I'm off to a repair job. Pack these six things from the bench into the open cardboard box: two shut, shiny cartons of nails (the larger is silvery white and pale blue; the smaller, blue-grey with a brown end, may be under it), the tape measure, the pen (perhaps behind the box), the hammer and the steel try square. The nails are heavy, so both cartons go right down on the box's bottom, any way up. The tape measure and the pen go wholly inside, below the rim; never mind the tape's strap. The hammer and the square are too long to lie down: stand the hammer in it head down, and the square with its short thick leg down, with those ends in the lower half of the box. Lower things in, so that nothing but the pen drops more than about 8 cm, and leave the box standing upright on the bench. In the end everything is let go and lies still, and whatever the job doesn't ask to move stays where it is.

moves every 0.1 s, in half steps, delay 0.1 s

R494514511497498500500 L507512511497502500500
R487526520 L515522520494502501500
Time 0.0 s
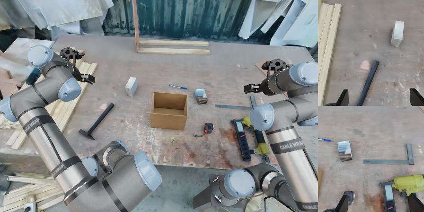C555 R615663383505588547600499491088 L408665399505589545600499491087

R472556542490496500500 L529546541490504503500
R460582560487492500500 L541568561485506503500
R444612583482490501500 L558594585479508504495
R433636600477488500500 L571614603475512506495
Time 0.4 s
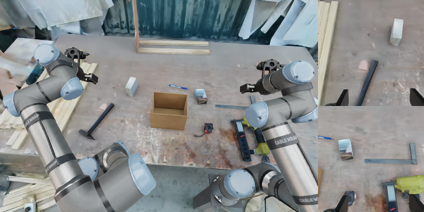C555 R612668387504589545600499493088 L410669403505591541599500489087

R424652614474486500500 L581630616472512506493
R419662620474486500500 L589638625469514506490
R417666623472484500500 L593642628468514508495
R417670623472484500500 L594642632468514508500
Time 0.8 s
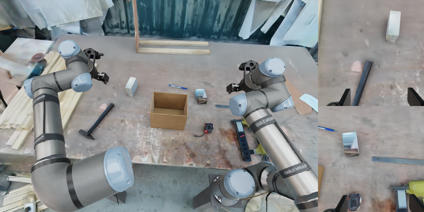C555 R604686400502593535600498498088 L419684416505595530599500484082

R417672623472484500500 L594644632468514508495
R417670626474486500500 L594646632468514508500
R420672626474486500500 L592648632471514508500
R424674627477486500500 L590652631471514508500
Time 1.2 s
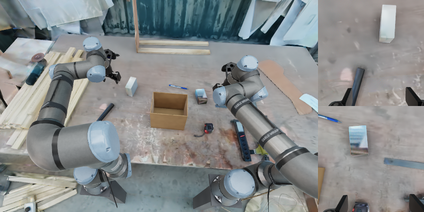C555 R594706415500597524600499505088 L430701432503599517598500479077

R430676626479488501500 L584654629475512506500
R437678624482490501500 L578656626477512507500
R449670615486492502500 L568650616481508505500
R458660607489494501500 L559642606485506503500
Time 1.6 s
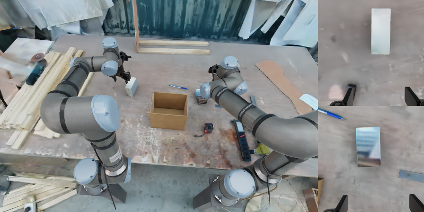C555 R586727430499599515599499510088 L440719448501600506596500473076

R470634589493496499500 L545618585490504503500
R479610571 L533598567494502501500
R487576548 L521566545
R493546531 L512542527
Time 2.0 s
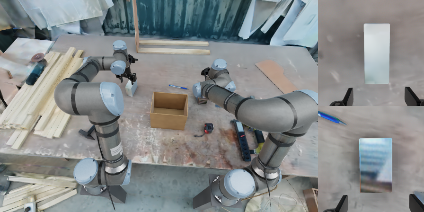C555 R582744441499599511599500512088 L446734459500600500596500471076

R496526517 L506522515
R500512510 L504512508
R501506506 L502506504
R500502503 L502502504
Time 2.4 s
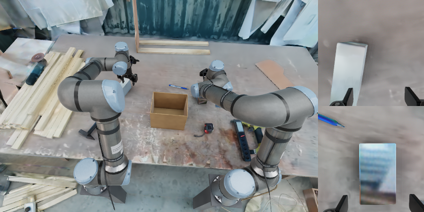C555 R581748444499599511599500512088 L447737461500600500596500471076

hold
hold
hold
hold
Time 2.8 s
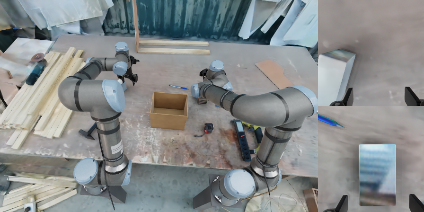C555 R581748444499599511599500512088 L447738461500600500596500471076

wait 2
R500510510 L481500505499508502500
R498520519 L464500510499516502500
R498536529 L433500520499528502500
R497550536 L408502529500538500500
R497556533 L394506533500544500500
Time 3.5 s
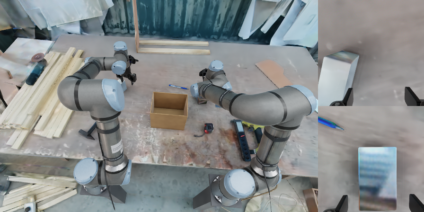C555 R581750446499599511599500512088 L444737463500600500594500466076

R496558530 L387510535500546500500
R497556523 L406526525500538500500
R498552519 L426540515500528500500
R497538513 L449552506500518500500
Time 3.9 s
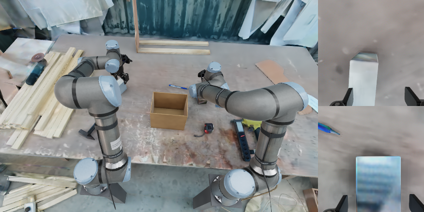C555 R580757450499599511599499512088 L431739467500600500586500450076

R498526509 L468562498500510500500
R499514504499502502460 L481564492
R499506502499502502460 L486562492
R500502500499502502460 L491546493
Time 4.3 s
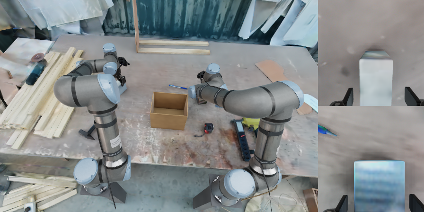C555 R580761451499599511599500512088 L427745467500600500583500445076

L495532493
R501498498500500500460 L497518495500500500460
R500498497500500500460 L498508496500500500460
R502494491500500500460 L497504498500500500460
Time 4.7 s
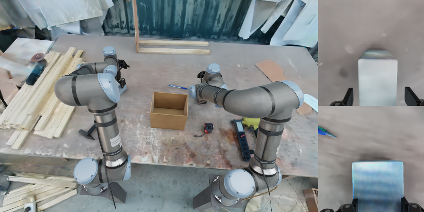C555 R580761451499599511599500511057 L426749466500600500583500444076

R502494491500500500460 L498500499
R501494493500500500460 L498500499500500500460
R501494496 L500500497498500499460
R500494497 L498500499500500500460
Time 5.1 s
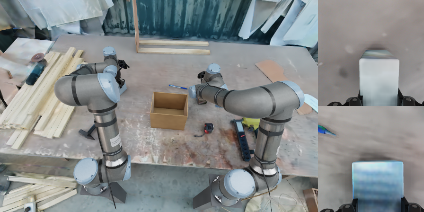C555 R580761450499599511599500511057 L426750466500600500583500445044

R500494497 L500500497500500500460
R500494497 L500500497500500500460
R500494500
R500496500
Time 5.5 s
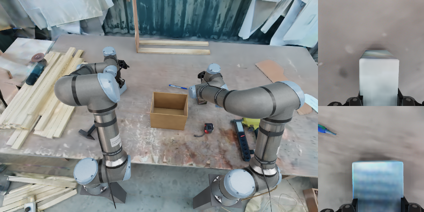C555 R581760450499599511599500511057 L426750466500600500583500445043

hold
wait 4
R497486498 L501482496
R495468496 L503462493
R488432493 L510430485
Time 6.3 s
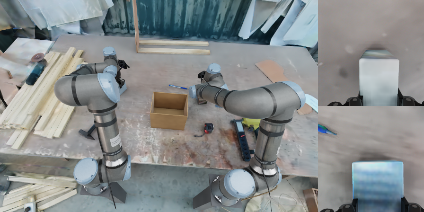C555 R580759450499599511599500511057 L426749466500600500583500445043

R483398489 L515400481500498500490
R473362483 L527364473500494500490
R466338478 L537342460500490500490
R449322467 L552326444500482500490
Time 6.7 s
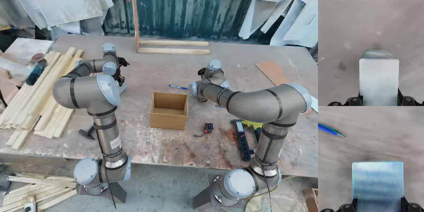C555 R579751449499599511599500512057 L427742464500600499583499445043

R438312458500504500490 L563320430500476500490
R418316445500506500490 L577324413501468498490
R404320434500508500490 L587330401501462498490
R384340420500510500490 L597346388501456498490
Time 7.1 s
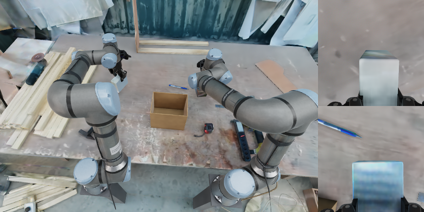C555 R571727444499599511599500511057 L435720456501600499588499453043

R368356410502512501490 L605360379501450498490
R352382400502514501490 L603382380500448497490
R343402392502516501490 L600402381500448497490
R335428386500516500490 L586426399500456497490
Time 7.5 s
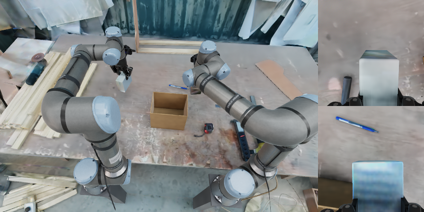C555 R558711435499599511600500507057 L445704444501600499595499469043

R329446381500518500490 L570442415500464497490
R324466380500518500490 L546462442501476498490
R323480379500518500490 L529476464500486500490
R335490386500518500490 L516484480500492500490
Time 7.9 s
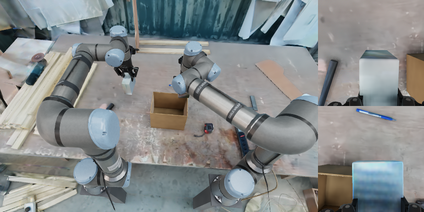C555 R535702420500599511600500499057 L456696432502600499599497487043

R347496393500516500490 L509490489
R376498411500514500490 L504492495
R401498429500510500490 L502494497
R433500452500506500490 L501494498
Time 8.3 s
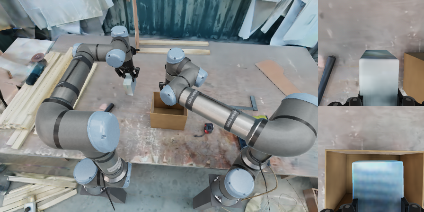C555 R517701407501599511600500492057 L457695430502600499599497490043

R458498472 L500494500
R478498485 L499496502
R489498494
R494500498
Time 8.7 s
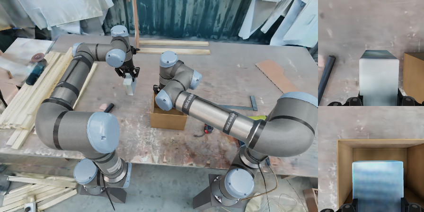C555 R511701403501599511600500490057 L457694430503600499599497490043

hold
hold
hold
hold
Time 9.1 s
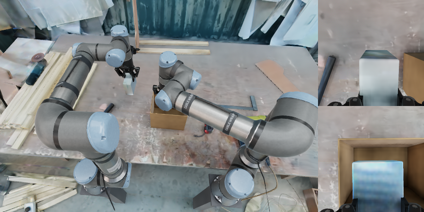C555 R510701403501599511600500490057 L457694430503600499599497490043

hold
R500512500
R500524500
R500558500
R500590497
R500622497
R500646497
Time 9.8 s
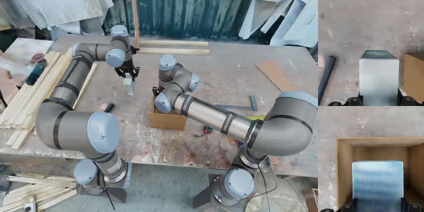C555 R510707403501599511600500490057 L457694430503600499599497490043

R501662498
R502670497
R504674498
R504676498
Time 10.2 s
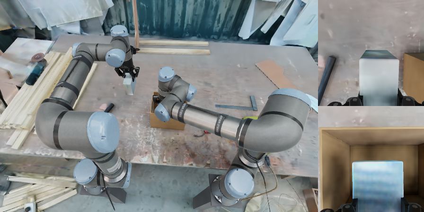C555 R509725403501599511600500490057 L457694430502600499599497490043

R504662498
R504646498
R504618498
R504594498
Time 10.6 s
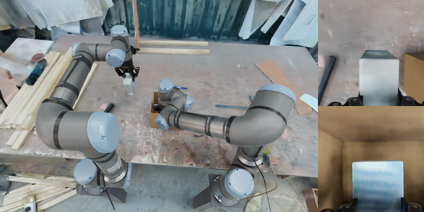C555 R510745403501599511600500490057 L457694430502600499599497490043

R502572497
R502558497
R501540498
R501526498
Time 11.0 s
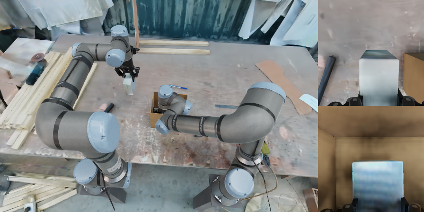C555 R510755403501599511600500490057 L457694430502600499599497490043

R501516498501500498514
R503510500501500498514
R503506500500500500514
R503504500500500500514
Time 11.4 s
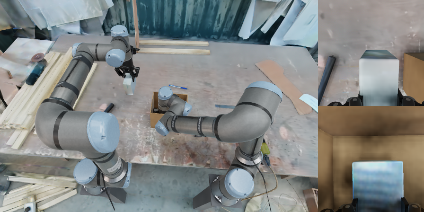C555 R510757403501599511600500490057 L457694430502600499599497490043

R501502498500500500512
hold
hold
hold
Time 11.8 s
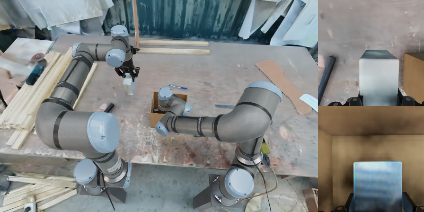C555 R510758402501599512600500490070 L457694430502600499599497490043

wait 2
R500480500
R500460500
R499418502
R498382503
R498340503
R499308502
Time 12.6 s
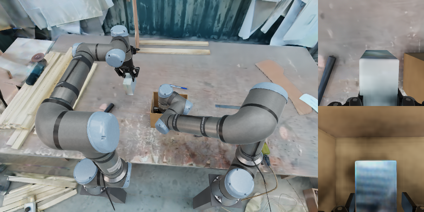C555 R510750402502599511600499490070 L457694430502600499599497490043

R502292504502498501500
R507286508502496501500
R526308526503484502500
R545330543505474504500
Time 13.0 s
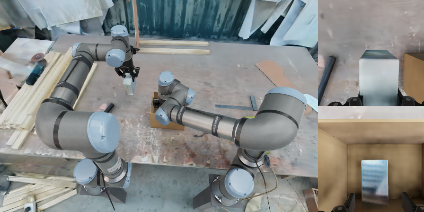C555 R510730403502599511600500491070 L457694430502600499599497490043

R573370571509458507491
R593404595511444509491
R611438611514434511486 L519500492
R619462623517428511486 L535500485
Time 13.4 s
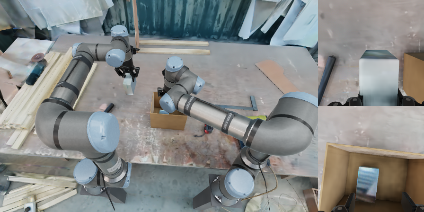C555 R517710410497599514600502506067 L457694430502600499599497490043

R627480632518424512487 L575500467
R632492639518420512489 L609500454
R636506647518418512488 L648500436
R638514651520414513490 L677500426
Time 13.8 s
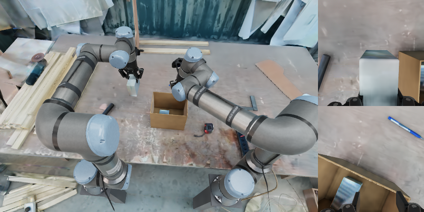C555 R532707425487598518593505537054 L465694427502600499599497490043

R636524657520414513491 L697500417
R633534657520414513493 L709500411
R629546659520414513494 L715500411
R625554661520414513495 L719500409
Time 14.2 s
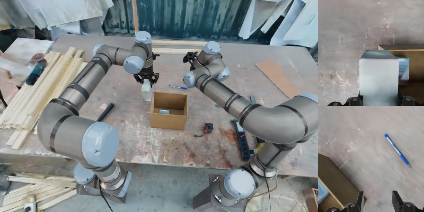C555 R548710444475595518573506568044 L487694417502600499599498490043

R616562656518420512500 L708500413
R608566650518424512500 L694500417
R588562624515438510500 L660500431
R571554600514450508500 L629500444
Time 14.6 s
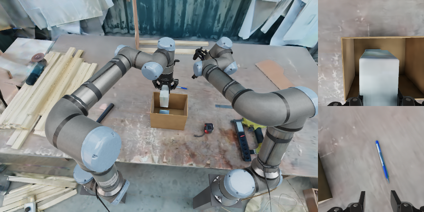C555 R560716460466593515549504587041 L509694408502600499599498490043

R548538569509466505500 L587500462
R530524542506480502500 L554500477
R517512524503488502500 L530500488
R508506512 L517500495
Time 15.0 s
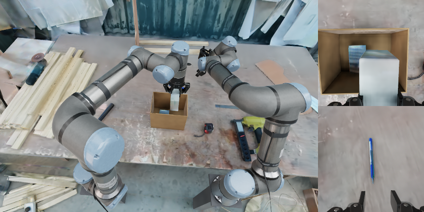C555 R568722472460591512530501595041 L524694401502600499599498490043

R505502507 L506500499
R502500504
L496500502
L495502503
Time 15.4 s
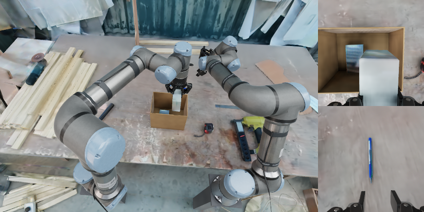C555 R569722473459591512528500596041 L526694401502600499599498490043

L495500503
L495500503
L496500502
hold
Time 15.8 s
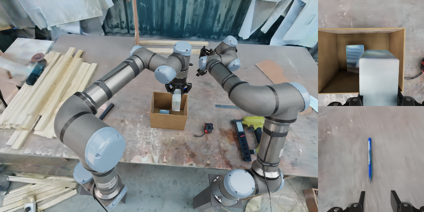C555 R569722473459590512528500596041 L526694401502600499599498490043

hold
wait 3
L500516500
L499530502
L498566503
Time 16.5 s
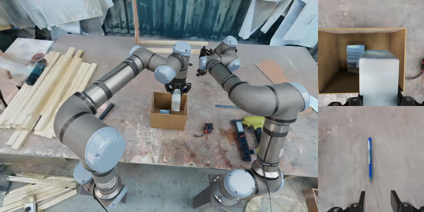C555 R569723473459591512528501596041 L525695401502600499599498490043

L496594505
L496624505
L498646503
L499658502
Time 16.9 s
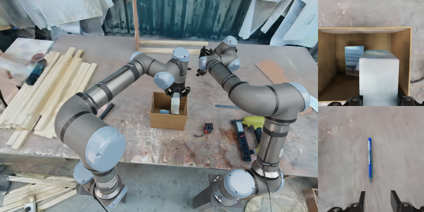C555 R569722473459591512528500596041 L525704401503600499599497490043

L499664502
L497666500
L497666500
L498648499
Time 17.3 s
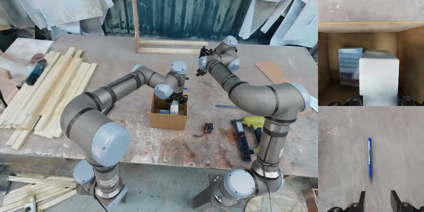C555 R569722473459591512528500596041 L525723402503600499599497490043

L498632499
L498606499
L498584499
L500566500
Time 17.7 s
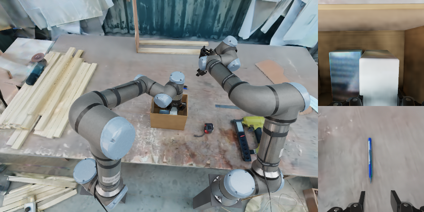C555 R569722473459591512528500596041 L525739402503600499599497490043

L500556500
L500540500
L500528500
L500518500500500500514
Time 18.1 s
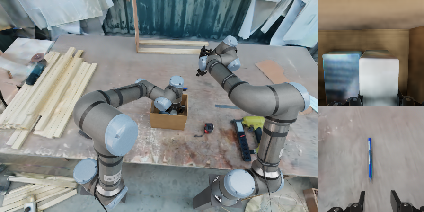C555 R569722473459591512528500596041 L525745402503600499599497490043

L500512500500500500513
L500508500500500500513
L500504500500500500513
L500502500500500500511
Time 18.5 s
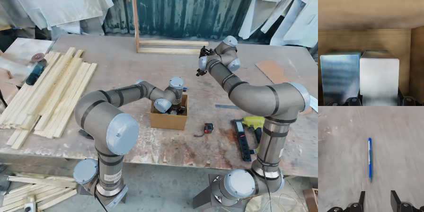C555 R569722473459591512528500596041 L525747402503600500599497490051

hold
hold
hold
hold
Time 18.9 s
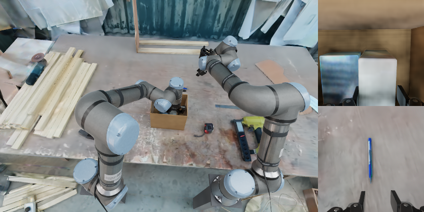C555 R569722473459591512528500596041 L525747402503600500599497490056

hold
L498480499
L498464499
L500424500
L502388504
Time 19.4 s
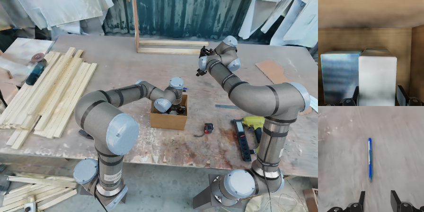C555 R569722473459591512528500596041 L525746401502600499599498490056

L502348504
L500320503
L492316507502494501500
L481322511502488504500
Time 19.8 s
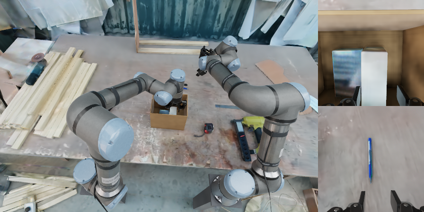C555 R569722473459591512528500596041 L525731402502600499599498490056

L454350525504468511500
L432376538506450518500
R489516501499500494500 L401416554508428525500
R479530504496500489500 L378446566511412532500
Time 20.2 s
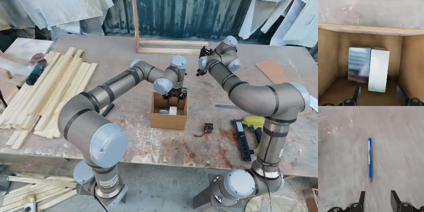C555 R569722473459591512528500596041 L521712404498600500600502501056

R454562507495500478500 L362470574513400536500
R430590511491500470500 L352484579513394538500
R405620513488498457500 L348494581512390540500
R385644516484498449500 L347500583512390540500
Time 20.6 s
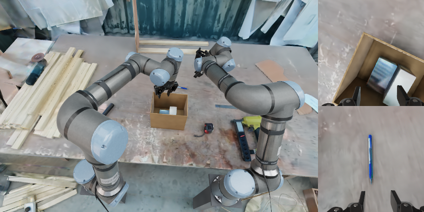C555 R564729474466594510528500596041 L505708412484599500591515540056

R381650518484498446495 L346502584512388540500
R381648518486498448495 L344502583512388540500
R399624514488498454495 L344504583510388542500
R417602511492498463490 L344504583510388542500
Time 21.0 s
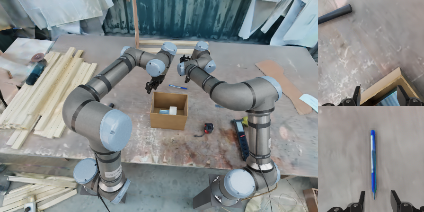C555 R551746476487599503528501596039 L486708422469595493559525576056

R444568506494498475500 L345504581512388543500
R466542504497498485500 L345504581512388543500
R480524502498500493500 L345504581512388543500
R492512501498500496504 L345504581513388541500
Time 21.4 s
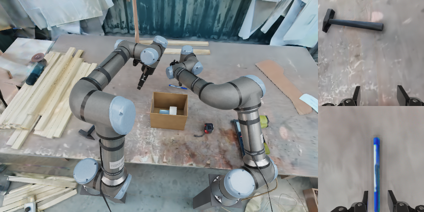C555 R543755477499600500527500596031 L468709432459589480513528595056

R494506501498500499505 L345504581512388540500
R497504500498500499505 L347504583512388540500
R497502500500500500505 L348504581510388542500
L348504581510388542500
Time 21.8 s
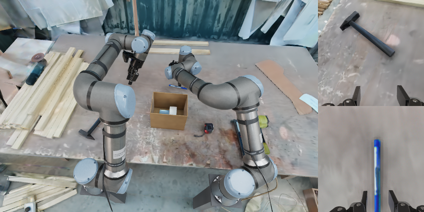C555 R542756477500600499527500596035 L450709441458583464464521591056

L355504576510394539500
L364504571510400536500
L387504558509416530500
L407504549507432526500
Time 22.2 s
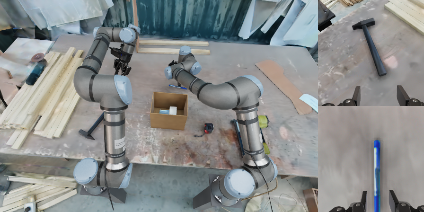C555 R542757477500600500527500596036 L432710451464578449426509566056

L438504533505454517500
L463502521503472510500
L480502512501484506500
L489500507500492503500
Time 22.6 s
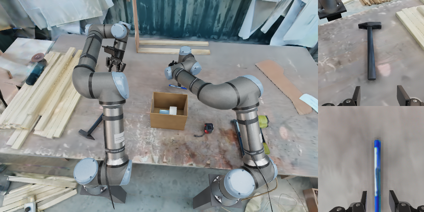C555 R542757477500600500527500596036 L424710455470577443413501549056

L495500503
L498500503
hold
hold
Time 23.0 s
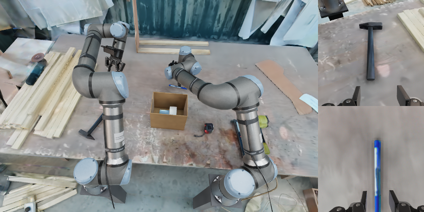C555 R542757477500600500527500596036 L423710456471576442411500546056

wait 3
R497512500
R493522502
R489538504
R488552503
R488556503
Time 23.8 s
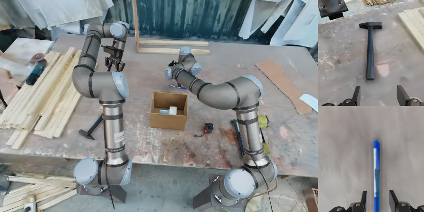C555 R542758478500600500527500596036 L423710456471576443411500546056

R489554501
R493542499
R494530498
R497520498498500499465
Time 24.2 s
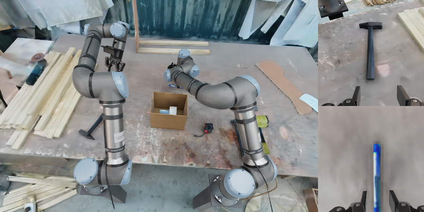C555 R540763478500600500527500596036 L423710456471576442411500546056

R497512498498500499465
R497508498498500499465
R498504499
R498500499500500500478
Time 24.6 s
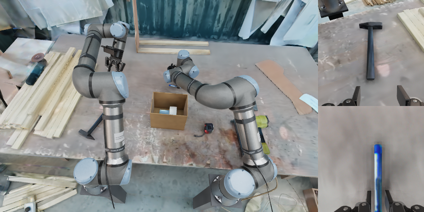C555 R540765478500600500527500596016 L423710456471576442411500546056

R500500500500500500492
R500500500500500500492
R500500500500500500492
R500482497
R498464496
R498426493
R496388492
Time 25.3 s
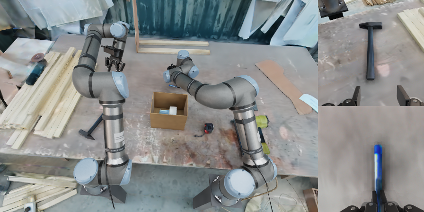C555 R540764477500600499527501596008 L423710456471576443411500546056

R494344488
R492314484
R492294478
R490282471503500500492
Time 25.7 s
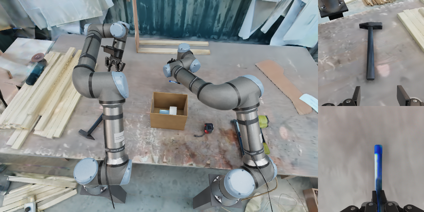C555 R539748476500600499527501596008 L423710456471576443411500546056

R485284452508498499492
R480292433511496499492
R469320401520492498492
R460346374527490496492
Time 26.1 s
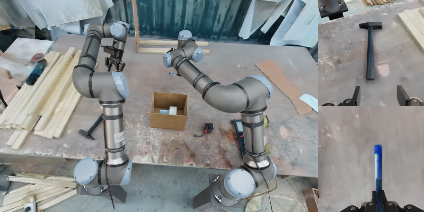C555 R537723471501600502526498596008 L423710456471576443411500546056

R451392343533486493492
R445428323539484493493
R440464306542482492493
R439488298545482492492
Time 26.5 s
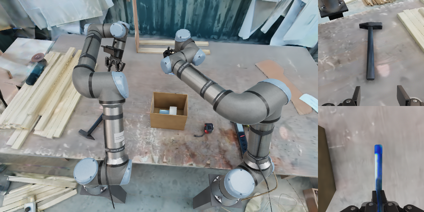C555 R531709454503599514521486597008 L423710456471576443411500546056

R441508307543482494493
R447522319541484494493
R458548357532488495493
R469570388525490497492
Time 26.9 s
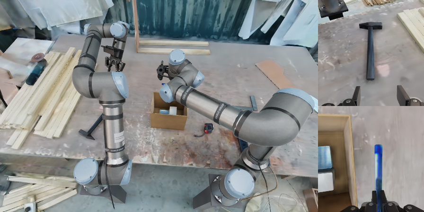C555 R523709431505595531513468594008 L423710456471576443411500546056

R482594427517494498492
R489614456511496499493
R496624476506498499493
R499632489
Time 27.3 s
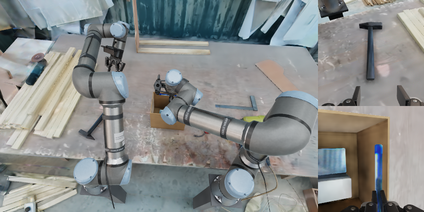C555 R520720420505592539509460591008 L423710456471576443411500546056

R501620493
R501606496
R501572498
R501546498
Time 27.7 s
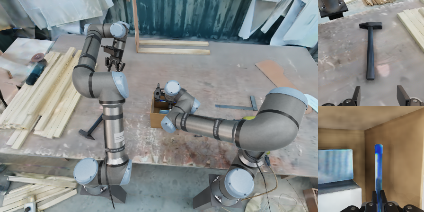C555 R520734419505592540509460591008 L423710456471576443411500546056

R501526498500500500515
R500514500500500500515
R502506501500500500515
R502504501502500501515
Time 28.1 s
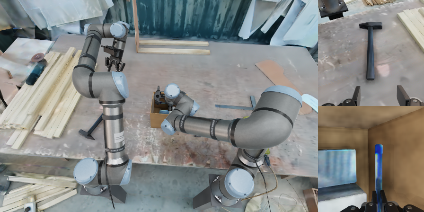C555 R520738419505592540509460591008 L423710456471576443411500546056

R502502501502500501507
hold
hold
hold
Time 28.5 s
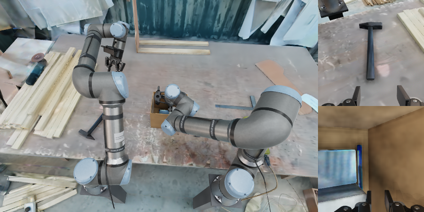C555 R520739419504591540509459591023 L423710456471576443411500546056

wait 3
R500482500
R500464500
R498426499
R497394500
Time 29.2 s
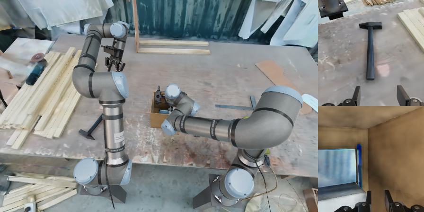C555 R521738419504591541509459591023 L423710456471576443411500546056

R498360499
R498334499
R509334492499508502500
R518342484498514503500
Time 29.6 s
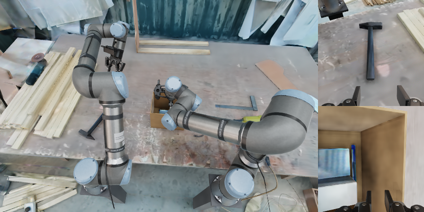C555 R520723419504591541509459591023 L423710456471576443411500546056

R547372463494536508507
R571400447490554513507
R598434425485574519515
R618460410483590522515
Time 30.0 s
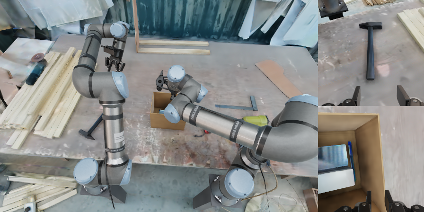C555 R525707415507592538522462590025 L423710456471576443411500546056

R632480398480602525517 L494510488
R641494390480608525515 L490520477
R645512388477610525517 L479544453499500502500
R648526385477612525515 L468562431498500503500
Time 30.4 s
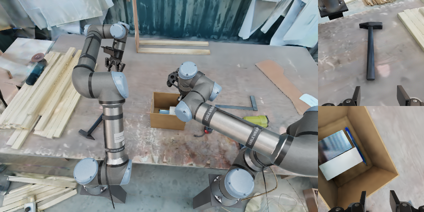C555 R540703404511596527559472576041 L422712455471576442411500546056

R647554387477610525519 L457586404495502503500
R644578387480608525517 L448606382495502503500
R635608392481598523519 L442620367493502502500
R627632399483590522517 L438628356493500502500
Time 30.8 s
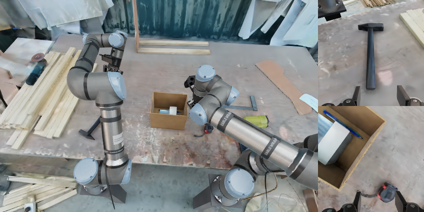C555 R558709391509599513589486543057 L418721445470575441411500546056

R611652412485578519516 L438632350492500504500
R599666421488568516514 L436634349492500504500
R584666434490556513513 L440626357493500505494
R571662444491546511511 L444616368495500503494
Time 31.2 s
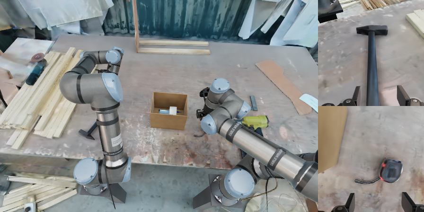C555 R572726380504600504599495511072 L410737428469573439411500546056

R553634456494534508508 L455594393495500503494
R540612466495526506506 L465574413
R527574476496516505500 L475548442
R517546485498510503500 L486530463
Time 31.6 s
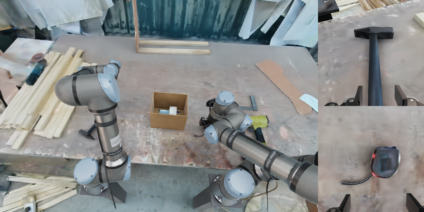C555 R579742375501600501600499496081 L405748415468571438411500546050

R509524492 L491516480
R504512495 L496506489
R501506498 L497502495
hold
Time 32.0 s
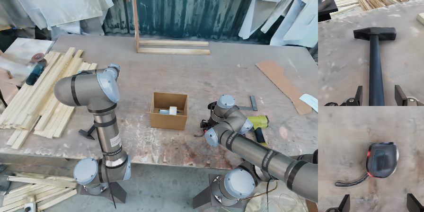C555 R581747373500600500600500492083 L403752411467571437411500546050

hold
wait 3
R503508510500506500500 L498516496
R505518519500512500500 L496534492
R513532536500520500500 L496550489
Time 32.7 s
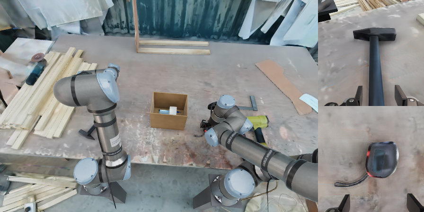C555 R581748373500600500600500491083 L403752410467571437411500546050

R515546548500528500500 L494562488
R517554552500526500500 L496566489
R516558551500524500500 L497564490
R513558544500516500500 L498548493
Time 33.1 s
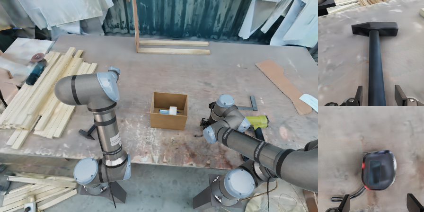C555 R583753378500600500598500482083 L402759409467571437411500546050

R510556536500510500500 L499534494
R508552529500506500500 L500520497500500500460
R506548525 L500510500500500500460
R503534518 L502504501500500500460
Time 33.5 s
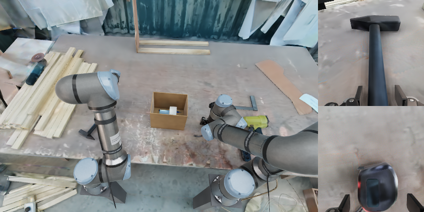C555 R584760382500600500597500476083 L402763409467571438411500546050

R503522512
R502512507500500500460 L502502501498500499463
R501504506500500500460 L502502501498500499471
R500498503500500500460 L502502501498500499471
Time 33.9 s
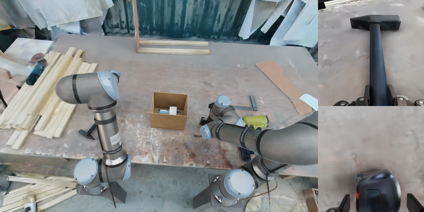C555 R585763384500600499597500476083 L402763409467571438411500546029

R500496503 L502502501500500500471
R499496502501500498460
R500496500500500500460
R500496500501500498460
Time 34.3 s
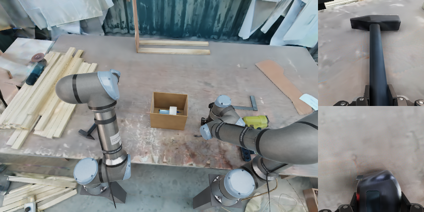C555 R585763384500600499597500476061 L402763409467571437411500546029

R500496500500500500460
hold
hold
hold
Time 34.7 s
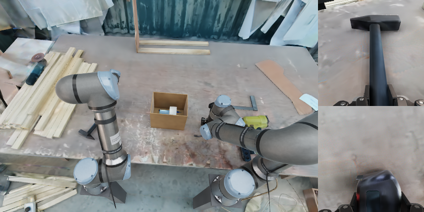C555 R585763384500600500597500476061 L402763409467571437411500546029

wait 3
R497484500 L500486497509500495490
R496468502 L499470494519500489490
R490430503 L494436485539500480490
R486398504 L489406478554500471490
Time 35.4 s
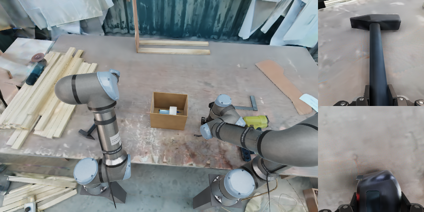C555 R585761384500600499597500476061 L402762409469573440411500546029

R481358505 L482386465569500465490
R477328507 L477374456577500462490
R468308511501496498490 L471372441584500459490
R462296513501494498490 L465374431585500458490
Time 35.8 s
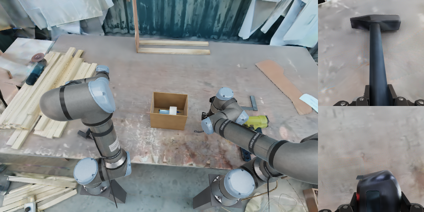C555 R583749385500600499597500476061 L401751406479588457411501546029

R441298519501484498490 L460382419586500459490
R423302526504476498490 L456390411586502459490
R392324536504464498490 L452400406585502461490
R367344548505452497490 L451410404581500462490
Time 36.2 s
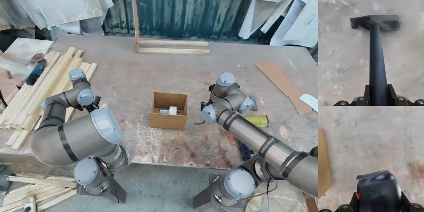C555 R576722388501600500598499481061 L395734396499600494411502546029

R341378558505440497490 L459410414573502466490
R324410564507432495490 L467408425568502470490
R309444570507424495490 L491382454558508472490
R299468572507420495490 L512358479551514474490
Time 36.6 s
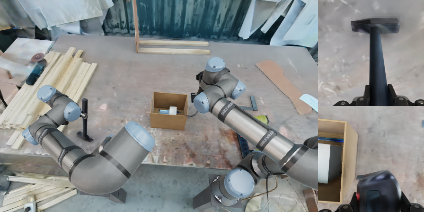C555 R558706395501600503600498504061 L390723384516596525412502547029

R293488573508418493490 L533326503546520475490
R292500574508416493490 L547302517543526475490
R303506570508420493490 L572294532538536474490
R318508564507426495490 L593294541537544473490
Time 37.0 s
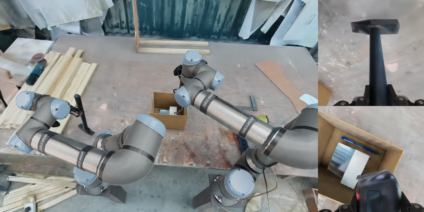C555 R534703404502600506593496537061 L393704383529587541416502554029

R351508552505440497490 L623314555531560474490
R379508542505452497490 L648336565527572476490
R419508530504468498490 L672368573519586479490
R449506518503480500490 L688392579515594481490
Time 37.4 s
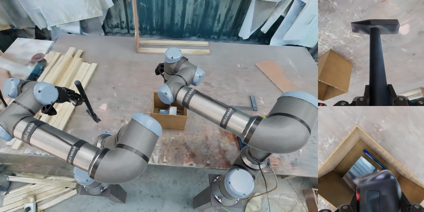C555 R515703410502600509580493560061 L406681389548577543431502573029

R471504510501488498490 L702420584511602486490
R485504506 L707442586509606489490
R493502502 L700460583506602492490
R496504502 L691470578504596495490
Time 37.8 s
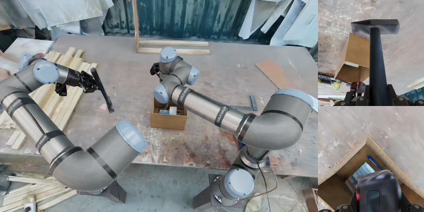C555 R511704412501599510576492565061 L426671398565572526461501592029

L658480565502580497490
L630486552502564497490
L588492534501542498490
L555496521501526498490
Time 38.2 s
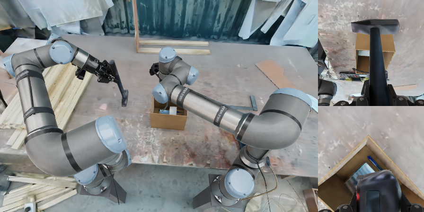C555 R510704412502599510575492566061 L449668408572570499501500600029

L530498511500514500490
L515498504500508500490
L507498501
hold
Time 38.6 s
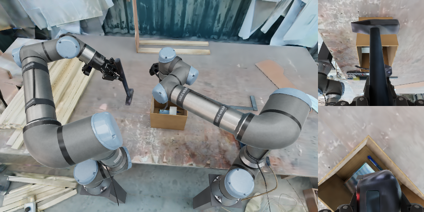C555 R510704412502599510575492566061 L454667410572569493509500600029

hold
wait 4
R503512500
R503524500
R503558500
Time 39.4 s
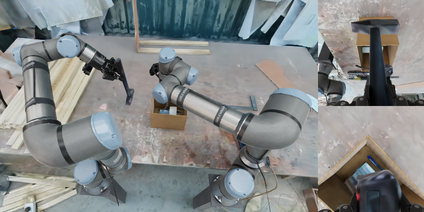C555 R510705412502599510575492566061 L454667410572569492511500599029

R503586500500502500490
R502620501
R502644501
R502658501
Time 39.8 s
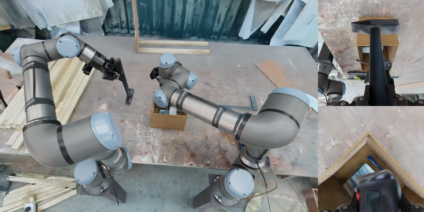C555 R511714412502599510575492565061 L454667410571570493510500599029

R502666501
R501652498
R501638498
R501610498
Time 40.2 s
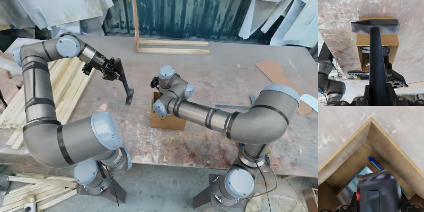C555 R511732412502599510576492565061 L454667410572570493510500599029

R501590498
R500570500
R500556500
R500540500
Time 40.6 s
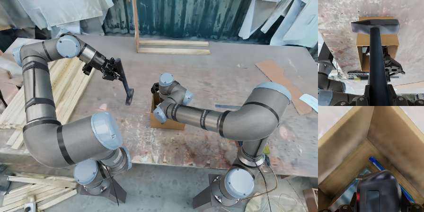C555 R511744412502599510576492565061 L454667410571570493510500599029

R500526500
R500518500500500500514
R500512500500500500508
R500508500500500500508
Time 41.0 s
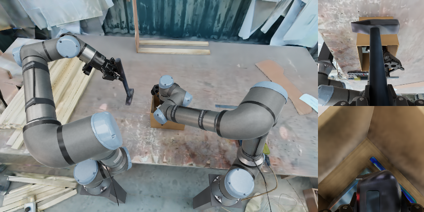C555 R511747412502599510576492565061 L454667410572570493510500599029

R500506500500500500508
R500504500500500500507
hold
hold
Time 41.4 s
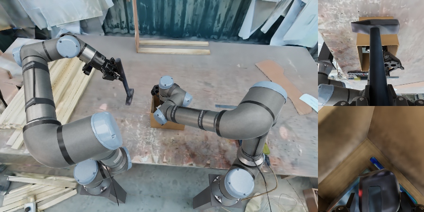C555 R511748412501599510576492565068 L454667410572570493510500599029

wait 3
R500482500
R500464500
R500426500
R499390502
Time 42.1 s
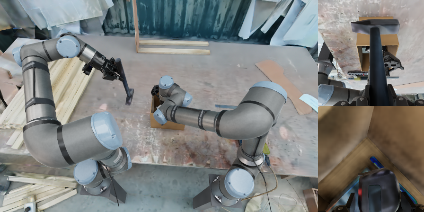C555 R511747412502599510576492565069 L454667410572569493510500599029

R499350502
R499320502
R502308501
R504306501502504501500
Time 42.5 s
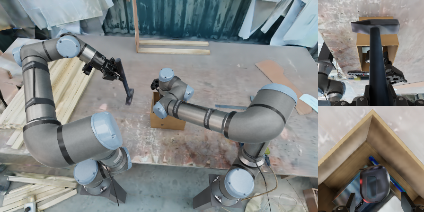C555 R511734412502599510576492565069 L454667410572569493510500599029

R522328505504516501500 L516500500
R537352509507530501500 L532500498
R566394517512554497500 L569500497500500503490
R589428523517574495500 L600500493501500506490
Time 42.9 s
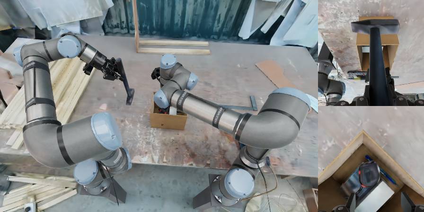C555 R513711413502599511579491560069 L456667410571570493510500599029

R610458529519590495494 L640500489501500508490
R623478532522602495494 L668498486501500508490
R632492534523608493492 L675498483501500508490
R637498533526612493490 L672496484501500508490
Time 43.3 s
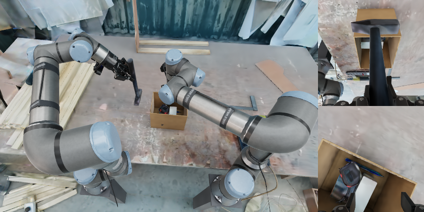C555 R523705415508598516593486534069 L468667409570571493510500599029

R639500534526614493494 L645498485502500507490
R640502533526616493495 L620498488
R640502533526616493494 L582500491
R640502533526616493500 L551500494
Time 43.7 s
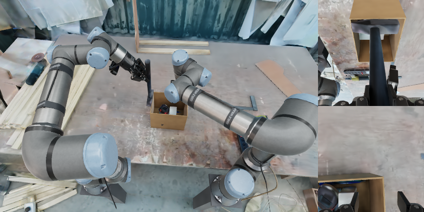C555 R541705420522596519596482481059 L489667407567574493511500599029

R640506533526616493495 L527500496
R639510534525616492495 L512500497
R639520534525616492500 L506502499
R639530534525616492500
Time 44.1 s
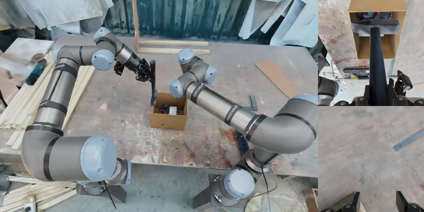C555 R558706424533593515575484436055 L493666407567574493511500599029

R639548534525616492500
R637562533526616493500
R629574531523608493500
R620580529523600493500
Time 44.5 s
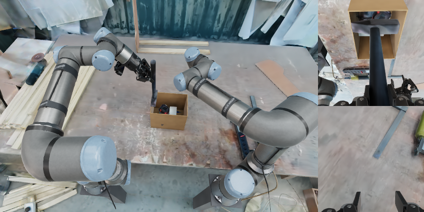C555 R575711428542591506535490407053 L494667407567574493510500599029

R601576524519584495500
R583570521517570495500
R556550514511548496500
R535532507507530498500
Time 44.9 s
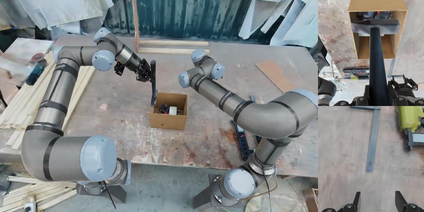C555 R588721431545589497499498400053 L494667407567574493510500599029

R519516505503516500500
R507506503502508501500
R503502502
hold
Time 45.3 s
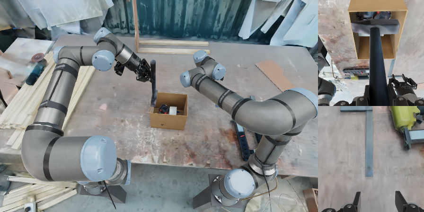C555 R591724432545589495489499401053 L493667407567574493510500599029

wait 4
R516510500 L500512500
R531520499 L502526501
R567546500500498500495 L500562503
R599568497500498497495 L500594503
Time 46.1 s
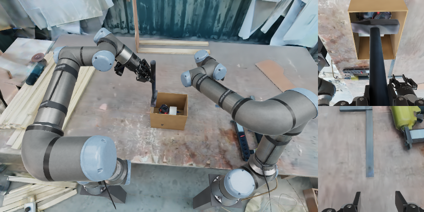C555 R593725432545589495489500401053 L493668407567574493510500599029

R635592498500498497493 L502628501
R661610498 L502652501
R675626496500500500495 L501666498
R500500500 L500500500500500500490
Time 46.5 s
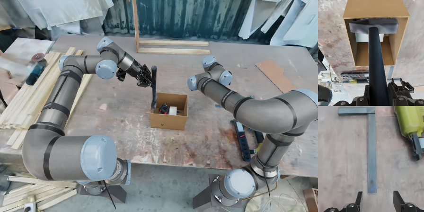C555 R607734432545589495489500401048 L494679408567574494510499599029

R500500500 L500500500500500500490
R469478501 L500470497
R480482499 L500472497
R493492499 L500484497
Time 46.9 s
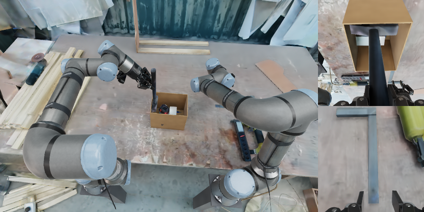C555 R610737432545589495489500401045 L494681408567574493510499599029

R496494499 L498490499
R498496499 L500494500
hold
hold
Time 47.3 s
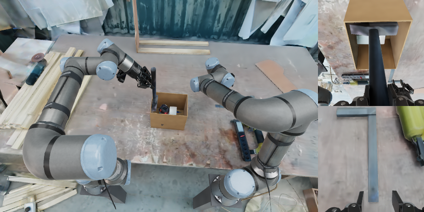C555 R610737432545589495489500401045 L494680407567574493510500599029

hold
hold
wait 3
R513510500 L506516499500500503490
R527518498 L512530497502500507490
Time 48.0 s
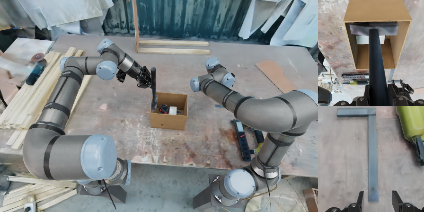C555 R610736432545589495489500401045 L494680408567574494510499599029

R555538498 L519550495503500510490
R582556497 L522564495503498512490
R603586496 L521584496504498511490
R616610496 L518598497503498510490
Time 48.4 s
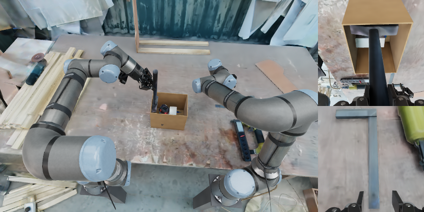C555 R615740432545589495489500401045 L495684407564576495510498599029

R605620497500498497500 L512612497502500507490
R588624496 L507622498
R562608496 L504624498
R542592495 L501624498
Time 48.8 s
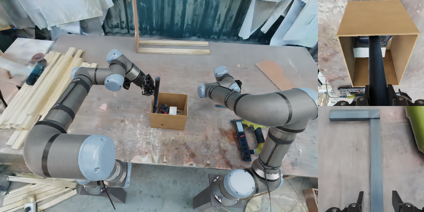C555 R627753432545589496489500401045 L497697407562579496510497599029

R525572497 L500608497
R515558497 L500592497
R508540499 L500576497
R506526499 L500564497
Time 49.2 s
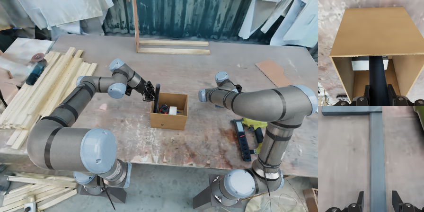C555 R631762432546589496490500401045 L497710407561579496510497599029

R503516500 L500556497
R503510500 L501550498
R501506498 L500538500
R501504498 L500526500
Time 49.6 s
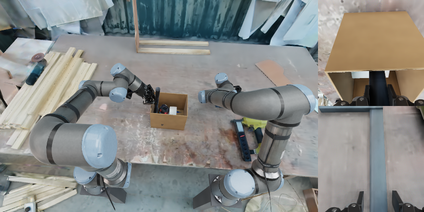C555 R631764432546589496490500401045 L497716407561579496510497599029

L500516500498500499523
L500512497498500499523
L500508497498500499523
L500504500500500500523
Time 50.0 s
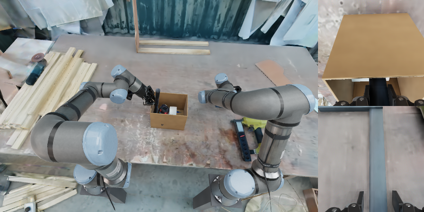C555 R631765431546589496490500401045 L497719407562579496510497599032

L498504499500500500518
hold
hold
hold
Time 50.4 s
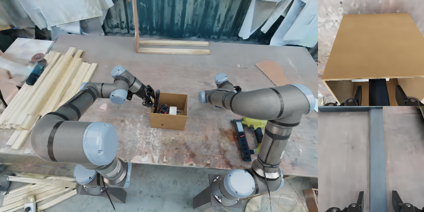C555 R631765431546589495490500401045 L497719407562579496510497599052

hold
hold
hold
R500500500
R500502500
hold
hold
hold
hold
hold
R500504500
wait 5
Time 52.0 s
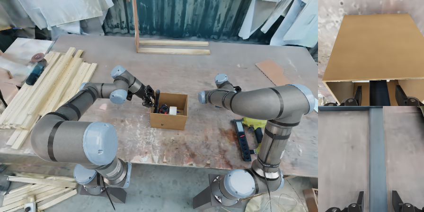C555 R631765431546589496490500401045 L497719407562579496510497599052

hold
hold
R500502500
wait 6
R500502500
hold
hold
hold
hold
hold
R500502500
hold
hold
hold
hold
hold
R500500500
R499496502
hold
hold
R500496500500500500460
R502496501500500500460
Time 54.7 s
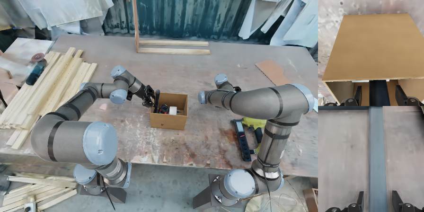C555 R631766431546589495490500401045 L497719407562579496510497599052

R502498501500500500460
hold
R500500500500500500468
hold
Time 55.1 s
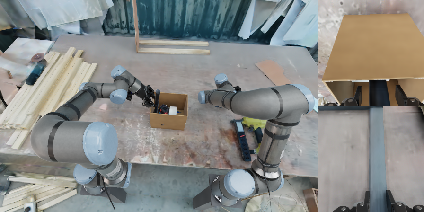C555 R631766431546589495490500401027 L497719407562579496510497599052

R500500500
hold
R500500500500500500514
R503482500501500511473 L492488501
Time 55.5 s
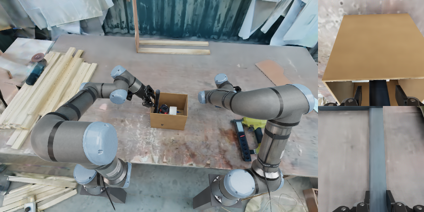C555 R631766431546589495490500401027 L497719407562579496510497599052

R506464499502500520473 L480476502
R511430499503500541473 L456454503500500500505
R520402498506500556471 L434434506500500500505
R531380497508500570476 L401418508500500500519
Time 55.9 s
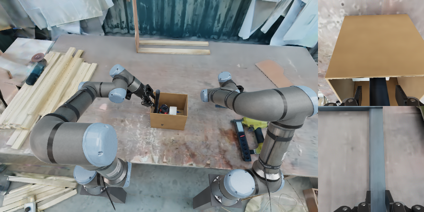C555 R632762431539592496490500401017 L495717407562579496510497599052

R541366497510500580492 L373408511500500500519
R500500500500500500500 L500500500500500500515
R500500500500500500500 L500500500500500500514
R492524501498500486500 L525516497
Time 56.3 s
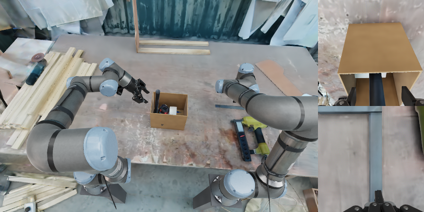C555 R635751431515599497489499401000 L485709408562579496510497599070

R493520499499500489500 L517512495
R496512499499500494500 L507506498
R498508499 L504504498
R498506499
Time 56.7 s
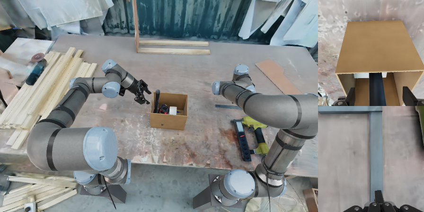C555 R634753431521598497489499401001 L488710408562579496510497599071

R500504497
R500504497
hold
hold
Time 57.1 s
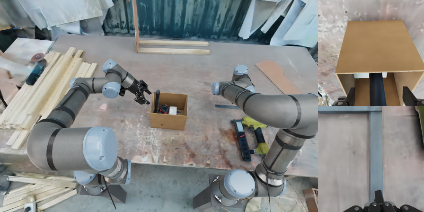C555 R634753431521598497489499401001 L488711408562579496510497599071

hold
hold
hold
R498510503500500490534 L486492502
R495520503498500480534 L473484502
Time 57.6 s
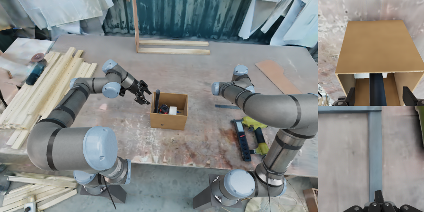C555 R634754431521598497489499401001 L488711408562579496510497599071

R492538504497500465534 L445468505500500500508
R489552504496500453534 L421450509500500500508
R489556504497500456521 L403440509502500501514
R490556503497500462506 L392432511502500501514
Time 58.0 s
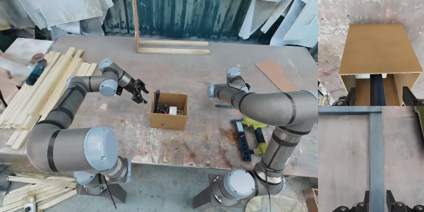C555 R633757431530595496489499401028 L484709408562578495510498599071

R493548502499500476500 L401438508502500501510
R496542502500500484500 L413446507500500500508
R499528502499500492500 L439462505
R500518500 L462474503
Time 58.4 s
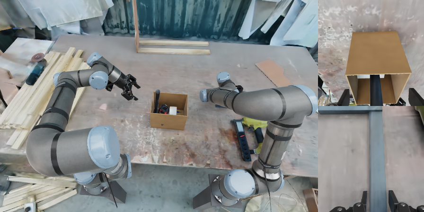C555 R632764431544589495489500401035 L471701409562579496510498599086

R500510500 L479484501
R500504500 L489490501
L494494501
L496496502
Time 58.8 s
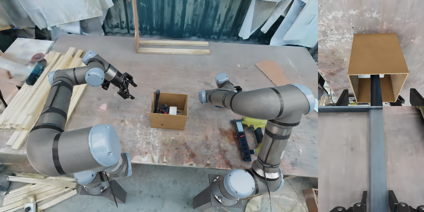C555 R632765431546589495489499401035 L468699409562578495510498599087

L497498500
hold
hold
hold
hold
R500502500
hold
hold
hold
hold
hold
R500502500
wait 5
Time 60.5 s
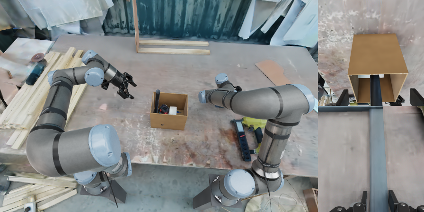C555 R632766431546589495489500401035 L467699409562579496510498599087

R500500500500500500495
R500500500500500500495
R500500500500500500495
hold
hold
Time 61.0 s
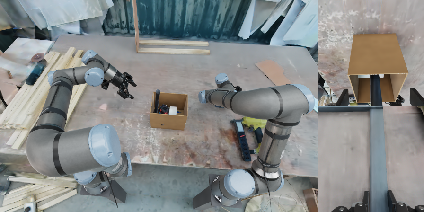C555 R632766432546589495489500401030 L467699409562578496510498599087

R498498499
hold
R498498499500500500471
R498498499500500500471
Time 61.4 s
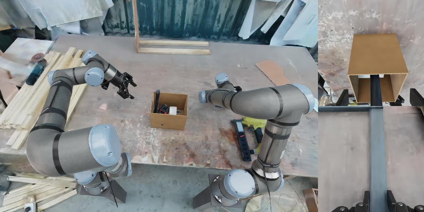C555 R632766432546589495489500401030 L467699409562578495510498599087

R498498499500500500471
hold
R500498500500500500474
R500498500500500500473
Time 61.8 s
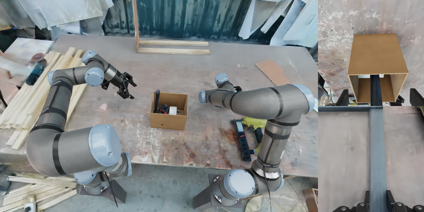C555 R632766431546589495489500401027 L467699409562578495510498599087

R500498500500500500473
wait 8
R501482498501500511490
R504466498502500520490
R511434499504500539490
R518404499508500555490
R528382500509500569490
R537368499510500577490
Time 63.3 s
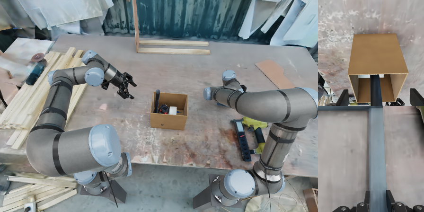C555 R633760431533594495489499401027 L467699409562578495510498599087

R551362497510500580490
R559360496511500583490
R573364495512500584490
R585370493512500584490
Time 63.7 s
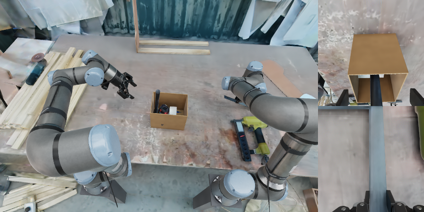C555 R639745430500600498489498401027 L467699409562578495510498599087

R596376492512500584490
R604386491512500584490
R607392491512500581490
R610398491512500578490
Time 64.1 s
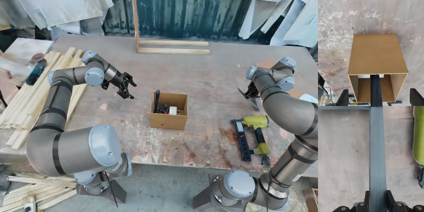C555 R649731429465594502490498401027 L467699409562578495510498599087

R586394489511502570490
R560390486510502562490
R514370483508502555490
R476350478505502548490
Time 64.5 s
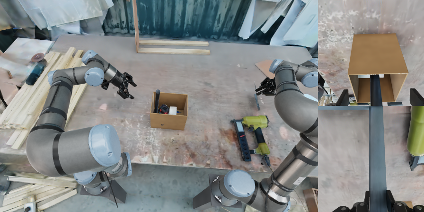C555 R659718428439579505490499400027 L467699409562578495510498599087

R443330475505502545490
R420316472505500545490
R398310467506500543490
R382314462506500541490
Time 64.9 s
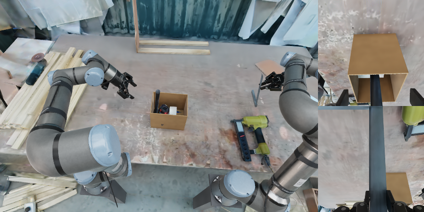C555 R655703426426567507490499401027 L467699409562578495510498599087

R360332454506500538490
R343348449505500535490
R324376441505500529490
R312396437504500527490
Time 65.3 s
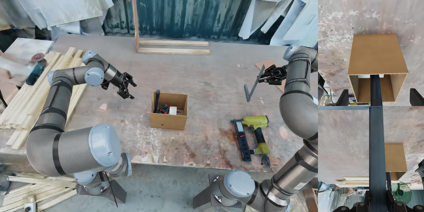C555 R638679420415552508490499400027 L467699409562578495510498599087

R302422434503500522490
R296440432502500520490
R293456429502500514490
R290468430503500512490
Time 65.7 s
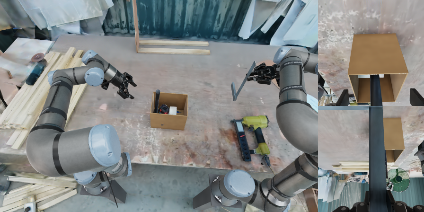C555 R615669413410543509490499400027 L467699409562578495510498599087

R293476429501500511490
R296480429501500511490
R309484432503500510490
R321484436501500508490
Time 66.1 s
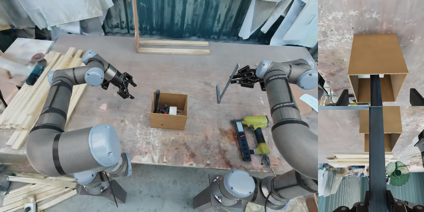C555 R590666405408539509490499401027 L467699409562578495510498599087

R337486441501500508490
R350486444501498508490
R360486447502498507490
R366488449502498507490
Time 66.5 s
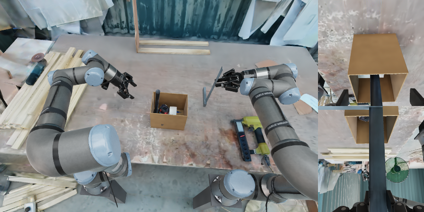C555 R570665399407536509490499401027 L467699409562578495510498599087

R369488452502500507490
R373488454502500507490
R387488459
R402490463
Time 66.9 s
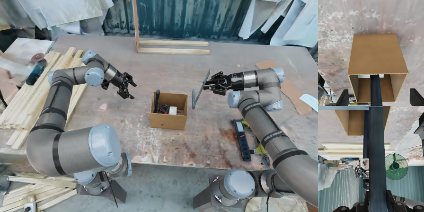C555 R554664393406533509490500400027 L467699409562578495510498599087

R432490473
R458494482
R478494490
R489496494
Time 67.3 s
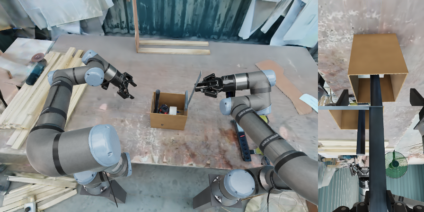C555 R545663390406532509490500400027 L467699409562578495510498599087

R495496496
R497496498
hold
hold
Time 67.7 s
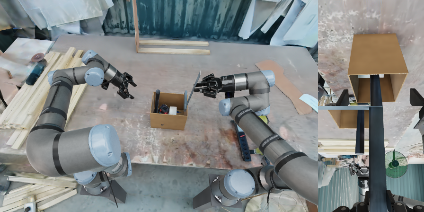C555 R543663389406532509490500400027 L467699409562578495510498599087

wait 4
R500516503
R498532506
R496562505
R496588505
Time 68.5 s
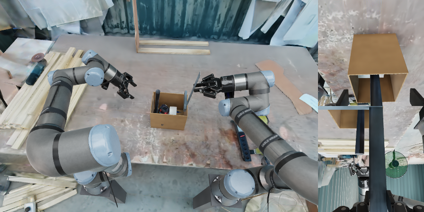C555 R543664389406532509490500400027 L467699409562578495510498599087

R496610505
R498624503
R499634502
R498638499
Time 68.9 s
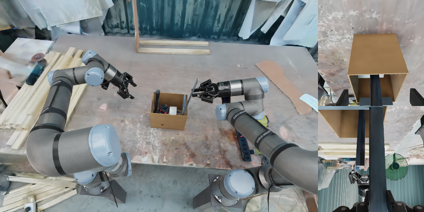C555 R543674390406532509490500400027 L467699409562578495510498599087

R498638499
R498640499
R498630499
R500620497
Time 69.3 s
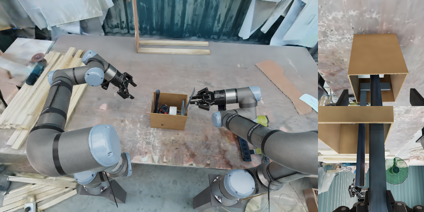C555 R543692390406532509490500400027 L467699409562578495510498599087

R500600497
R500582497
R501568498
R500558500
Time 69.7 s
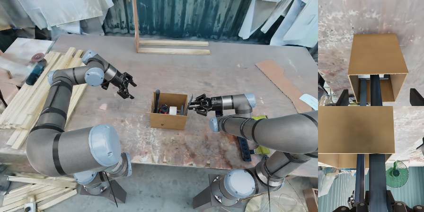C555 R543705390406532509490500400027 L467699409562578495510498599087

R500550500
R500546500
R500534500
R500522500
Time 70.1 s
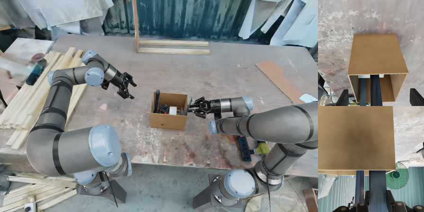C555 R543711390406532509490500400027 L467699409562578495510498599087

R500514500499500502525
R500510500499500502525
R500506500499500502525
R501504498499500502525
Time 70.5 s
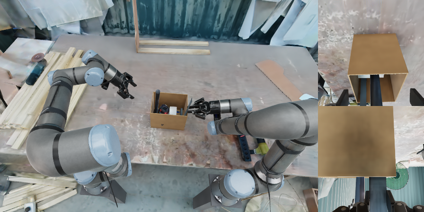C555 R543713390406532509490500400030 L467699409562578495510498599087

R501504498499500502521
R501502498500500500505
hold
hold
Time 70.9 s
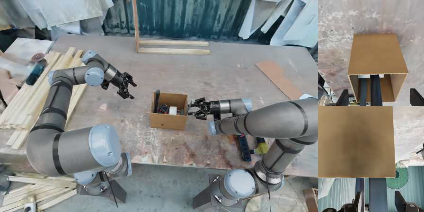C555 R543713390405531509490500400052 L467699409562578495510498599087

hold
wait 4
R516494500
R532490498
R558480495
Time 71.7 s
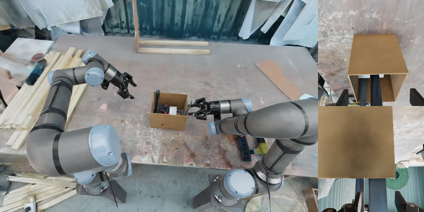C555 R543713390406532509490500400052 L467699409562578495510498599087

R579474491
R590470490499500502509
R596468489499500502509
R594468491499500502516
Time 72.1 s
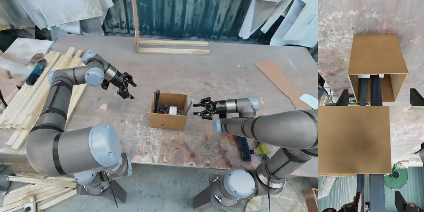C555 R552711389406532509490500400052 L467699409562578495510498599087

R592470491499500502516
R590470490500500500516
R587470490500500500514
R587470490500500500516
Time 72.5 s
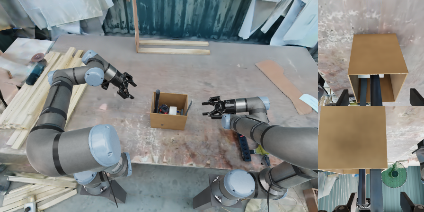C555 R563708388406532509490499400068 L467699409562578495510498599087

R587470490502500501515
R582472491502500501514
R576474492500500503513
R556480494500500500507
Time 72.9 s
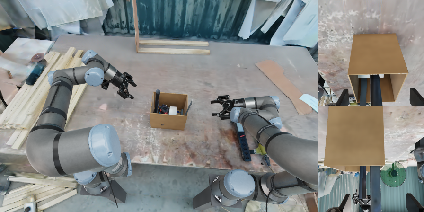C555 R573704387406532509490500400082 L467699409562578495510498599087

R537486496500500500505
R520490498
R510494500
R504498501
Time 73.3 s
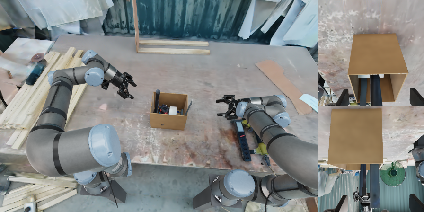C555 R578703386406532509491500400088 L467699409562578495510498599087

hold
hold
hold
hold
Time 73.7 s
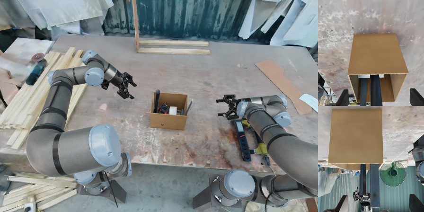C555 R579702386406532509490500400088 L467699409562578495510498599087

hold
hold
hold
hold
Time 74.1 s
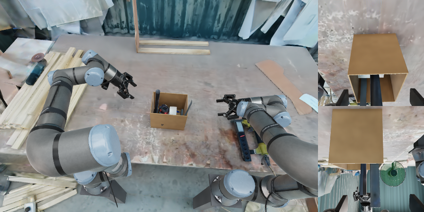C555 R579702387406532509490500400088 L467699409562578495510498599087

hold
hold
hold
hold
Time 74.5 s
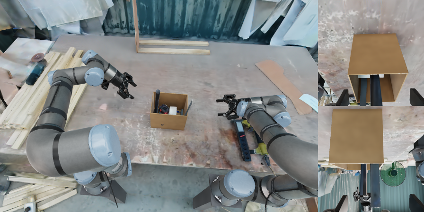C555 R579702387406532509490500400088 L467699409562578495510498599087

hold
hold
hold
hold
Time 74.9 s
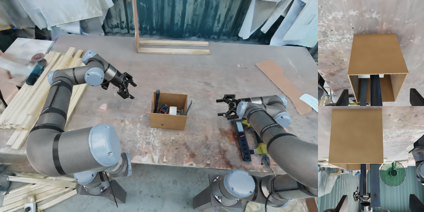C555 R579702387406532509490500400088 L467699409562578495510498599087

done
